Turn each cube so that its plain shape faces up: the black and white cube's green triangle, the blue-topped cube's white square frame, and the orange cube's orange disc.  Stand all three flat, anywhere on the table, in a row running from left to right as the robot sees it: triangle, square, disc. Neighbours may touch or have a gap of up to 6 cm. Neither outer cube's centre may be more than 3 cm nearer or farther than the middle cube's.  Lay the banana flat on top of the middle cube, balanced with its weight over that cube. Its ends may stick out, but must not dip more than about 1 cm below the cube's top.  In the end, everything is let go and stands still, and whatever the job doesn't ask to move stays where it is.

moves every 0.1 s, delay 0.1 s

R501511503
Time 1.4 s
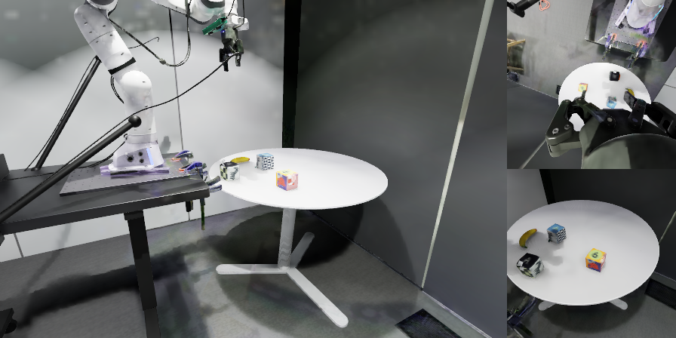C518 R475493561507597479436521574084e362429525

R501523506500500501500
R502536509499500502500
R503545512499501503500
R503546514498502504500
R503547515498502504500
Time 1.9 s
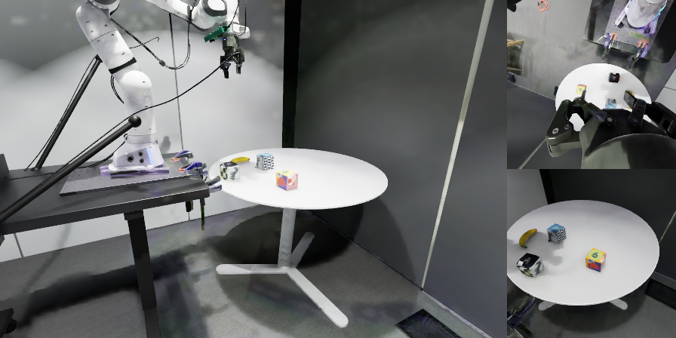C518 R475503562504597478435520573084e364428526

R503547516498502505500
R503548516498502505500
R503536513499502504500
R503536514499502504500
R503538514499502504500
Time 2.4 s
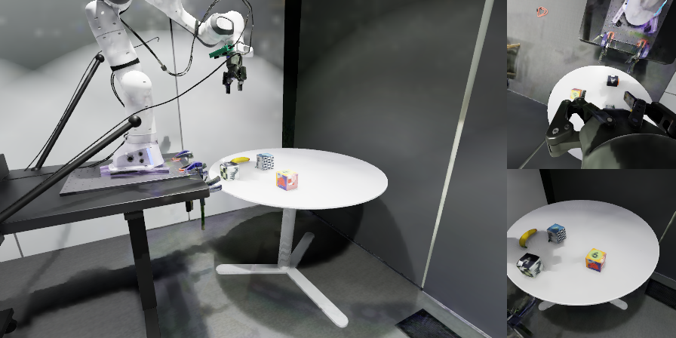C518 R476519566498596474434518573084e374427530

R503543516499502505500
R502535514499502504500
R502537514499502504500
R503538515499503504500
R503543516499503505500
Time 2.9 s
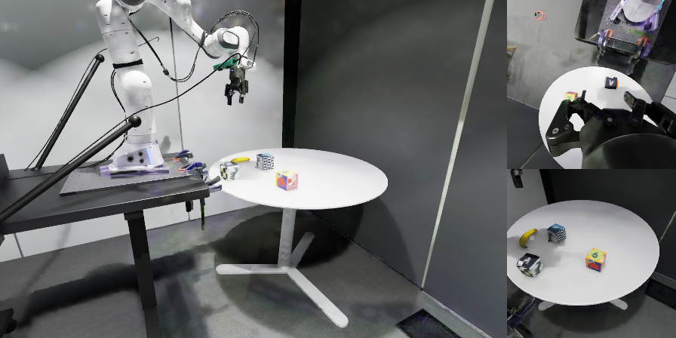C518 R476533569492595471434516573084e383427535

R503534514499503504500
R504536515499502504500
R505537516499502505500
R506541518498503505500
R506532516499503504500
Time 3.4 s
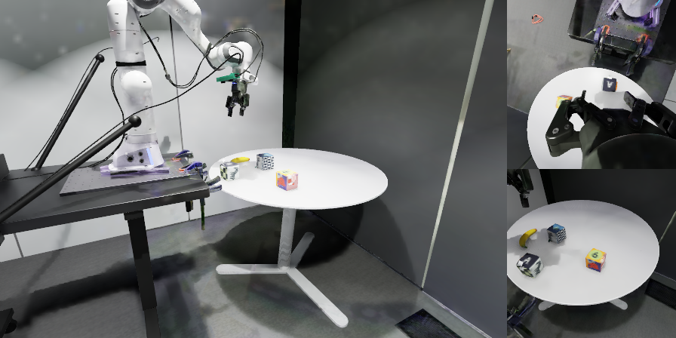C518 R476548572485594469434514573084e394429541

R507535517498503504500
R508537517498503504500
R508541518498503505500
R508534516499502504500
R508532516499502503500
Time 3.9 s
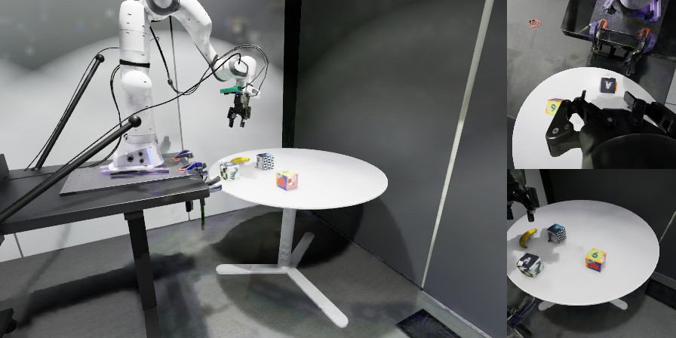C518 R476562575479592467434512574084e405432547

R508528515499502503500
R507525515499502502500
R507522514
R506518513
R506514511500502501500
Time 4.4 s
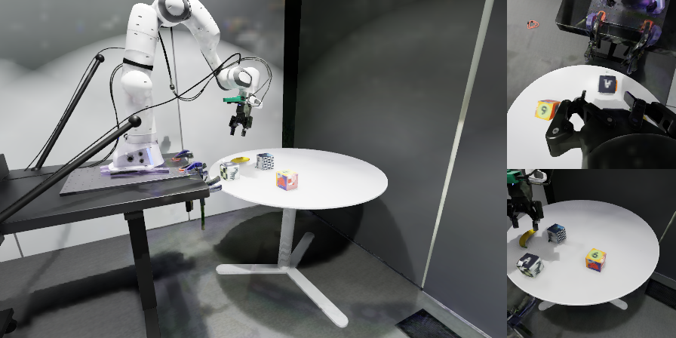C518 R477573578475591465433510574084e414437552

R505511510
R505510510
R505509510
R504510510
R504510509
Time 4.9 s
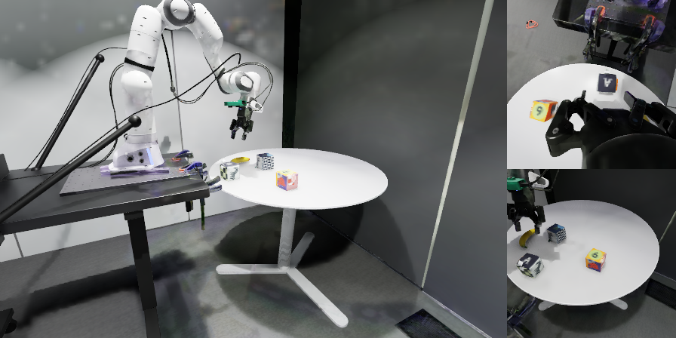C518 R478576579474590465433510574084e417439554

R504507509
R504504508
R504501507
R504500507
R504499507
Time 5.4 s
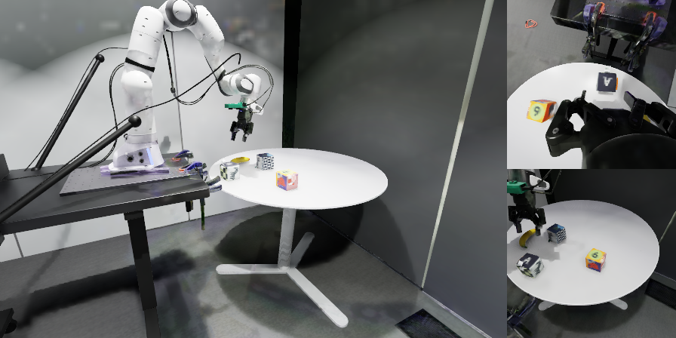C518 R478579580474590465433510574084e419441555

R503500506
R501500504
hold
hold
hold
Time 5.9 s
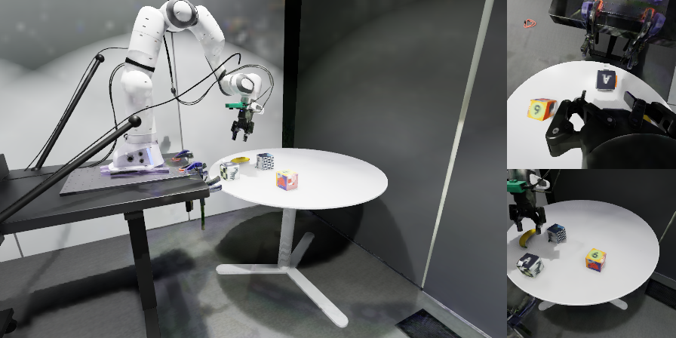C518 R479579582475591466435510575084e420441555

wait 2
R500508502498501504500
R501517505497502507500
R499528505494503513500
R498536506492504518500
R497540504490505521500
R497541503490504522500
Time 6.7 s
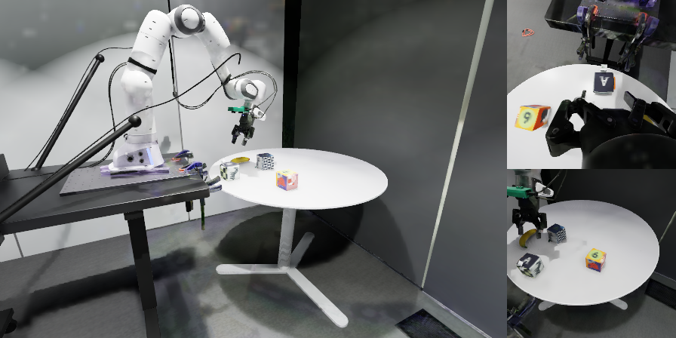C518 R477586583461584462437506578084e428449560

R500531503493503516500
R501527501495502513500
R500521499497501511500
R499515497498501509500
R499512496499500507500
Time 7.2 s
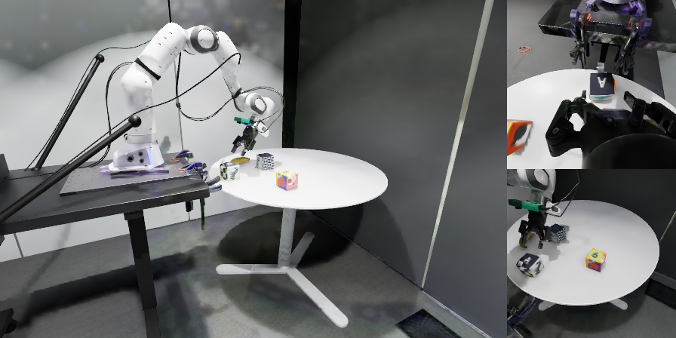C518 R475597583447574458440503580084e438463565

R498510495500499505500
R498508494500499503500
R498506493501499503500
R499506493
R499506493
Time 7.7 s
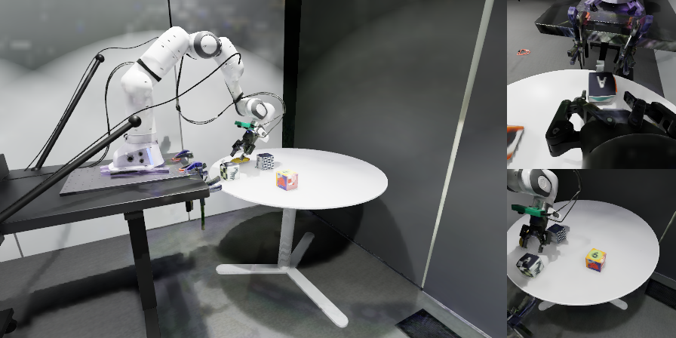C518 R474601583444571457440502580084e441468567

R499507493
R500506494
R501505495
R502503495
R503502495
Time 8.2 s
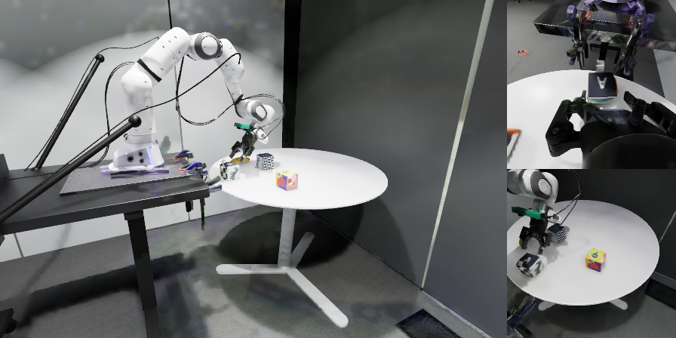C518 R473603582444570456440502580084e441469567

R503501496
R503501496
R502501496
R501500497
hold
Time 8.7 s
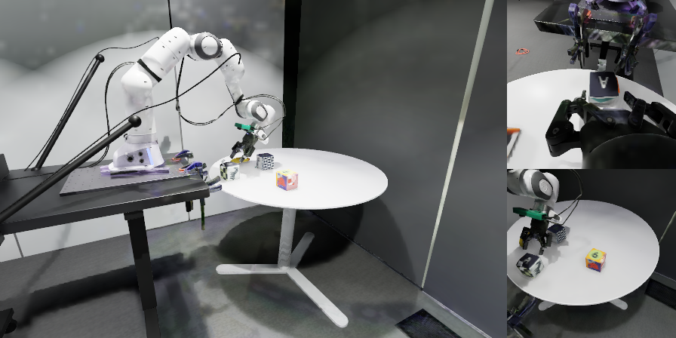C518 R474604581444571457440501580084e442469567

hold
R498500500
R498500500
R498500500
R498500500
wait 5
R498500500
R497501500
R496503499
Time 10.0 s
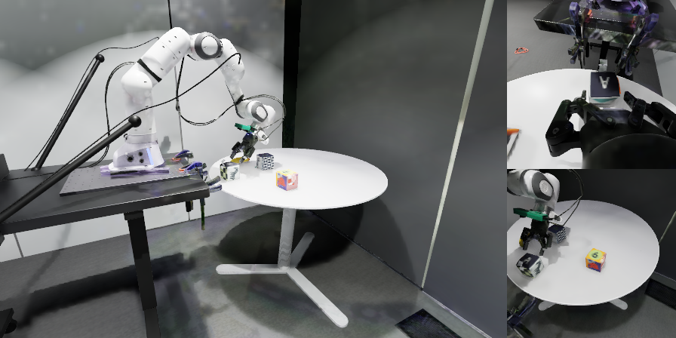C518 R473604581444571457440500580084e442469566

R496505498
R496506498
R497507498
R497507498
R497508498
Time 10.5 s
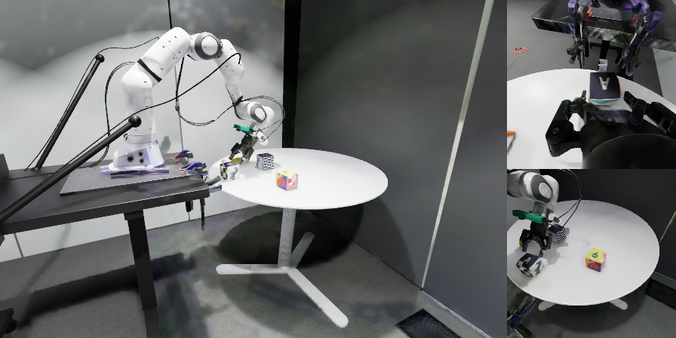C518 R472606580444571458440500580084e442469566

R497509497
R497511497
R497512496
R498512496
R497513495
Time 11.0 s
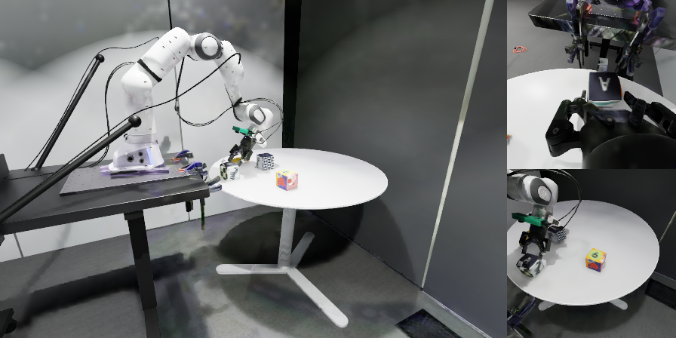C518 R470608579444571458439499580084e442469566

R498513495
R498513494
R499510495
R500510495
R500510495
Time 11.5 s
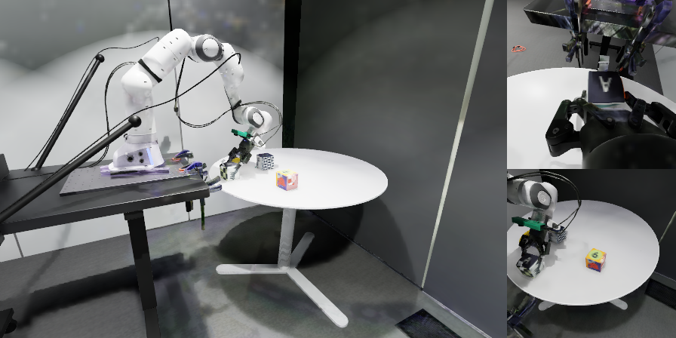C518 R469612579443571458439499580084e443471567

R499511495
R500510495
R500508495
R502505496
R502503496
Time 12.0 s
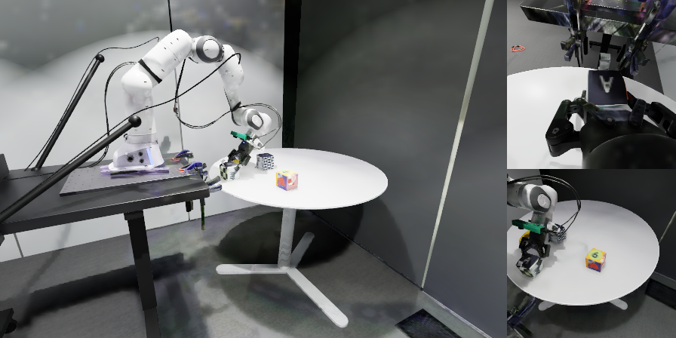C518 R468614578443571458439499580084e443472567

R503503497
R503503497
R503503497
R502502498
R502502499
R502501500
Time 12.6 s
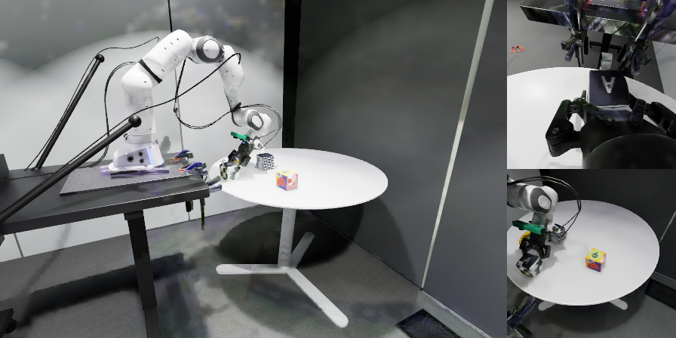C518 R468615577443571458440499580084e443472567

R502500500
R503500500
R502500500
R502500501
hold
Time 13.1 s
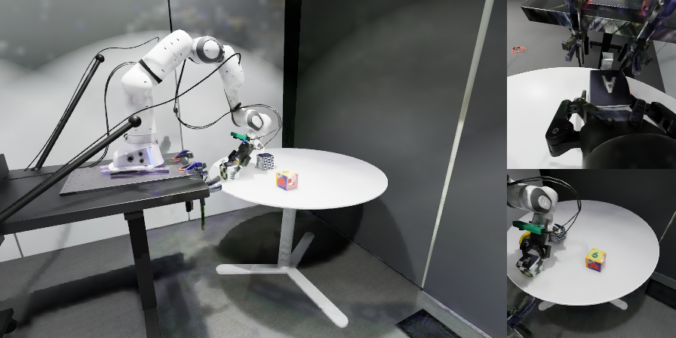C518 R468615577444571457440500580084e444472567

hold
hold
hold
hold
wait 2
R498499500500500500460
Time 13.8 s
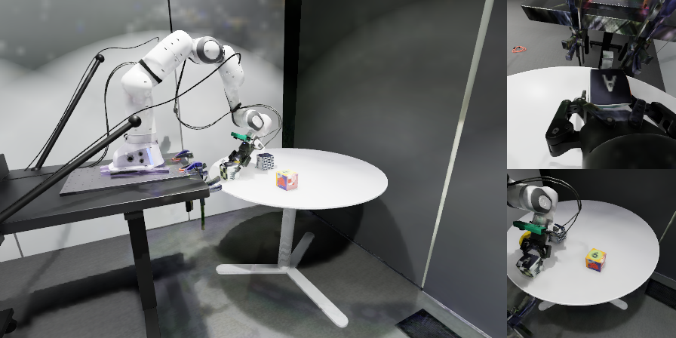C518 R469615577444571457440500580084e444473567

R498500499500500500460
R498500499500500500460
R498500498500500500460
R498500498500500500460
R498500498500500500460
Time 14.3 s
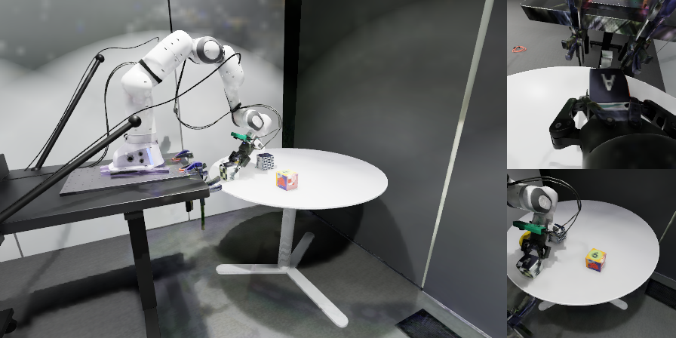C518 R469615577444571457440500580068e444473567

R498500498500500500460
R498500498
R498500498
R498500499
hold
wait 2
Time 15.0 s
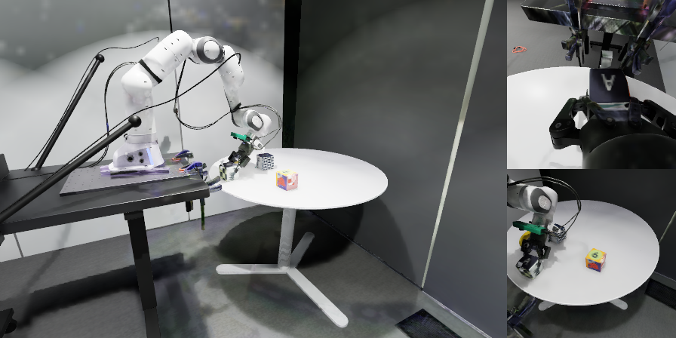C518 R468615577444571457440500580068e444472567

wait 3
R500493500
R500487500
R500478500
R500471500
R501468502498501497490
R501469503496503495490
R502473505492506490490
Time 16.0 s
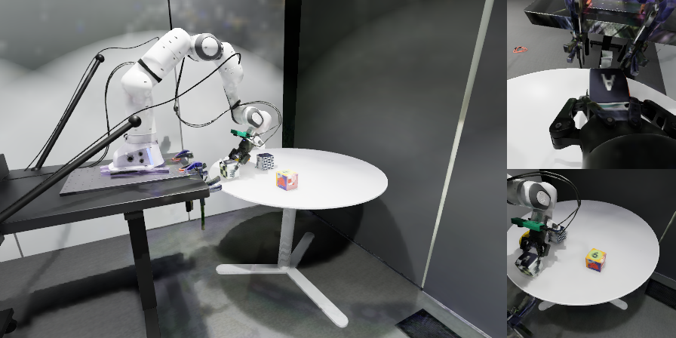C518 R469611577445572458440502580068e442469566

R502477507489508486490
R504481508488510483490
R506485509487511480490
R508488509488512478490
R509489509488512478490
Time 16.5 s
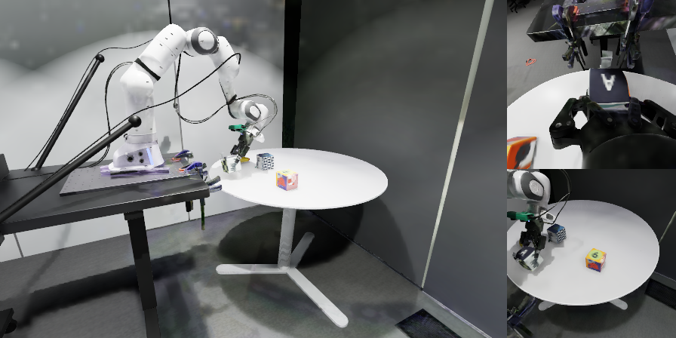C518 R471605581453576454453522585068e437464569

R509490509489513478490
R509490509489513477490
R510491509490513477490
R510492509490513477490
R510492509491514477490
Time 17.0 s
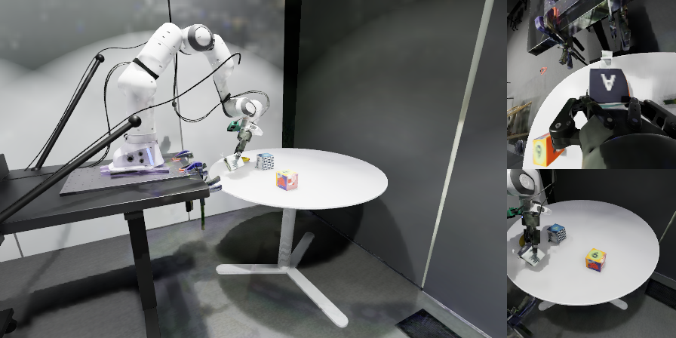C518 R474605586468580450477545587068e431461574

R510492509491514476490
R510493509492514476490
R510493509493514476490
R510493509494514476490
R510493509494514476490
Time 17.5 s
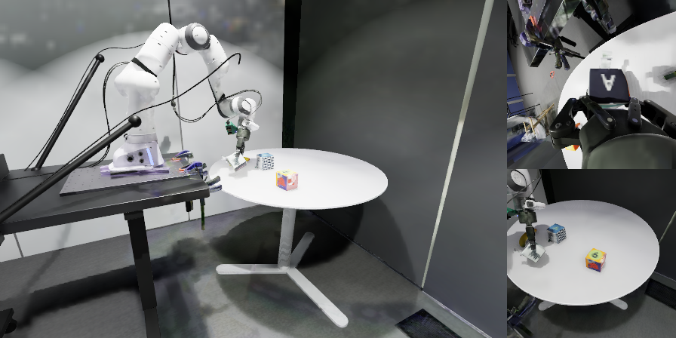C518 R478605590482582446508556583068e425460579

R510493509495514476490
R510494510495514476490
R510495510496514476490
R511496510496514476490
R512498510497514476490
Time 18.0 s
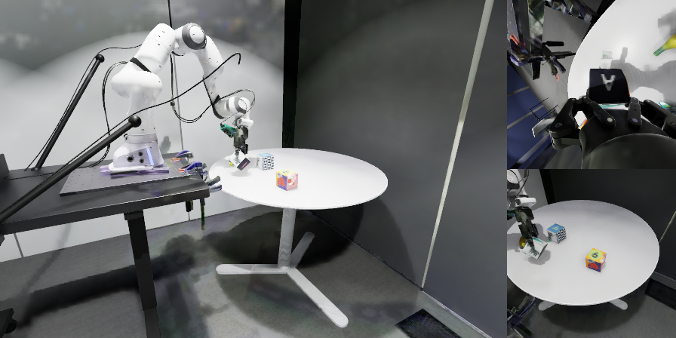C518 R481604594497582443540553575068e420460584

R513500511497513476490
R513503511497513475490
R514504511497513475490
R514505511498513475490
R515505512499513475490
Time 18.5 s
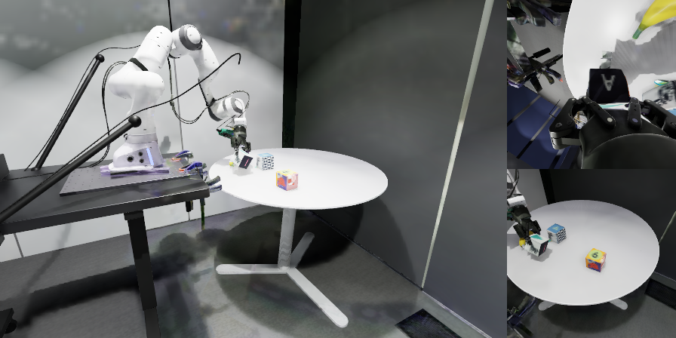C518 R484604598512579440569536562068e413462590

R517505513500512475490
R518506514500512474490
R517504512499508481490
R516505512499506483490
R516505512500505485490
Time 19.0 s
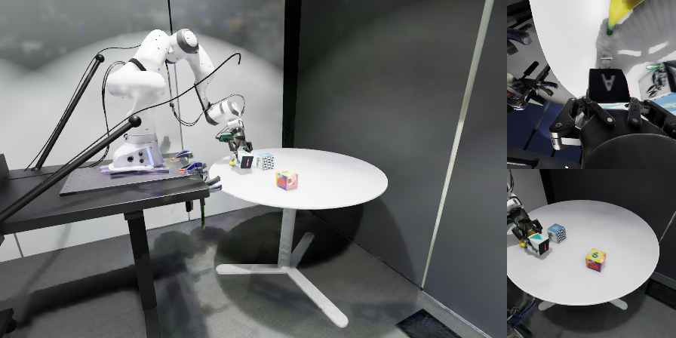C518 R486606601523576439584516551068e408466596

R517505511500505486490
R515505510500504488490
R514506509499503490490
R513507509499502491490
R513506509499501493490
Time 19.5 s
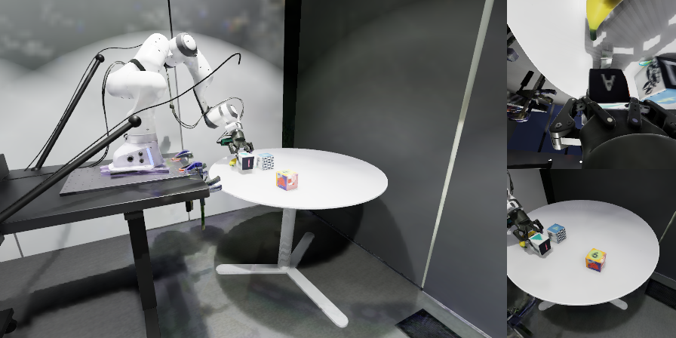C518 R487609603529573438589504545068e405470600

R512504508499500495490
R511502507499499497490
R510500507
R509499507
R509498507
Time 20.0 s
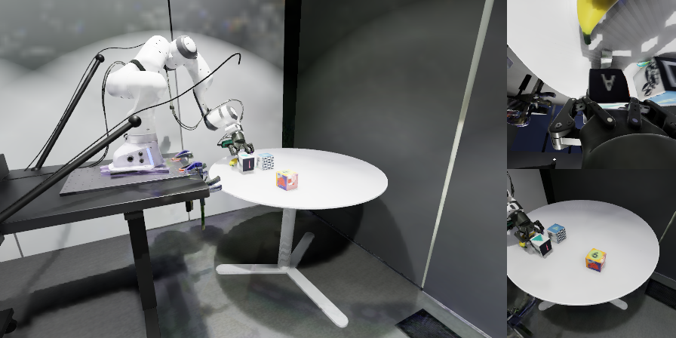C518 R488611603530572437590500544068e405472601

R509498506
R507499505
R505500503
R502500501
hold
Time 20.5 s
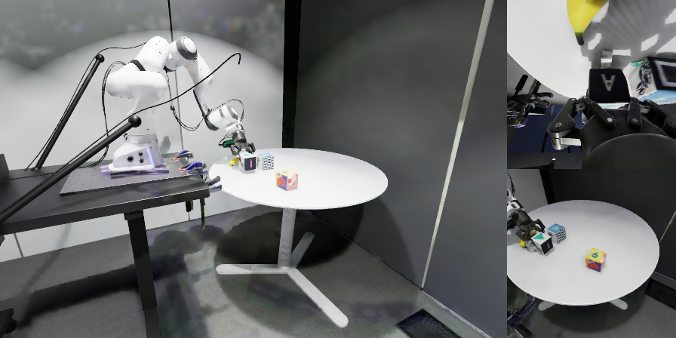C518 R491610605532571438589499545068e404474602

R499499499
R498498498
R498498499
R498498499
R498498500
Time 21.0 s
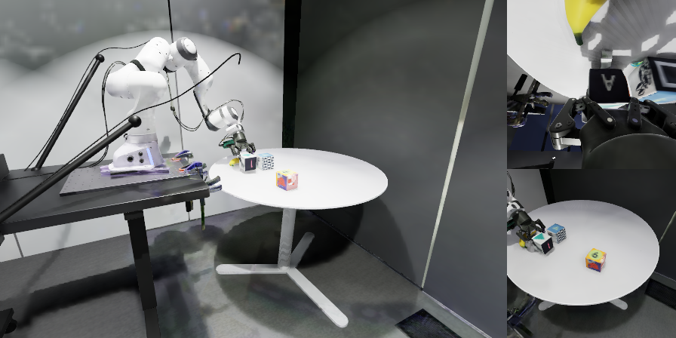C518 R491610605533570437589499545068e404474602

R498499500
R498499500
R498499500
R498504500
R498508500
R499511500
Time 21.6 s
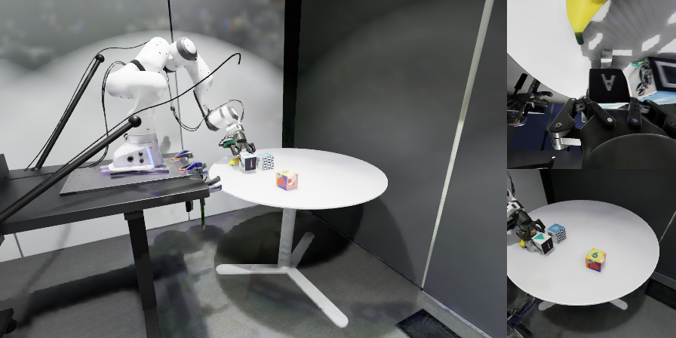C518 R491610605532570437589499545068e404474602

R499513500501500501490
R500514500
R500515502
R501517503
R501517503
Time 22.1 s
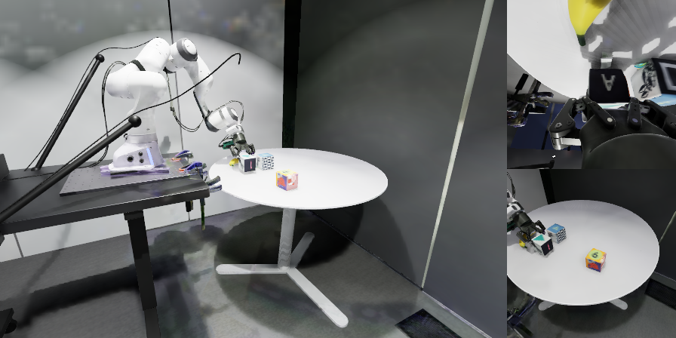C518 R490612604532570436589500545068e404475603

R502515503
R502513503
R502511504503500500490
R502510504503500500490
R502510504503500500490
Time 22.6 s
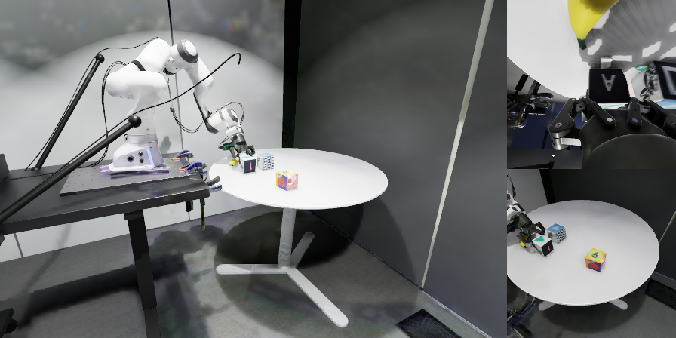C518 R490614604532570436589500545068e405477603

R502509502
R502507501
R501504500
R501502500
hold
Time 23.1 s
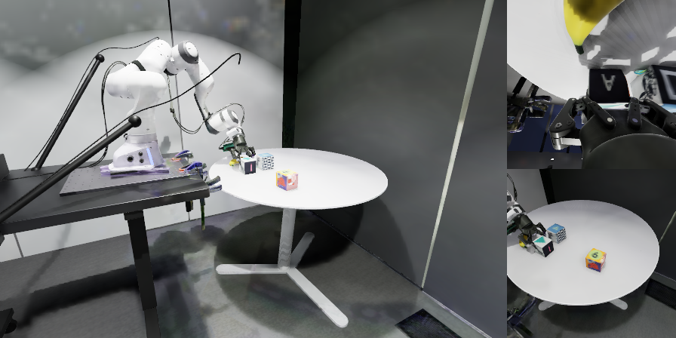C518 R491616604532571437589500545068e406478603

hold
hold
hold
R499499501500500499516
R499499502500500500516
R499498502500500500516
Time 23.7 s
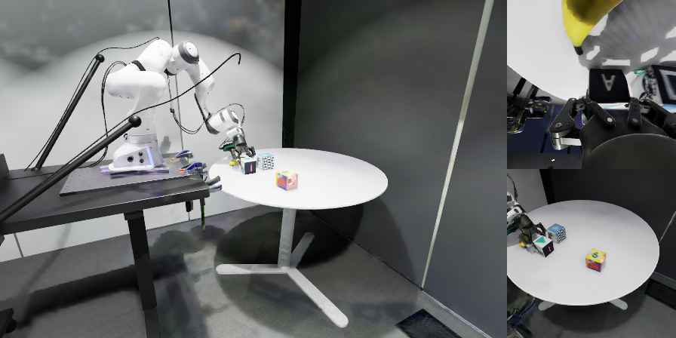C518 R491616605532572438589499545070e406478603

R499498501500500500511
R500498500
R500498499
R500498499
R500498499
R500498499
R500498499
R500498499
R500498499
R500498499
R500498499
R500498499
R498494501
R496491504
R494487508
R491483511
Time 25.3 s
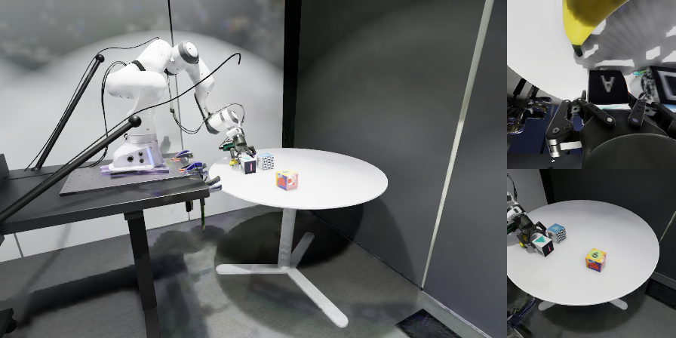C518 R491616606532572438589499545084e406478603

R489480513
R487479514
R486478515
R485478515
R490477518
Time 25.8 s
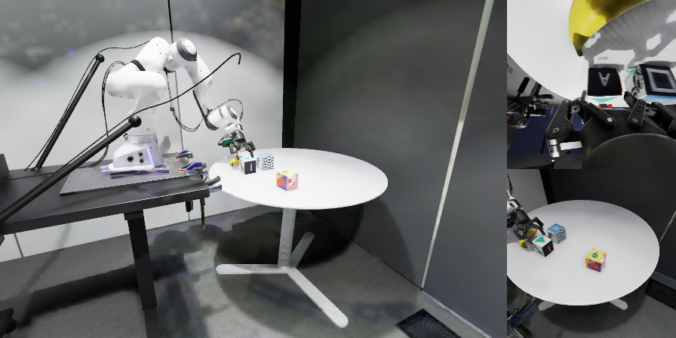C518 R489610610532572438589498545084e404475603

R494476520
R506475524
R517475527
R519480524
R527484523498499502500
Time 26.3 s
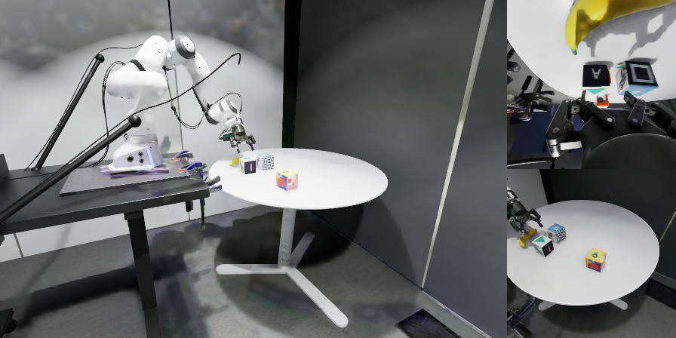C518 R491602618533571438590497544084e403473602

R532488523498499503500
R533493522497499503500
R538499523497499503500
R538504522497499502500
R534508520498499502500
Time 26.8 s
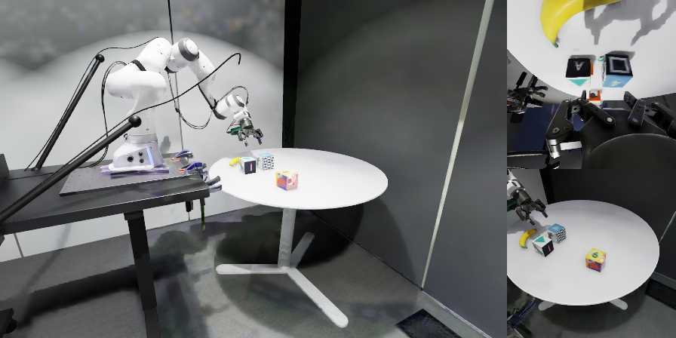C518 R504594626533571438590497543084e408477602

R529514515498498502500
R524518511498498503500
R518519508498498503500
R511520505498499503500
R506519503498499503500
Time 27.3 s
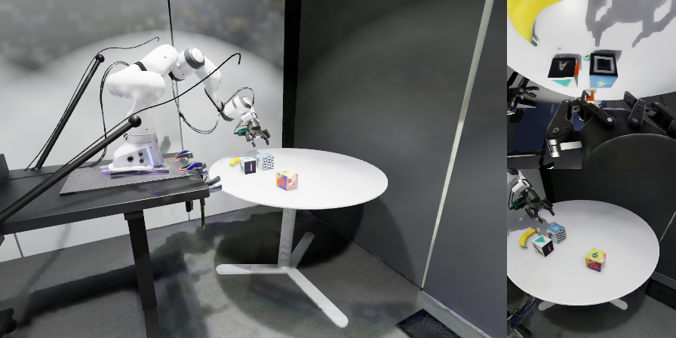C518 R513597628533570437590497543084e414485603

R503518502498498503500
R501516502499498503500
R500515501499498503500
R501514501499498503500
R501515501500498503500
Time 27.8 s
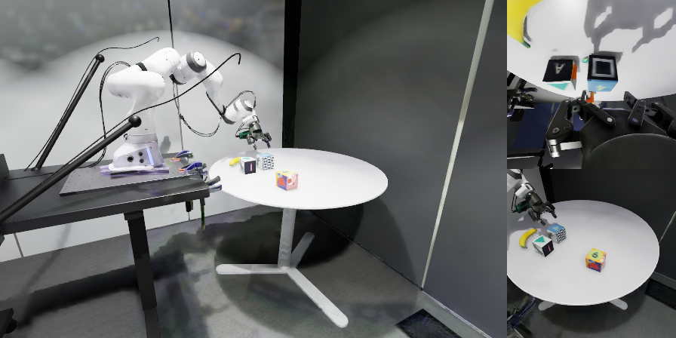C518 R514600626533570436590497543084e416489603

R501513502500498503500
R501512504500498503500
R501510506501498502500
R500509506501498502500
R500508506501498502500
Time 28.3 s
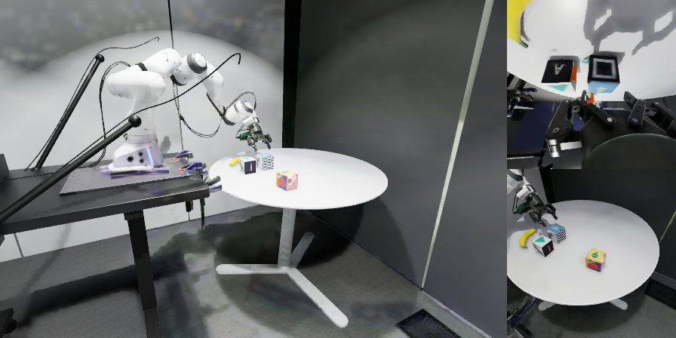C518 R514602625532569435590498543084e416490603

R500508506501498502500
R500508505500498502500
R501506503
R501504502
hold
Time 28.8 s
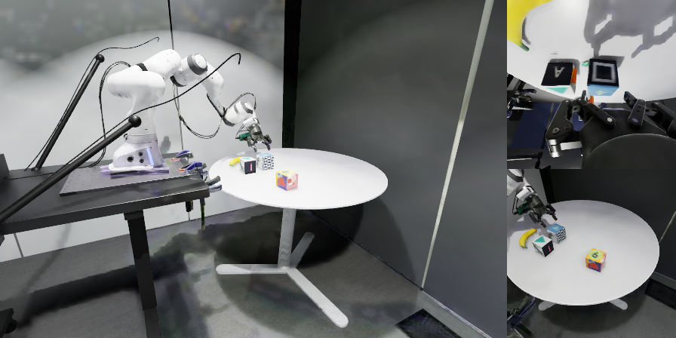C518 R514604627532570436590499544084e416491603

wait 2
R499498500
R499498499
R499499499
R499499499
R499499499
R499499499
R499499499
R499500498500501500500
R499502497500503500500
R499504496
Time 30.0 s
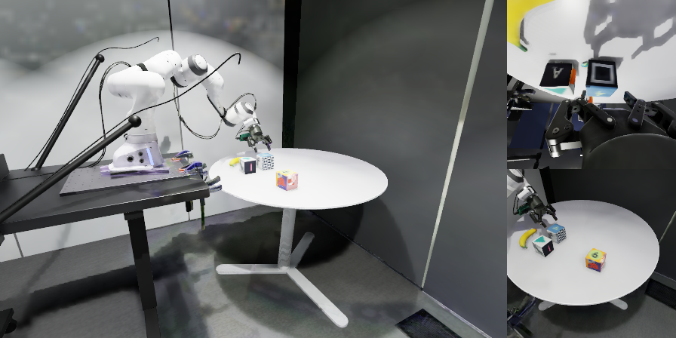C518 R515604627532570436590499544084e417492603

R500506496
R501508497
R502509497
R502510498
R503510498
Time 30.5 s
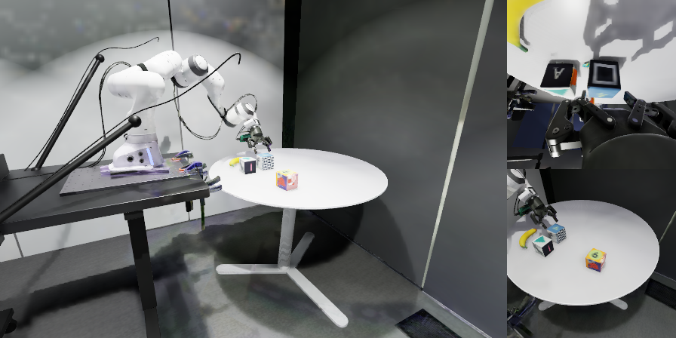C518 R514606625530570436590501543084e418493603

R504511498
R504511499
R505512499
R506513499
R506514499
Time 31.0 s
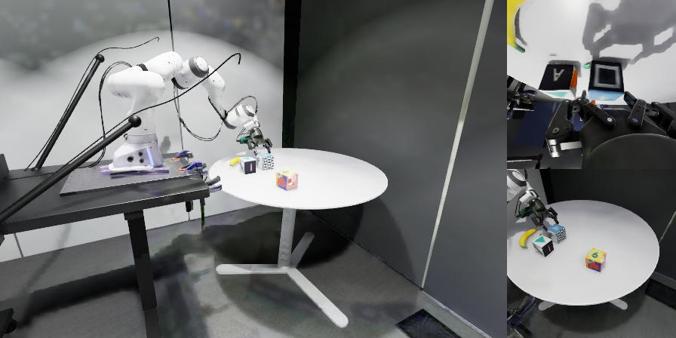C518 R515609623529570435591502542084e418495603

R507515499
R507515499
R506512501
R505511501
R505511501
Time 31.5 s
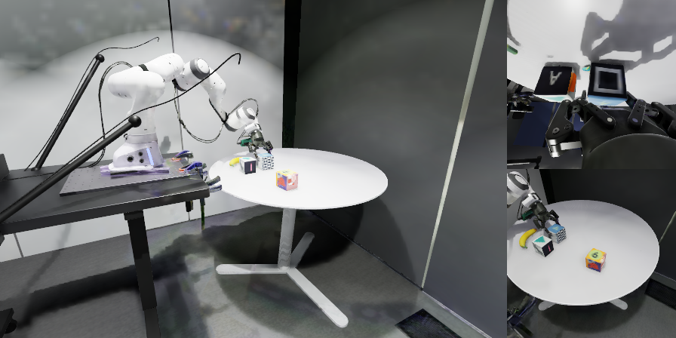C518 R516612622529570435591502542084e419497603

R504512500
R504511500
R504509501
R504507502
R503505503
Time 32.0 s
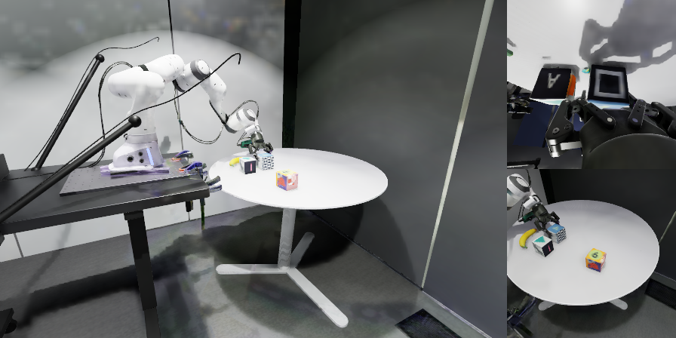C518 R516614621529570435590502543084e420498602

R503504503
R503504503
R503504502
R502503501
R502502501
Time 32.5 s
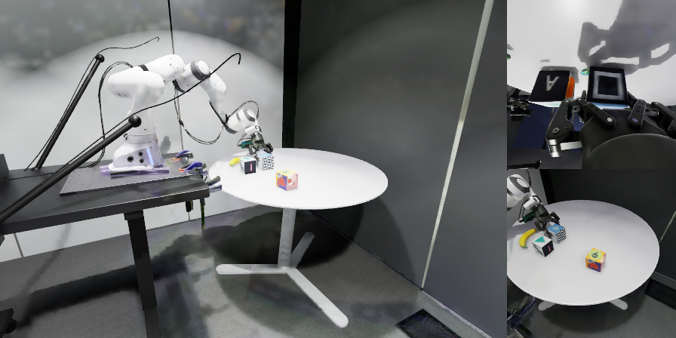C518 R516615621530570436591500542084e420499602

hold
hold
hold
hold
hold
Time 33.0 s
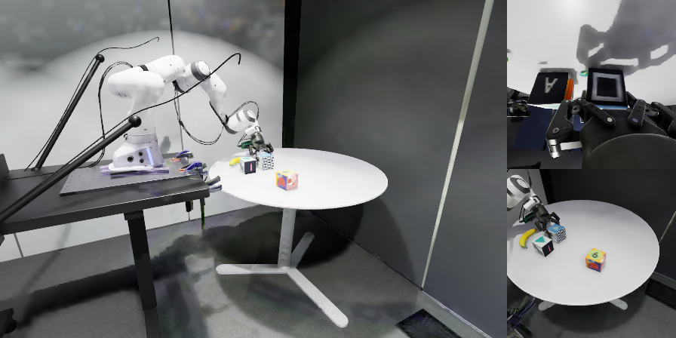C518 R517616622530570436591499542084e420499602

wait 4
R500500498500499500460
R501500497500499500460
R501500497500499500460
R500500497500499500460
R500500498500499500460
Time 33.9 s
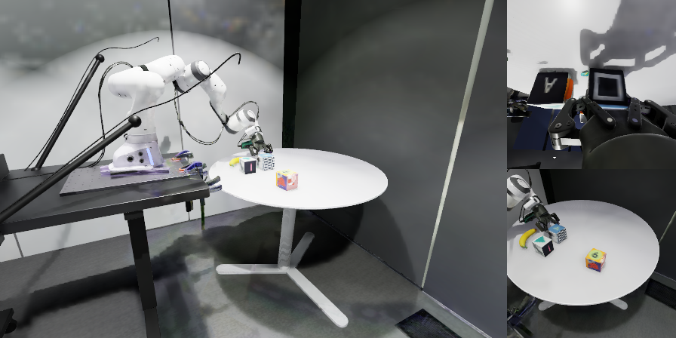C518 R517616622530570436591499542069e420499602

R500500498500499500460
R500500498499499501460
R500500498
R499500498
R499500498
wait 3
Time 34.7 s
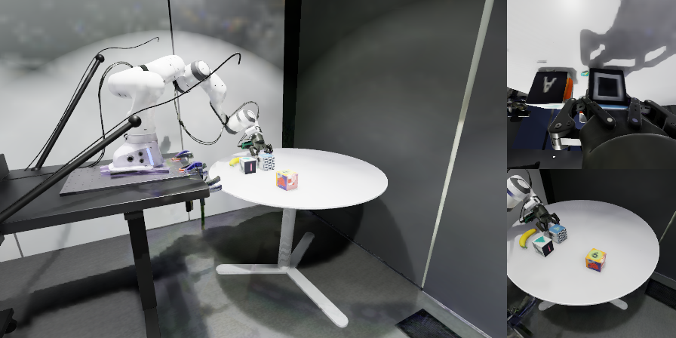C518 R517616621531570436590499543069e420499602

hold
hold
R499493500
R499487500
R499478500
R499470500
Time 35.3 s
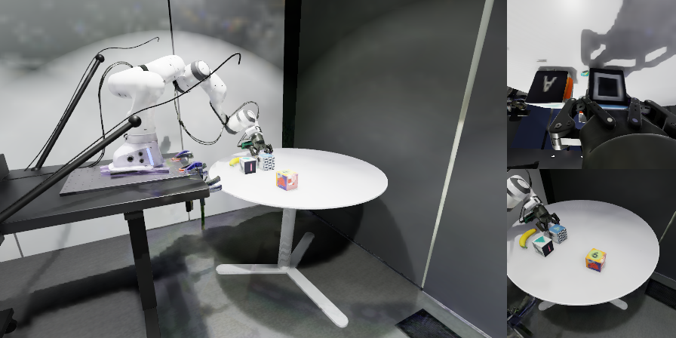C518 R517615621531570436590500543069e420498602

R498461499501501500490
R496455497
R492445491506501503490
R489436485510501506490
R486438478517501509490
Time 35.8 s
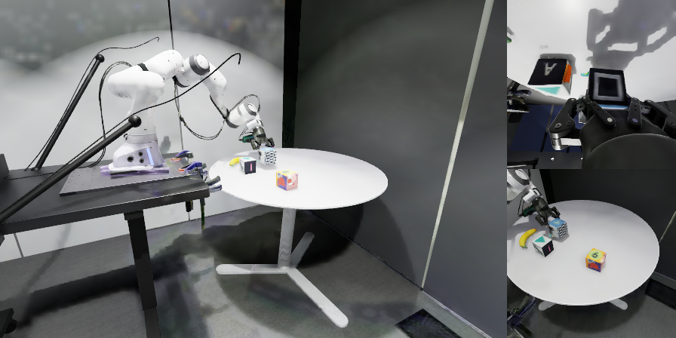C518 R519603621530573439590499544069e420487599

R482442473521501512490
R479455470525501514490
R476465470527502515490
R474474472528501515490
R474479474528501515490
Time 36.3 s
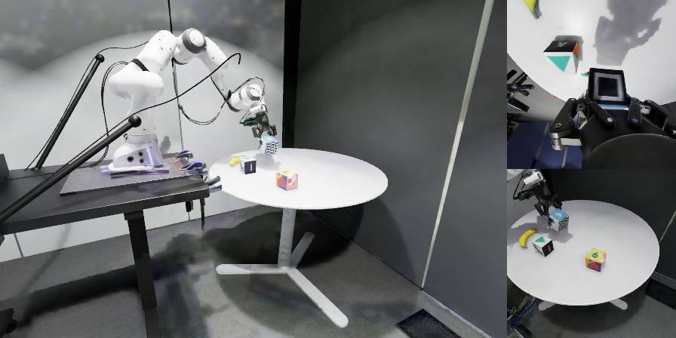C518 R519588612521588457590500544069e420465588

R476482476527501514490
R478484477527501514490
R480487478527501513490
R482489478527501513490
R483492478527501512490
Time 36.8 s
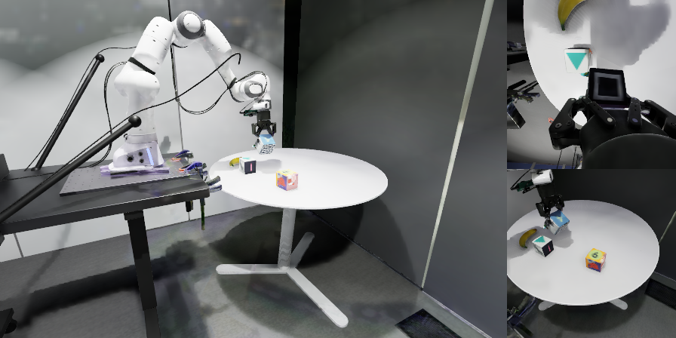C518 R514584601502599490590503544069e424451568

R485493478526501512490
R486496478526502511490
R487499479525502511490
R487502479525502512490
R487505480525501513490
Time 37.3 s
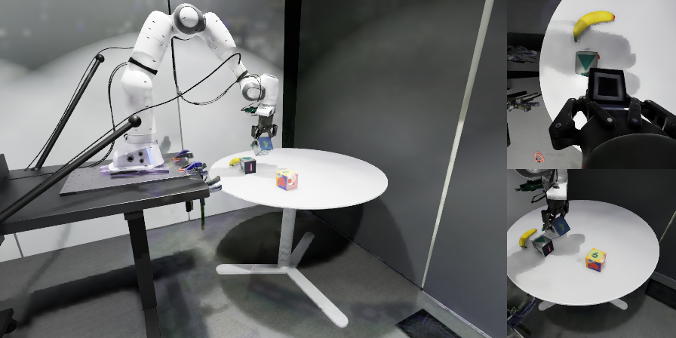C518 R511584592489598518589502545069e429448555

R489509481526501513490
R491515481526501513490
R494526482526501513490
R497533484526502513490
R503527492520502510490
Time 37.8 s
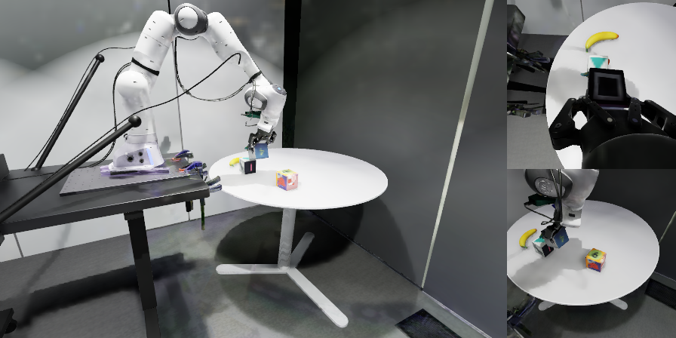C518 R505589581475585545589502546069e436451543

R507529498516502508490
R509527503512502506490
R509525506510502505490
R508522505509502505490
R508517504508502504490
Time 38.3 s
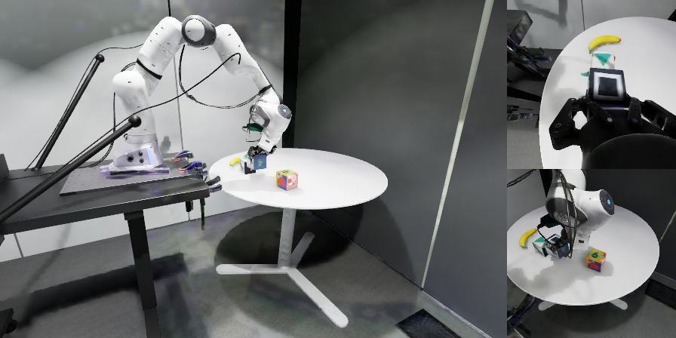C518 R503600577468575558588501547069e445461536

R509514504506502503490
R509511504505503503490
R509509505504503503490
R508508505504503503490
R508509504504503502490
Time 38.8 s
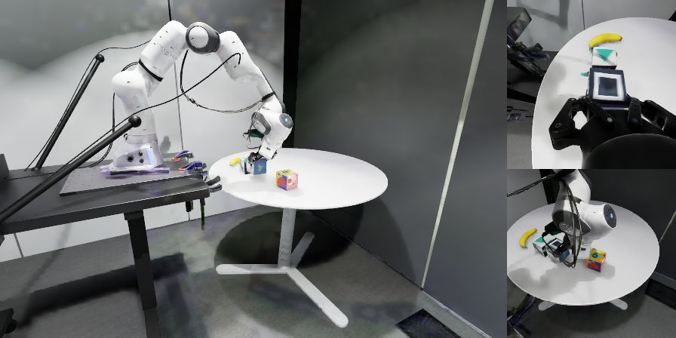C518 R504606577467572560588501547069e449466535

R507509504504503502490
R507508504503503502490
R507505504503503502490
R508503504503503502490
R508501504503503502490
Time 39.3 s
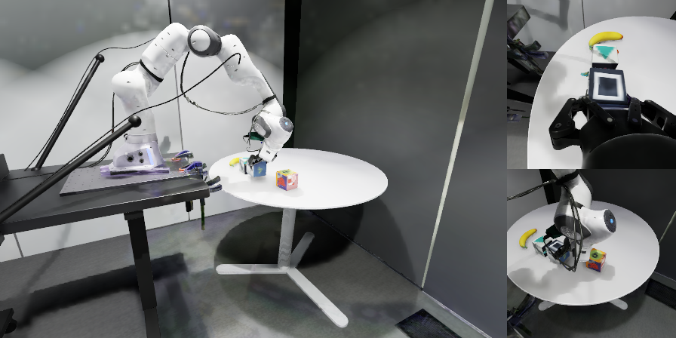C518 R504609577466572561588501547069e450469534

R508500504503503502490
R507499504503503502490
R507499504503503502490
R506500503502502502490
R504501501
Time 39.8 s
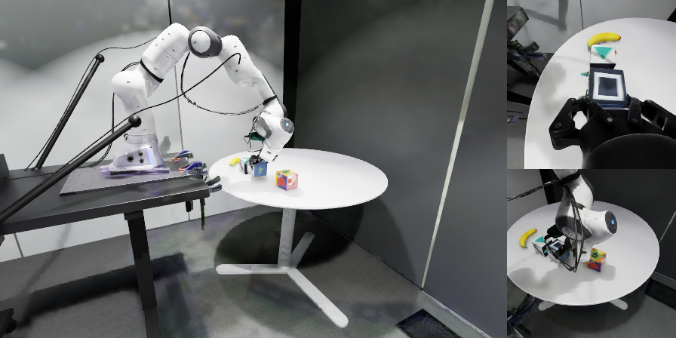C518 R505608577467570563589501546069e451470534

R502501501
hold
hold
hold
hold
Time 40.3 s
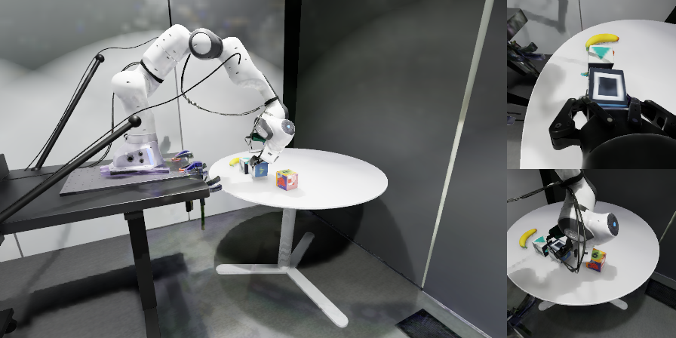C518 R506609578467569564589501545069e451471534

hold
hold
hold
hold
hold
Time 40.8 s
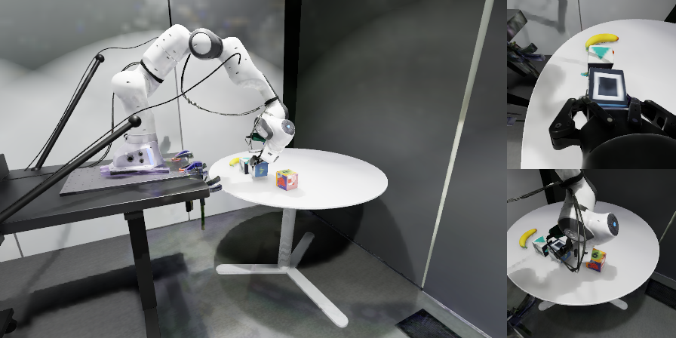C518 R506609578467569564589502545069e452471534

R499503499
R499507499500499499490
R499510499
R499513499
R500512499
R501514499
R503515499
R503515499500499497490
R504513499500499497490
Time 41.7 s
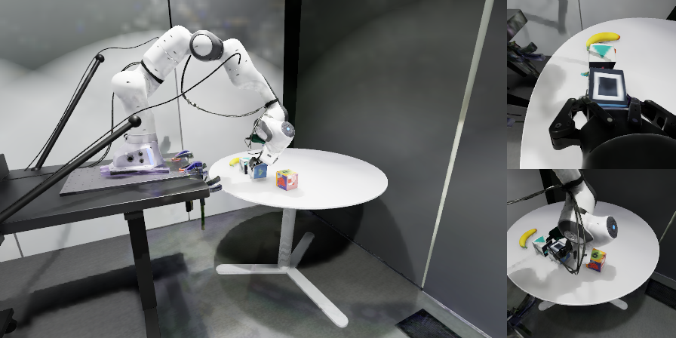C518 R505611578466569564589503545069e452473534

R504511499500499497490
R504509499500499496490
R504508499500499496490
R504508499500498496490
R504507499500498497490
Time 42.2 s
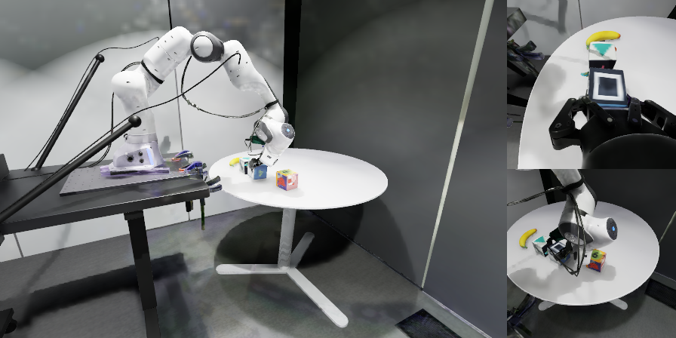C518 R505612578466569564589503545069e453474534

R503507500
R502505500
R501503500
hold
hold
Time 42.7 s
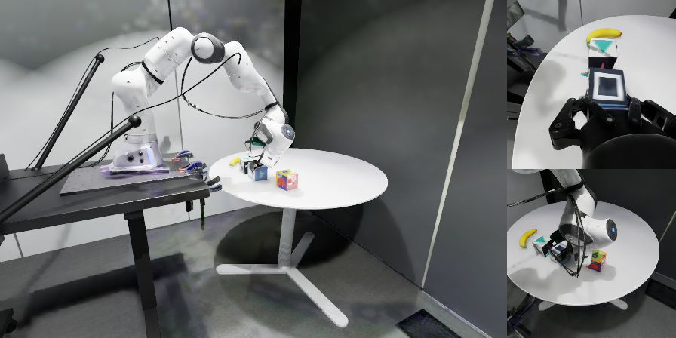C518 R506614577466570563589501546069e453475534

hold
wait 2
R500499499500501500515
R500499498500501500515
R500499499500501500515
R500498499500500500509
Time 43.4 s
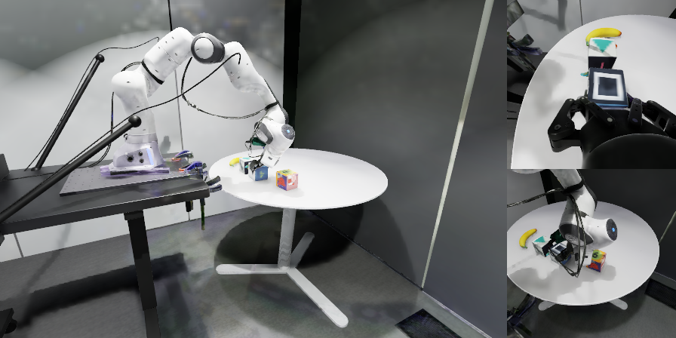C518 R506614577467570563589500546078e453475534

R499498499
R499498499
R499498499
R499498499
R499498499
R499498499
R499498499
R499498500
R499498500
R499498500
R499498500
R500495497
R501492494
R502488490
R503485487
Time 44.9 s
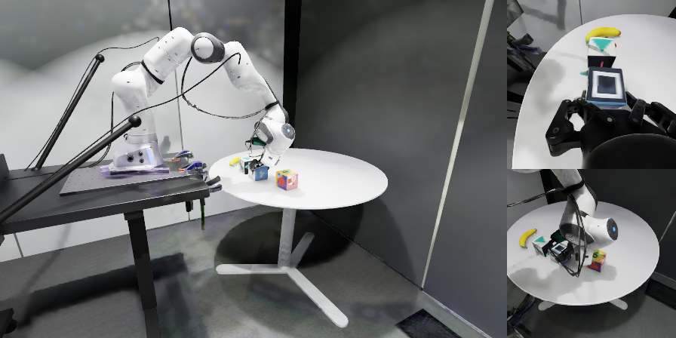C518 R507614577467570563589500546083e453474534

R503483485
R503482484
R504481483
R504481482
R507481482497500503500
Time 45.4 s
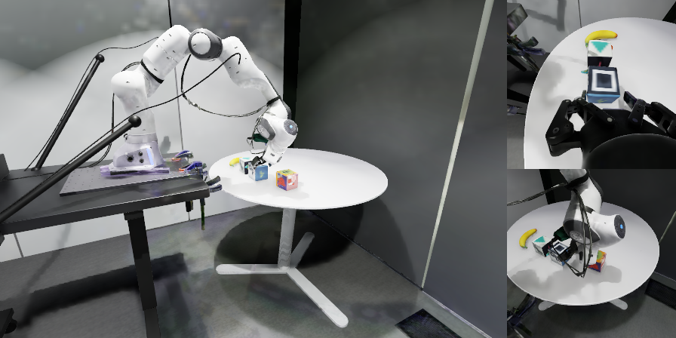C518 R509608572468570564589499545083e452471532

R509482482494502505500
R514483484489506508500
R517485486485508511500
R519487488481510512500
R520490490479511513500
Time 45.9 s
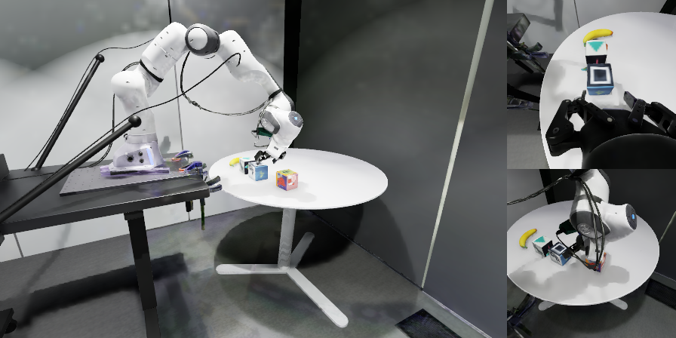C518 R514602565468573560592508539083e450469532

R520492492477512513500
R519493492477513513500
R519494492477514512500
R520495491477515512500
R520497491477515511500
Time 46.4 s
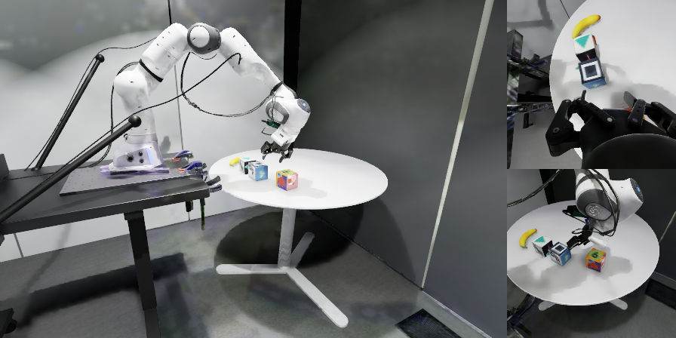C518 R521597562467582546594527519083e450468538

R521499490476515510500
R521502491476515510500
R522504492476515509500
R522506492476516508500
R523507492476516508500
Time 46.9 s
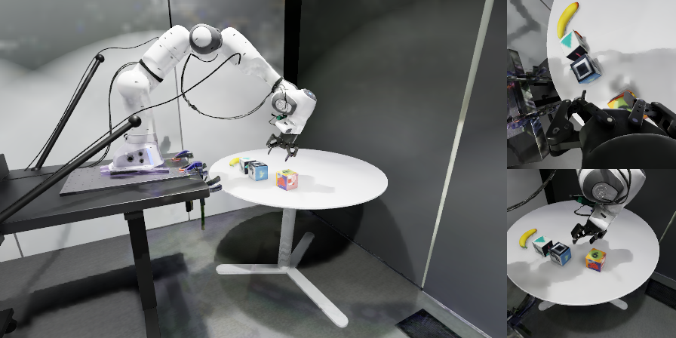C518 R528594560466589531592539491083e450469544

R523507491476516507500
R523507491476516506500
R523507492475516505500
R523507492475516504500
R523508493475516503500
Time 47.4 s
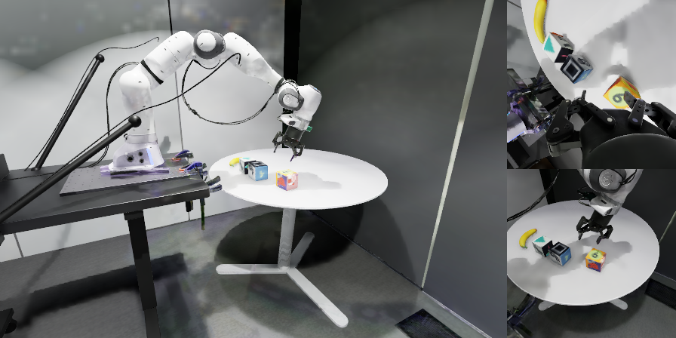C518 R534593557464592515584538462083e451475550

R523508493475517503500
R523509492475517502500
R523510492475517501500
R523511492475516500500
R522512492475516499500
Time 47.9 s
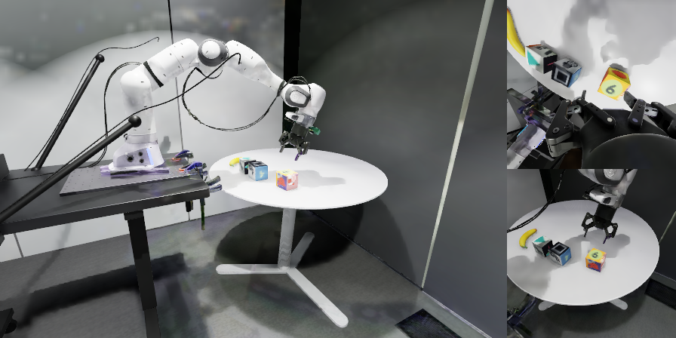C518 R541592554463593498572527436083e454484554

R521514493476515499500
R519515493476514498500
R515520493479511498500
R512524493482509497500
R506526494488505498500
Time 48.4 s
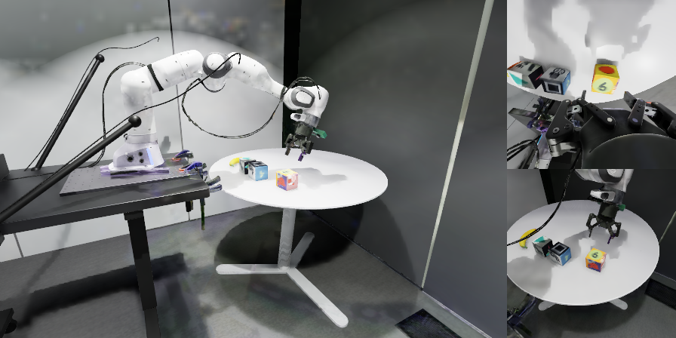C518 R546594551463591481557506418083e456498555

R502526494492503499500
R499522495495501499500
R500519496496500499500
R501514497497500499500e499511505
R500514498497500499500
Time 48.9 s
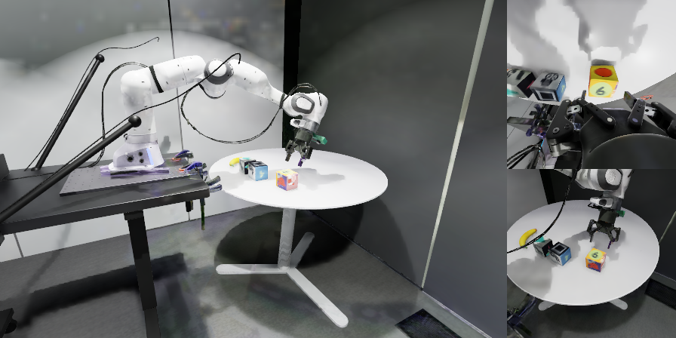C518 R546600549462590478555502417083e457503555

R499516499
R497518501
R497520502
R498517502
R499515502
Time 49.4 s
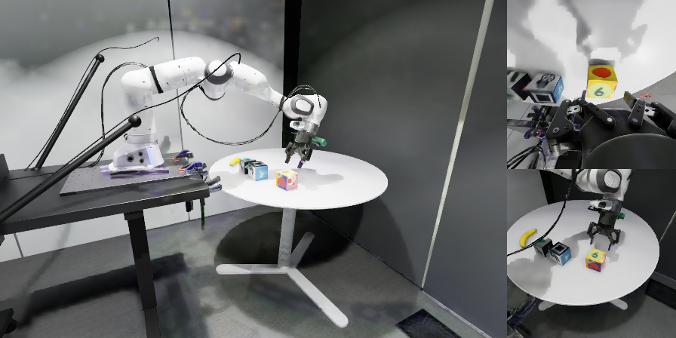C518 R545602548462589476554500416083e457504556

R499512503
R500511503
R500510503
R500510504
R499509503
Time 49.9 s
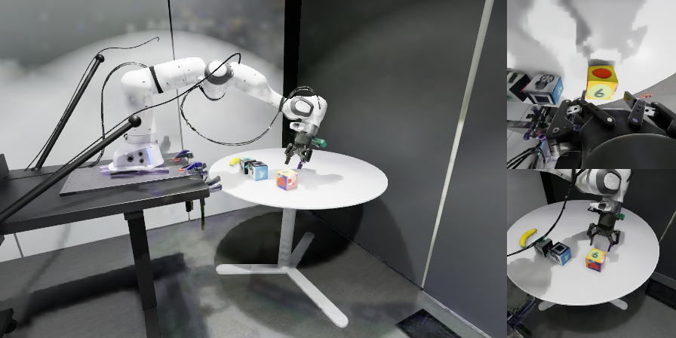C518 R545603548462589476554500416083e457505556

R499507502
R500504500
hold
hold
hold
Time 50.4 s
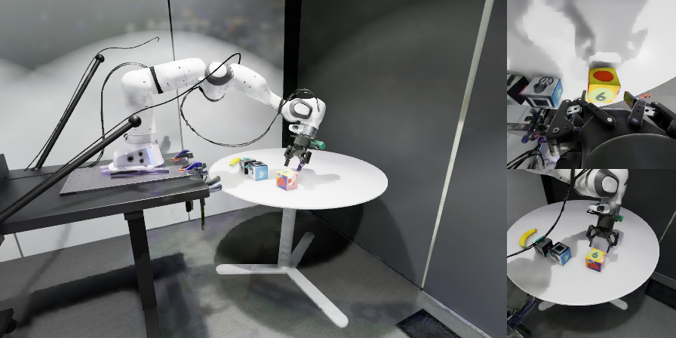C518 R545605548463589475555500416083e457506557

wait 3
R500500501
R500502500
R499504499
R498506499
R497509498
R496511498
R495511498
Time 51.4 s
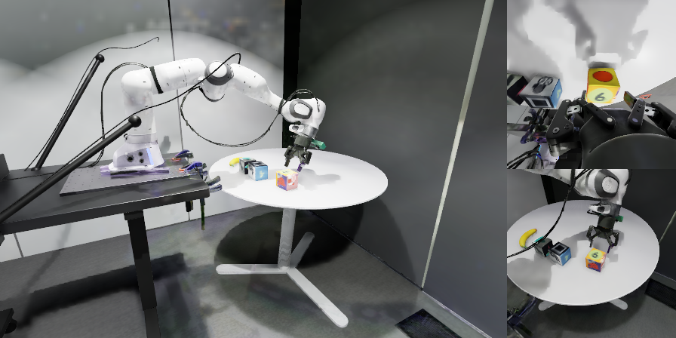C518 R545606548463590475555500417083e457506557

R495511498
R494511499
R494511499e497500509
R493512500e497500510
R493512498
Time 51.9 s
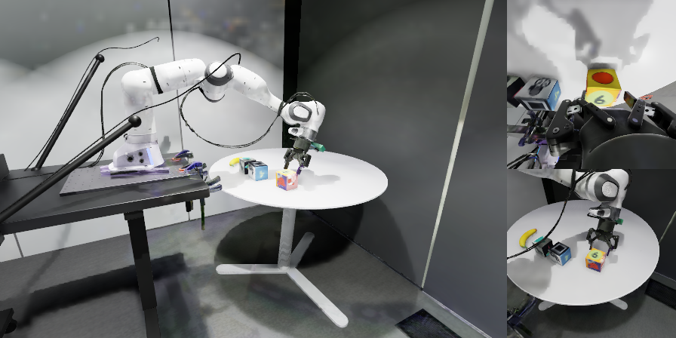C518 R544609547463590477555501416083e456506558

R493513497
R493512496
R494510496
R494509496
R494509497
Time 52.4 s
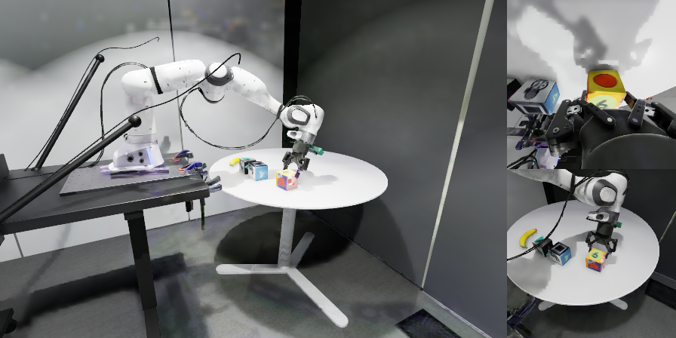C518 R542613546463590476555501416083e456507559

R494508498
R495506498
R496504499
R497502499
R497502499
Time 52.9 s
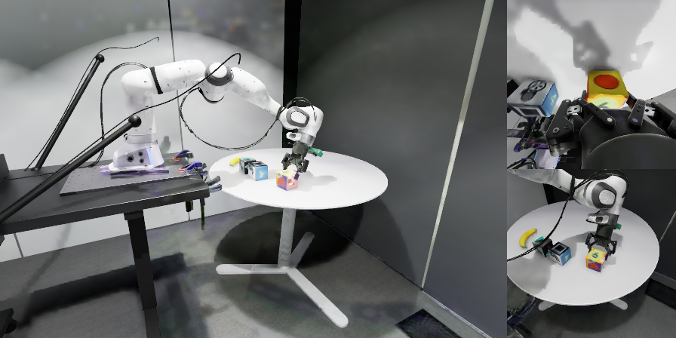C518 R542615546463590476555501416083e456507560

R497502499
R497502500
R498501500
hold
hold
hold
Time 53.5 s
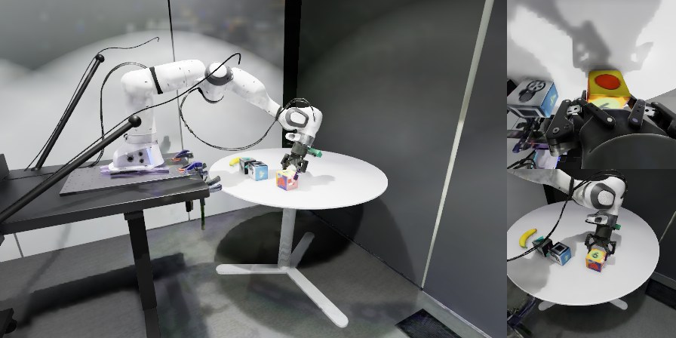C518 R541615546463589475555500417083e456507560

hold
hold
R500500500500500500460
R499501500500500500460
R499501500500500500460
R499501500500500500460
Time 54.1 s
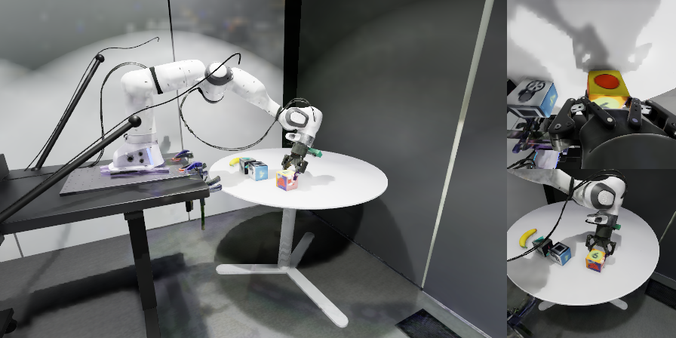C518 R541615546463589475555500417071e456507561

R499501500500500500460
R499501500500500500460
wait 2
R499494500
R499488500
R499479500
R499471501
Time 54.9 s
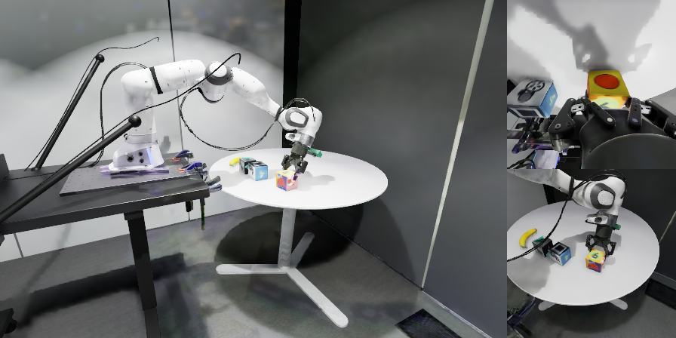C518 R541615545463590475555499417071e455506561

R498465502503498501490
R495461502506497502490
R491462502512494504490
R487465502516491505490
R484471504521489506490
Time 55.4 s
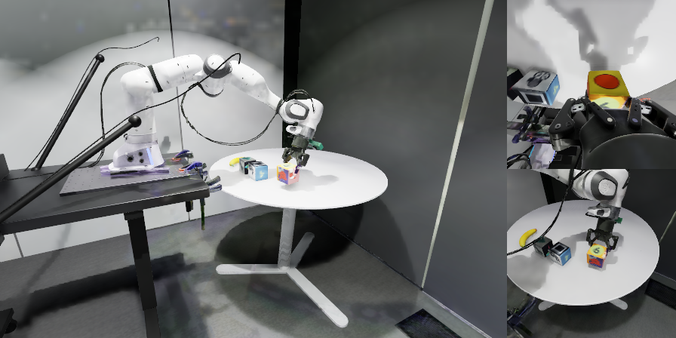C518 R542604545464591479561506421071e454497561

R482476506524488506490
R483480507526487505490
R484483507527487504490
R485484507527487502490
R487486507527487501490
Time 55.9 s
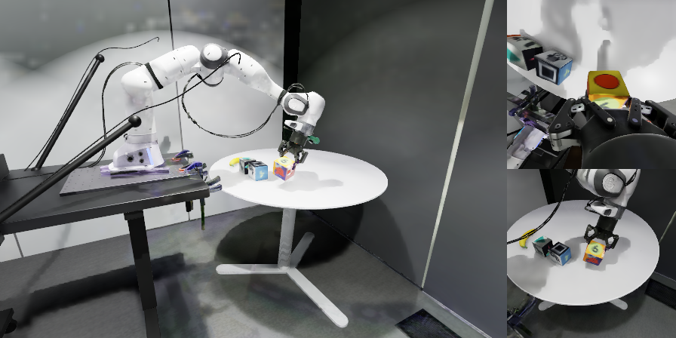C518 R537600546461592496571528436071e454488558

R488487507527487500490
R489488507526487499490
R489489507526487498490
R489489506526487498490
R490489506526487497490
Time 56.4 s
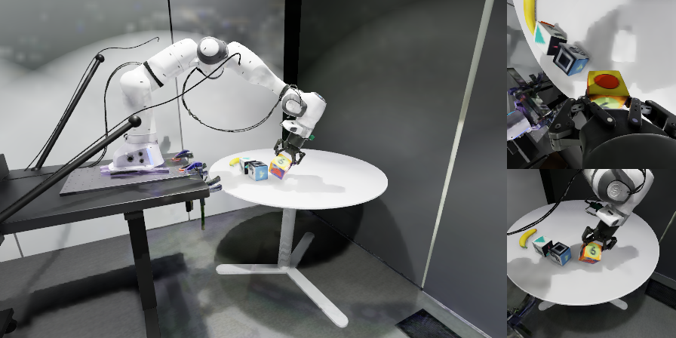C518 R532598547459590517581544461071e454482550

R490489505527487496490
R490490505527488496490
R489489505527488496490
R488490504526488495490
R489490504526488495490
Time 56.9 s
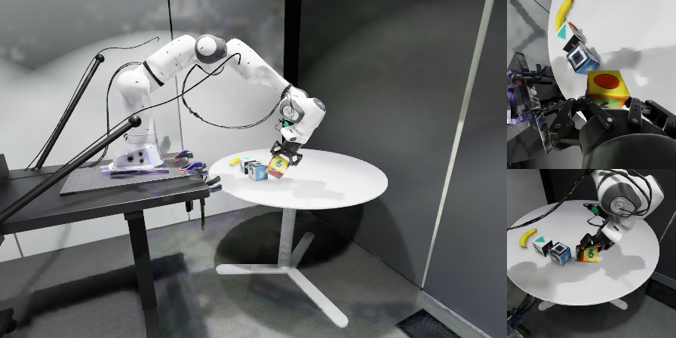C518 R528599549459583537588547490071e455480542

R489490504526489494490
R489491504527489494490
R490493503527490493490
R490495502526490492490
R491499501526491491490
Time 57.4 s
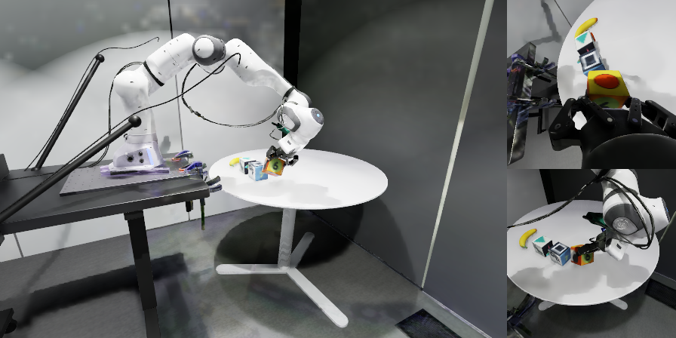C518 R524599550459572556591538518071e456481534

R492502501526491491490
R492506501526492491490
R493509500526492490490
R495512499524493491490
R498513498521494492490
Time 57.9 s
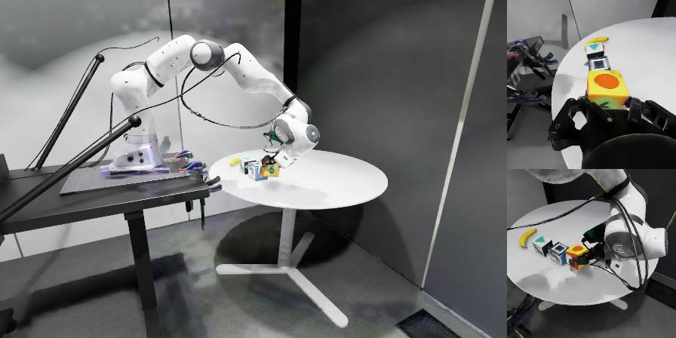C518 R518602551460558571591517537071e457485525

R503510497517496494490
R506508497512497496490
R509506496508498497490
R509505496506499498490
R509504496505499499490
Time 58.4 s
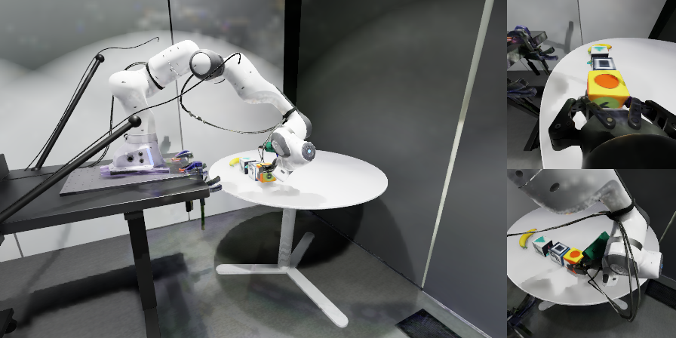C518 R516608552461549578590503543071e458492520

R508504496505499500490
R508505495505499500490
R508503494504500500490
R508500494503500500490
R508498494
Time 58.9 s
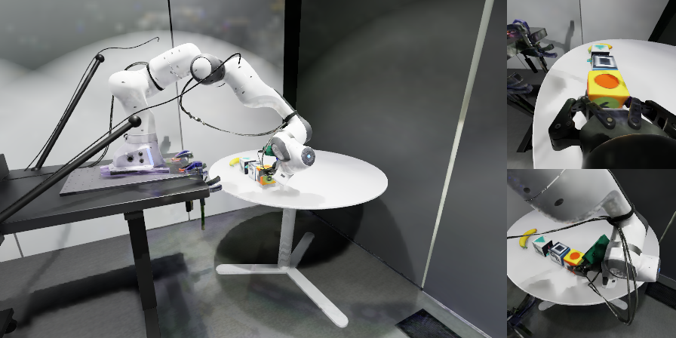C518 R515611552461547579590500544071e458496519

R509496494
R509495494
R508496494
R508497494
R507498495
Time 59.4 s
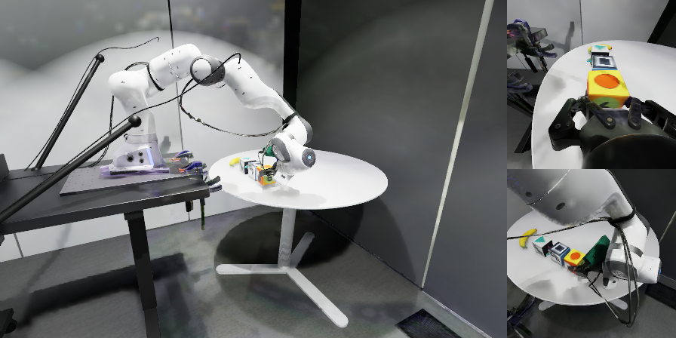C518 R516610552461546580590499544071e458497519

R505498497
R503499499
hold
hold
R498500500
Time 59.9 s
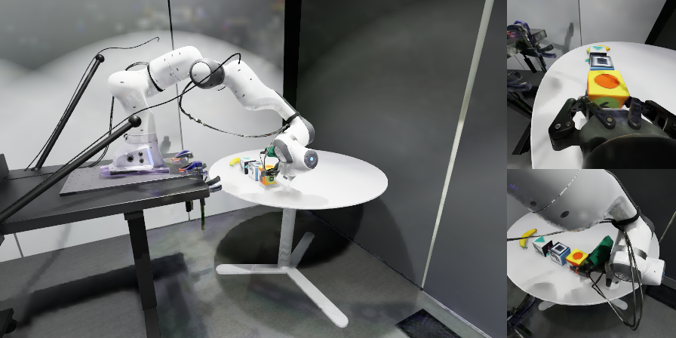C518 R518610551462545581590499543071e458499517

R497501499
R497501499
R498500500
hold
hold
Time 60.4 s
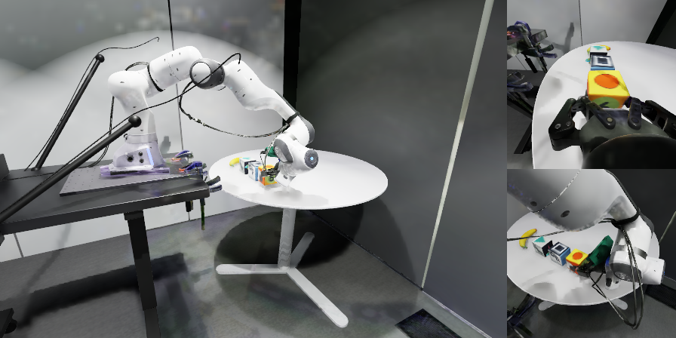C518 R518610551461545580590500544071e458499517

hold
R499504500
R499508500
R499511500
R500513500501500500490
R501512499
R503512499
R504511499
R504511499
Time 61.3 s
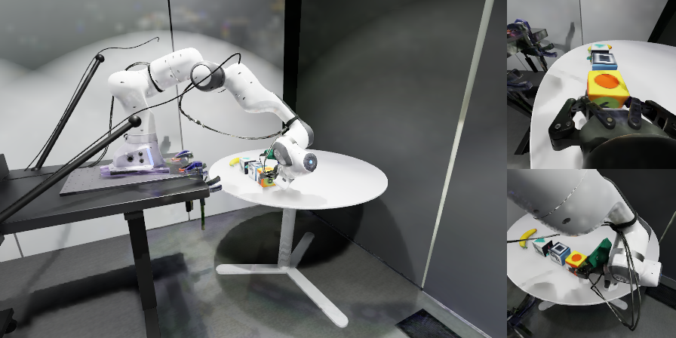C518 R517613551460545580590501544071e459501517

R504508499
R504506499
R504504499
R505503499
R504502499
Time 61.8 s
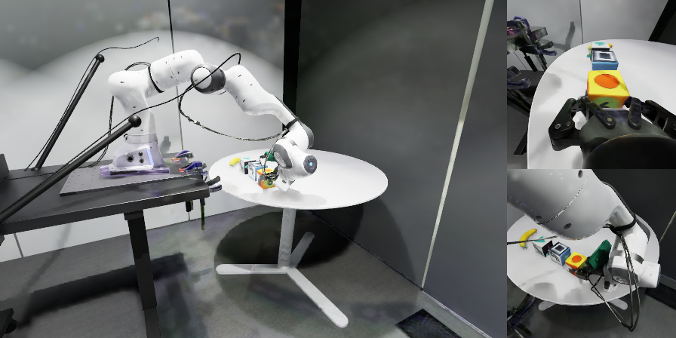C518 R517615551460545580590501544071e459503517

R503502499
R502502499
R501501499
hold
hold
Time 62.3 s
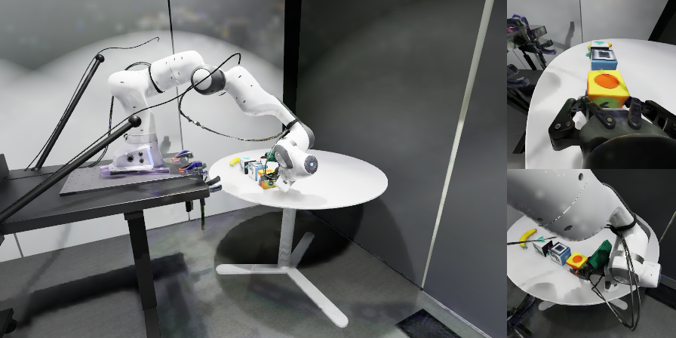C518 R518615551460545580590500544071e459504517

hold
hold
hold
hold
hold
R500499500500500500514
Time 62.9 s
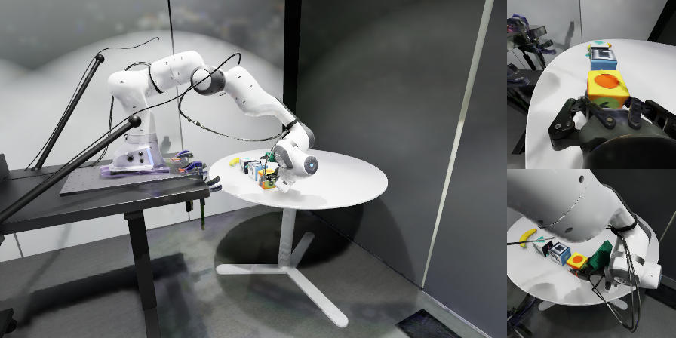C518 R518615551461545580590499544071e459504517

R501499499500500500513
R501499499500500500513
R501499499500500500507
hold
hold
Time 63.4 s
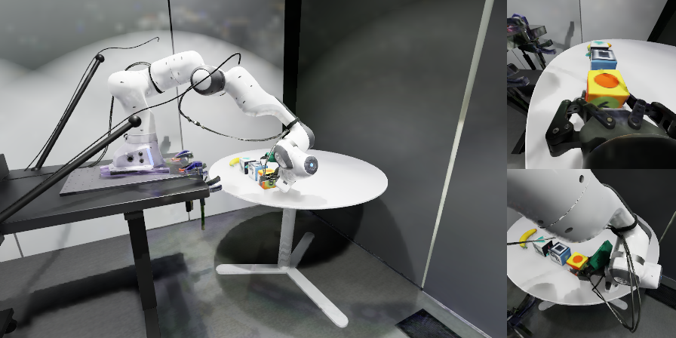C518 R518615551461545580590499544084e459505516

hold
R503497497
R506496494
R509494489
R510493486
R510492483
R509492482
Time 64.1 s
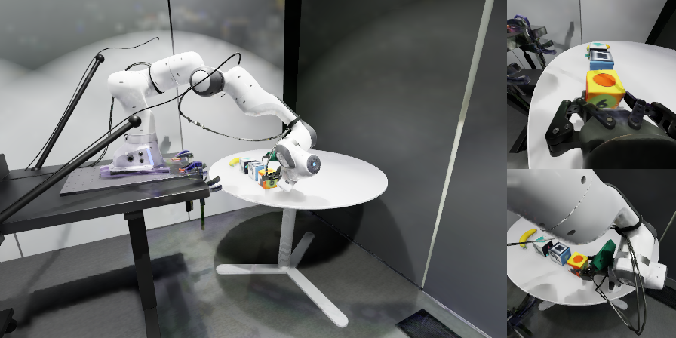C518 R520613548462544581590497544084e458506515

R510492480498500502500
R510492479497500502500
R508486483497498500500
R504479488496497497500
R497475502495494491500
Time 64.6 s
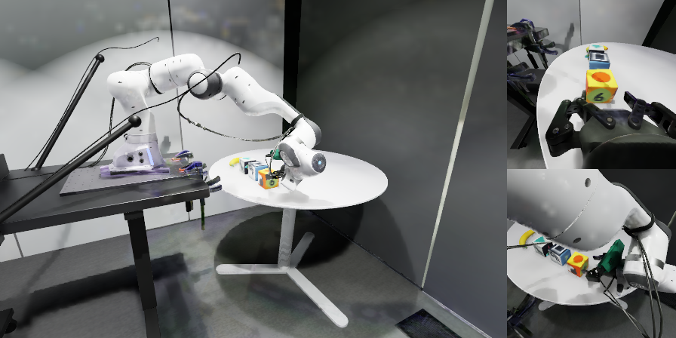C518 R524609542463544582590495544084e458507512

R490471514495491485500
R481471526494488480500
R473472535493487477500
R465475540492485477500
R459476541492485477500
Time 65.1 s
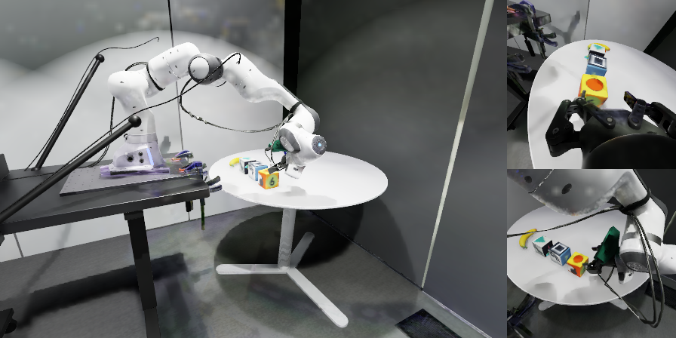C518 R526601548465553577582478553084e457493518

R456478540492484477500
R454480539492484476500
R454481538492483477500
R454482537492483477500
R455483536492482477500
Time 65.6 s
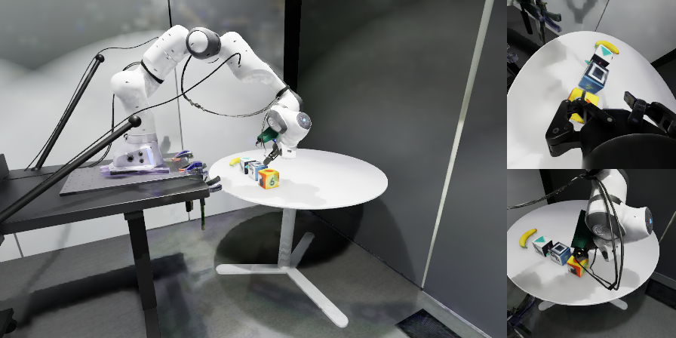C518 R517595566468568566559459570084e450470531

R456484536492482478500
R463487522493487484500
R464488522492486484500
R465490522492484483500
R470492515493487486500
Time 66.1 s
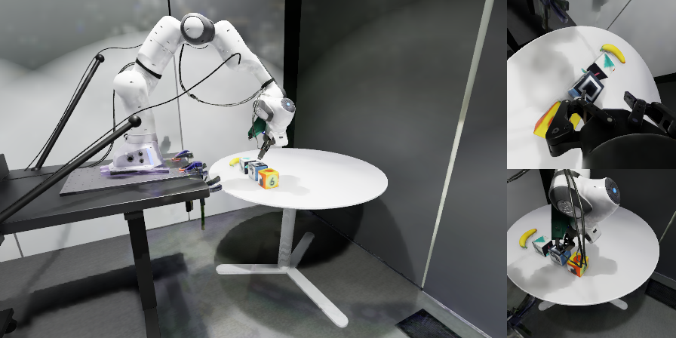C518 R508593580473577557535453581084e442457539

R468491521493486485500
R468491524492484484500
R472491516493487487500
R470491521492485486500
R470491523491483484500
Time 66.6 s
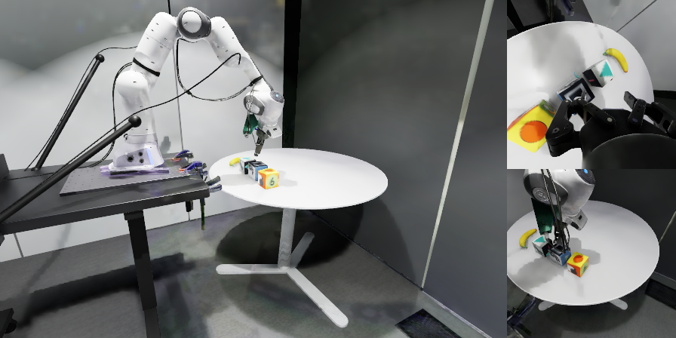C518 R502591591476584549514453587084e436452545

R474492516492486487500
R471492520492484487500
R471492523492482486500
R476493515493485488500
R474494519492484487500
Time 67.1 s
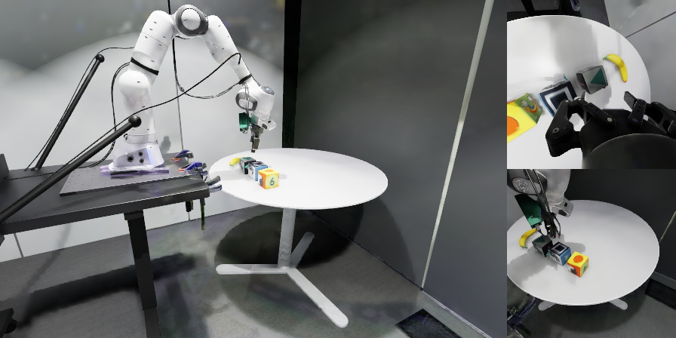C518 R496591602480589540493458590084e431448551

R473494522492482486500
R477494515493485488500
R474494520492483488500
R474495522491482487500
R478494516493486489500
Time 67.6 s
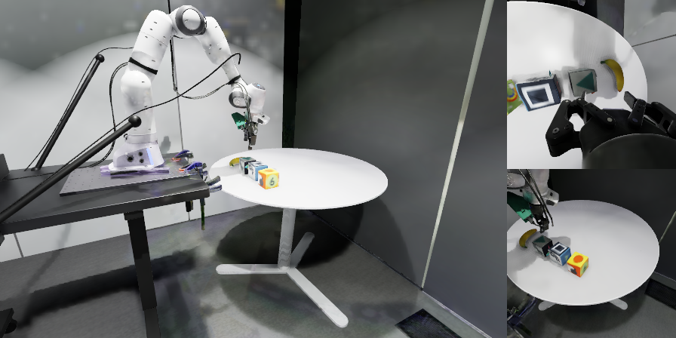C518 R489591612484594530469466589084e427447557

R476495521492485489500
R475496523491483488500
R480496516492487490500
R479498520492486490500
R479501523492484490500
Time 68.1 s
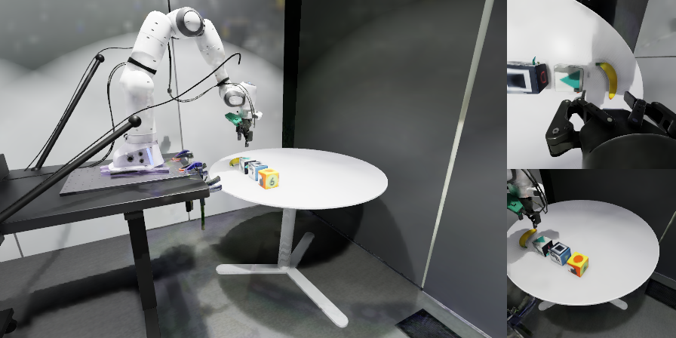C518 R482592624488597519448478582084e423447564

R484501517493486491500
R483506523493485491500
R485510525492485491500
R488511524493486492500
R491515524494488493500
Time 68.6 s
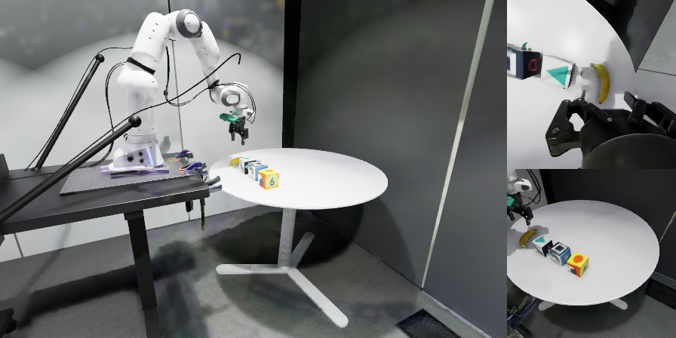C518 R474594633494600507430491570084e419448571

R494516519495490494500
R497515515496492494500
R498513512497494495500
R499510510498495495500
R500508508498497496500
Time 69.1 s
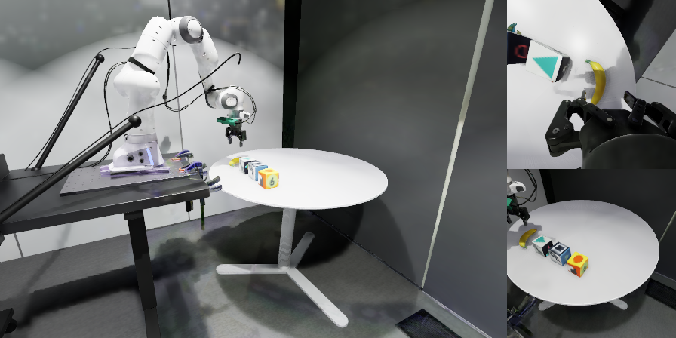C518 R471599639496600502422496563084e418452577

R501508506499498496500
R501508504499499496500
R501509504499499497500
R501508504500499497500
R501505504500499497500
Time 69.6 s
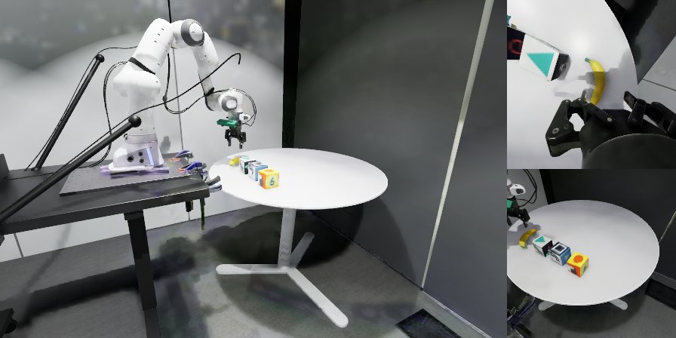C518 R471603640497600500421497561084e419455580

R501502503500499496500
R501500503500499496500
R500498503500499496500
R500498502501500497500
R500498502501500497500
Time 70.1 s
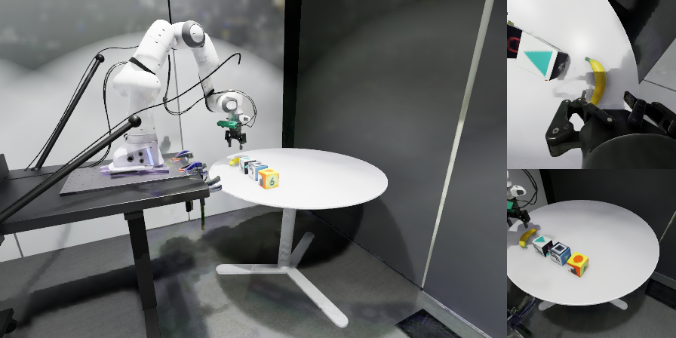C518 R471604641498600500421498561084e419456580

hold
R499499499
R498500497
R498500497
R498499496
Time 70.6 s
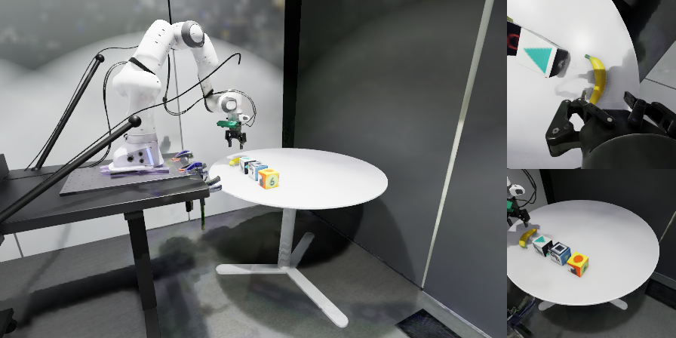C518 R471604642500600501420500561084e418456581

R499498498
R499498499
R499497499
R499497499
R499509498500496500480
R498521497500492500480
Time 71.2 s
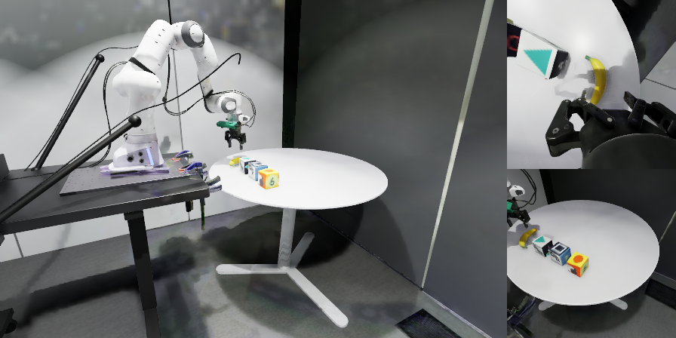C518 R471604641500600500420500561082e418456581

R498531497500492500483
R499537499500494501492
R500534502500496501500
R502530504501497501500
R504526507501497501500
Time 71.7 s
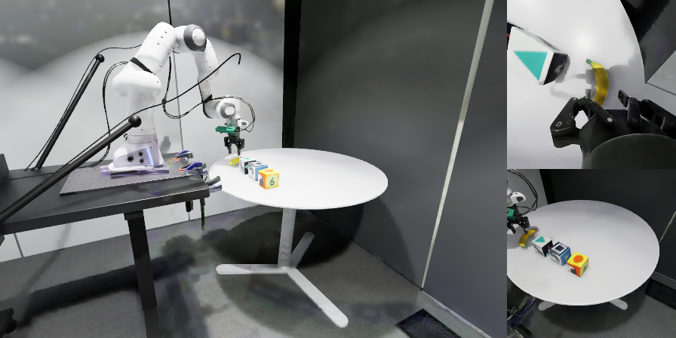C518 R470612638501600499418501557063e420459583

R505522508501497501500
R505520509501497501500
R506517509501497501500
R505516509501498501500
R505517508
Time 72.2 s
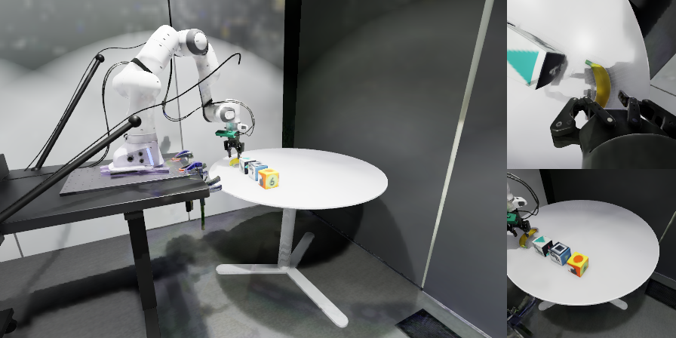C518 R469617638501600499417502556063e422463585

R505517508
R505517508
R505515508
R505512508
R504510508
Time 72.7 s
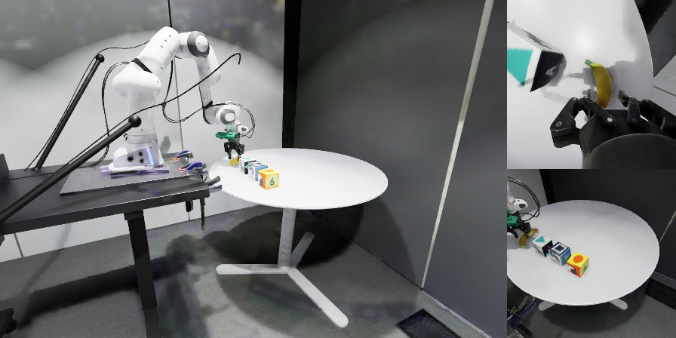C518 R470620638501600499417502556063e423465586

R504509508
R504508507
R504508506
R503506504
R502504502
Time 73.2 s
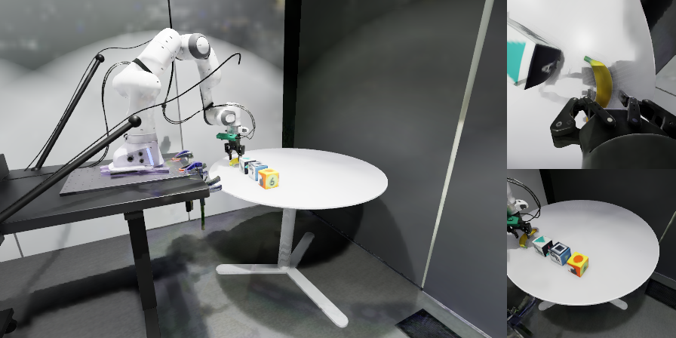C518 R470622640501600500417501556063e423467587

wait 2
R499498499
R498497499
R498497498
R498497498
R499497498
R499497498
R499497498
R499497498
R498499498500500501460
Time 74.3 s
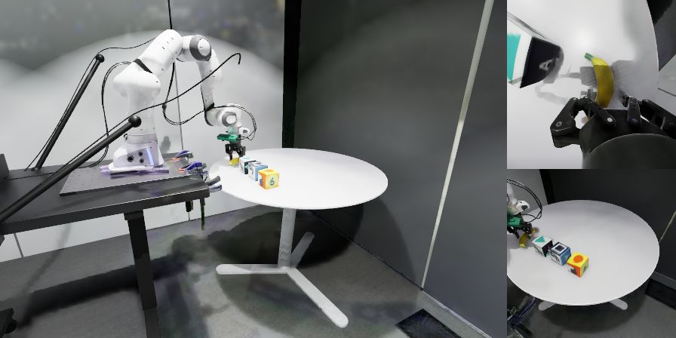C518 R471623641501600500416500555063e425468587

R498501498500500501460
R499501498500500501460
R499501499500500500460
R498501499500500500460
R498501500500500500465
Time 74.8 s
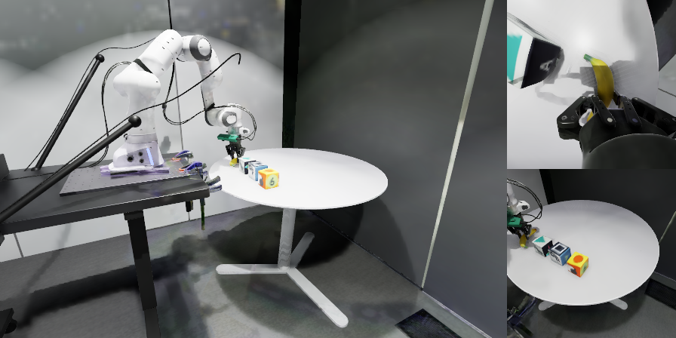C518 R471623640500600500416500555034e425468587

R498501499500500500467
R498501499500500500467
R498501499500500500467
R498501499
R498501499
R498501499
R498501499
R498501499
R498501499
R498495499
R499488499
R500480500
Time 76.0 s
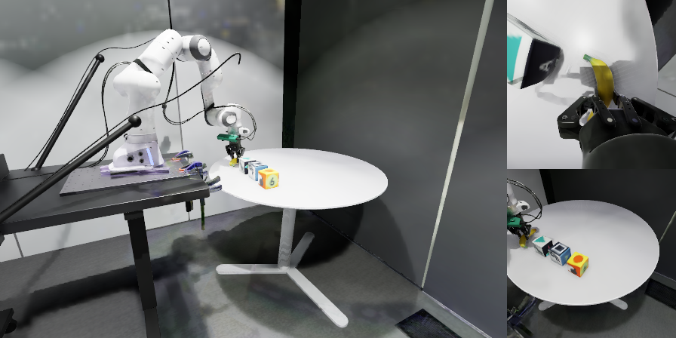C518 R470623640500600500416500555033e424467586

R501471501
R504463497500503500490
R506458492500506500490
R512456479500513500490
R518456469500520500490
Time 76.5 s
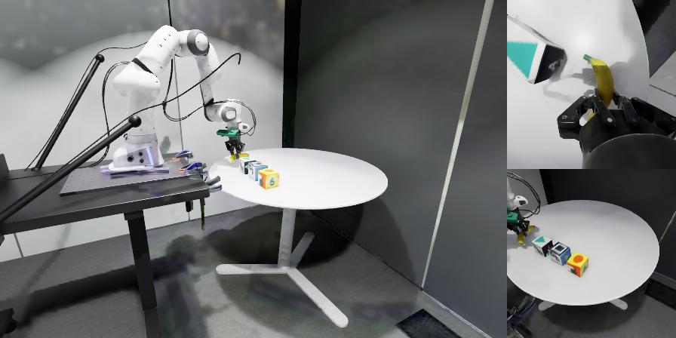C518 R471614639500600501418500557033e422461583

R522460460499525500490
R523463457499527500490
R517472467500522500490
R517475468500522500490
R517477468500524500490
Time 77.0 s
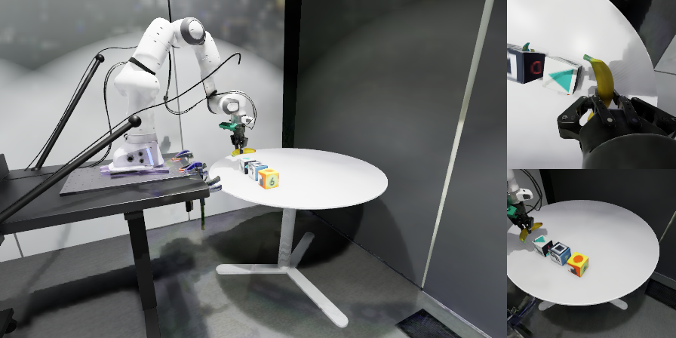C518 R478604627500600500434500575033e421453576

R515481475500520500490
R517480471500521500490
R519479468500524500490
R516482475500520500490
R519481472500522500490
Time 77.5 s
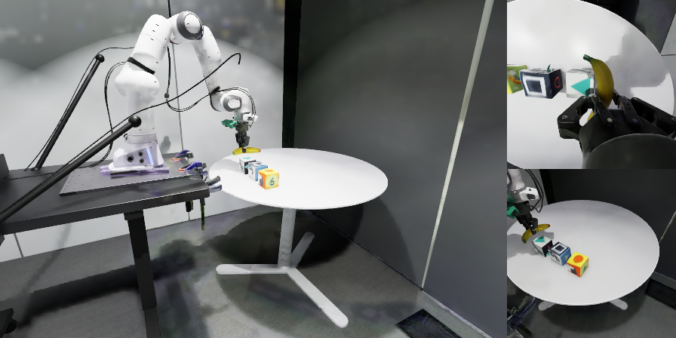C518 R483599616500600500454500589033e420449571

R520481469500524500490
R516484476500519500490
R518484472501521500490
R520484469501524500490
R524485464501528500490
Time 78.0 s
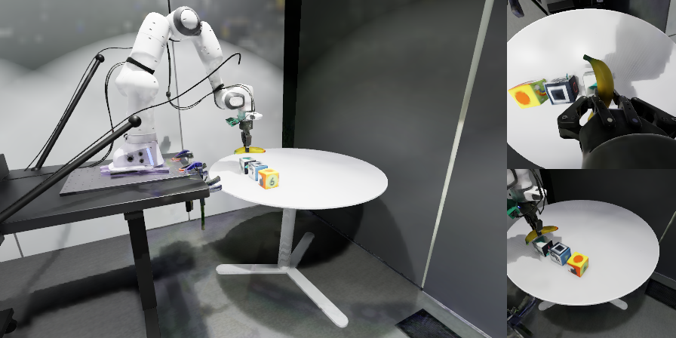C518 R489596605500600500476500597033e420447567

R526485460500529500490
R527487459500530500490
R525489462500528500490
R519491473501522500490
R517494479501519500490
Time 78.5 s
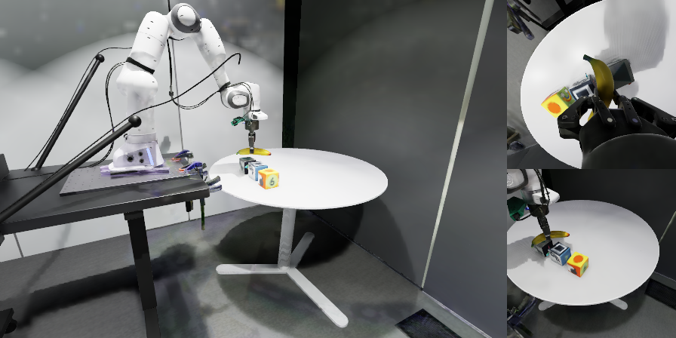C518 R498594589500600499511501599033e421446563

R515497483501517500490
R515498485500516500490
R514499487500513500490
R513503490500511500490
R512506493500509500490
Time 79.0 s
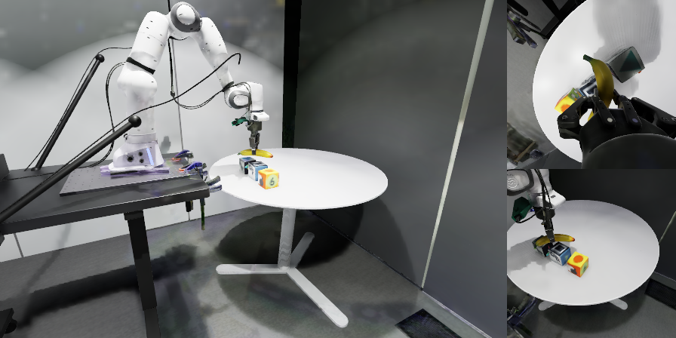C518 R500594583500600500525500597033e422446562

R511508495500507500490
R512509496500506500490
R514509497500506499490
R515509498500506499490
R516506500500505498490
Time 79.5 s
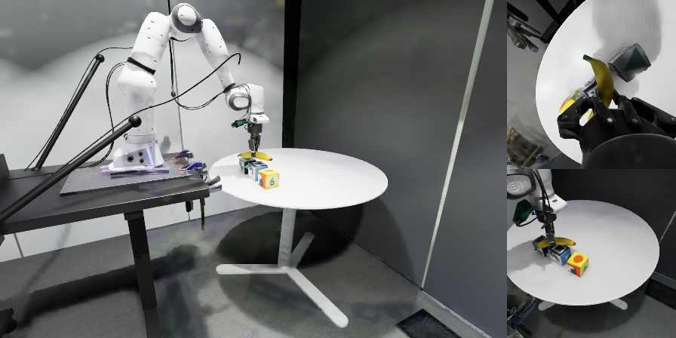C518 R500596580498600500531501595033e424447562

R517504502500504498490
R517502503500504498490
R517501504500503498490
R517501504500503498490
R517501504500503498490
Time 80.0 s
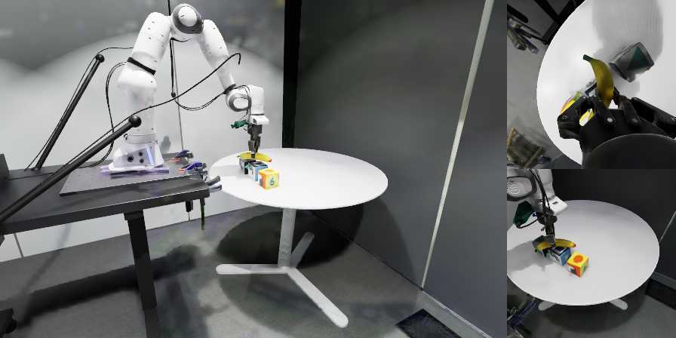C518 R500597580498600500532501595033e425448562

R515502503500503498490
R511502502
R506502501
R502501501
hold
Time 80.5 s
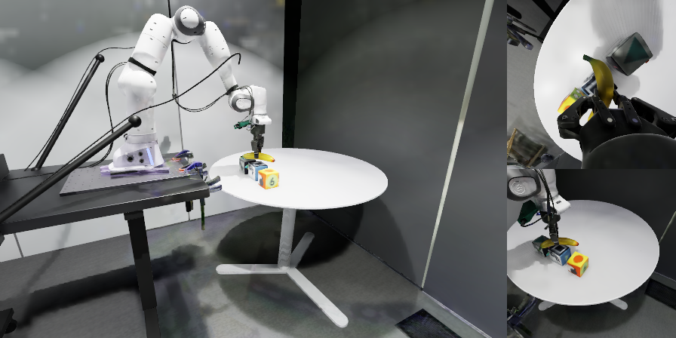C518 R504598581500600500535500594033e426449563

R498499500
R498499500
R498499500
R498499500
R498499499
R498499499
R498499499
R498499499
R498503499
R498506499
R498509499
R499512499
R499510499
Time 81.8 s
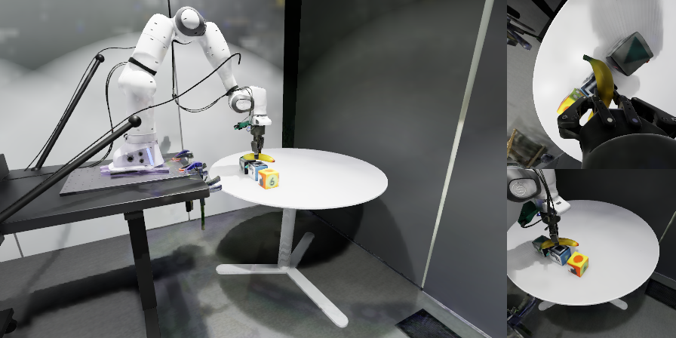C518 R504599581500600500535500594033e427450563

R500511499
R501511499
R501511500
R501509500
R502507500
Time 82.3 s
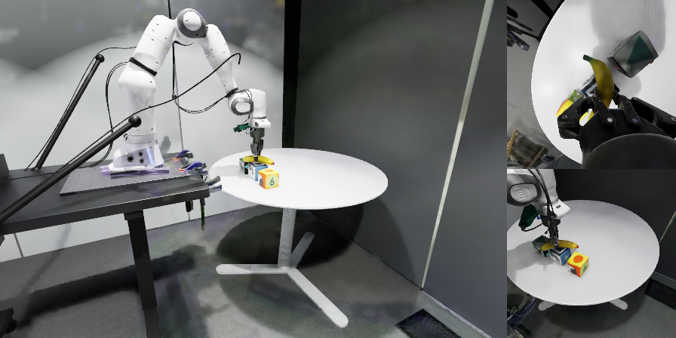C518 R504602581500600500536500593033e428451564

R502505500
R503503500
R503503500
R503503501
R503503501
R503502501
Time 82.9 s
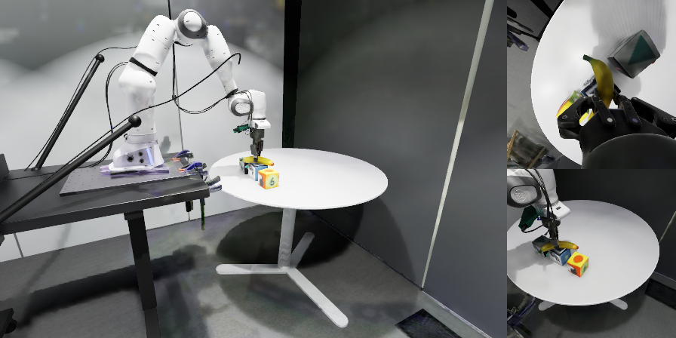C518 R503603580500600500536500593033e429452564

R503501501
R502501501
hold
hold
hold
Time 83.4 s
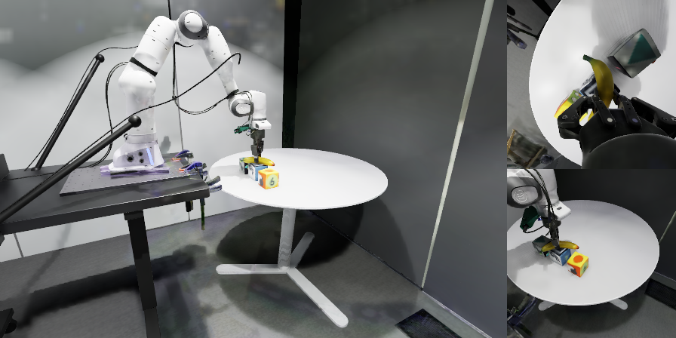C518 R504603581500600500535500594033e429452564

hold
hold
R499499499500500500540
R499498499500500500540
R499497499500500500540
R499496499500500500540
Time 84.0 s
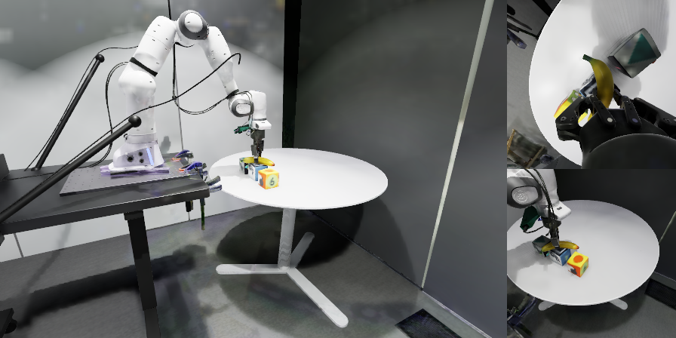C518 R504603581500600500535500594045e429452564

R499490499500500500535
R499484499500500500527
R499472499500500500519
R498460499500500501511
R495444498
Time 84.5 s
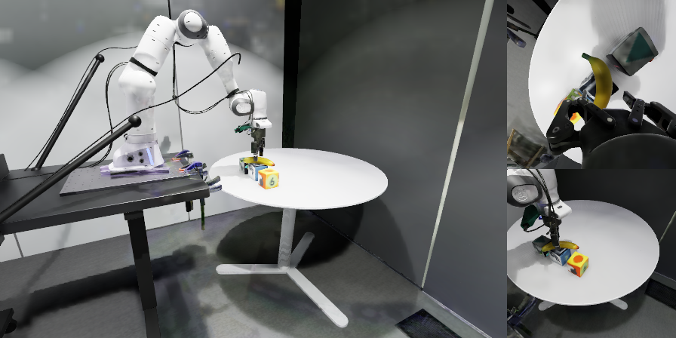C518 R505601581501600500535499594082e428451563

R493432498
R491427498
R488427497
R486447496
R484468495
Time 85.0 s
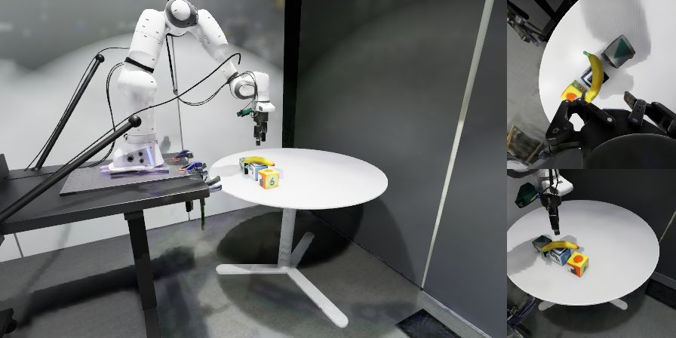C518 R508578582501600502533498594084e419442558

R483486494498502501500
R484496494497502501500
R485499494497502501500
R487497495497502501500
R490496496
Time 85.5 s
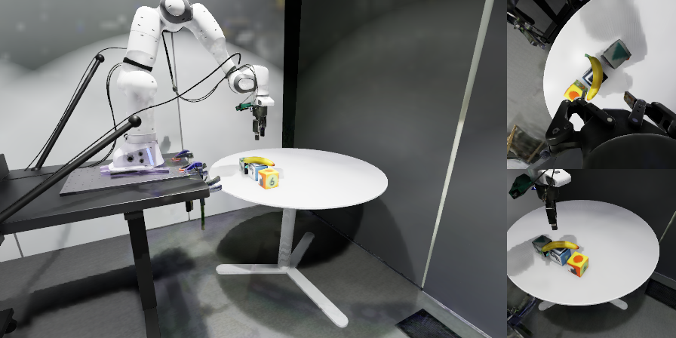C518 R506575581500600501533499594084e416439555

R493494498
R496495498
R498496499
hold
hold
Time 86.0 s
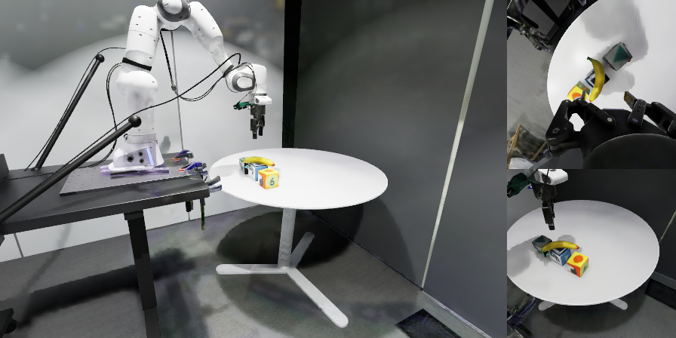C518 R504574581500600500535500594084e414438554

R501502500
R501502500
R502502500
R502502501
R502502501
R502502501
R502502501
R502502501
R502502501
R502502501
R502502501
R502501501
R502500501
R503500501
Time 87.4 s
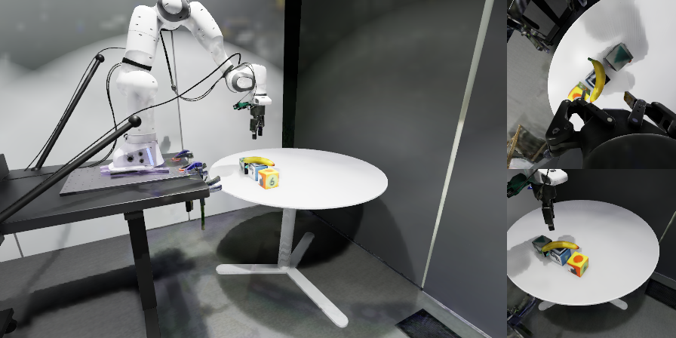C518 R504574580500600500535500594084e414438554

R503500501
R502500501
hold
hold
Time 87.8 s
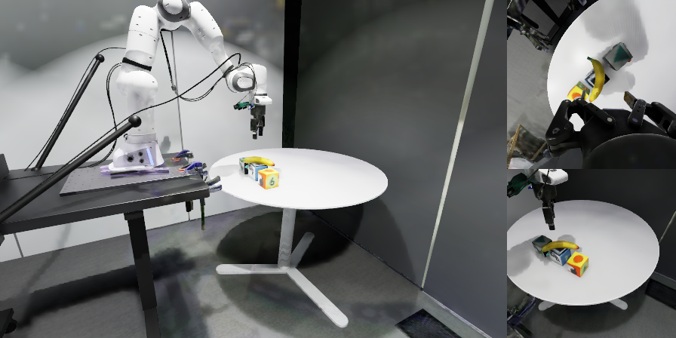C518 R504574581500600500535500594084e414438555

done
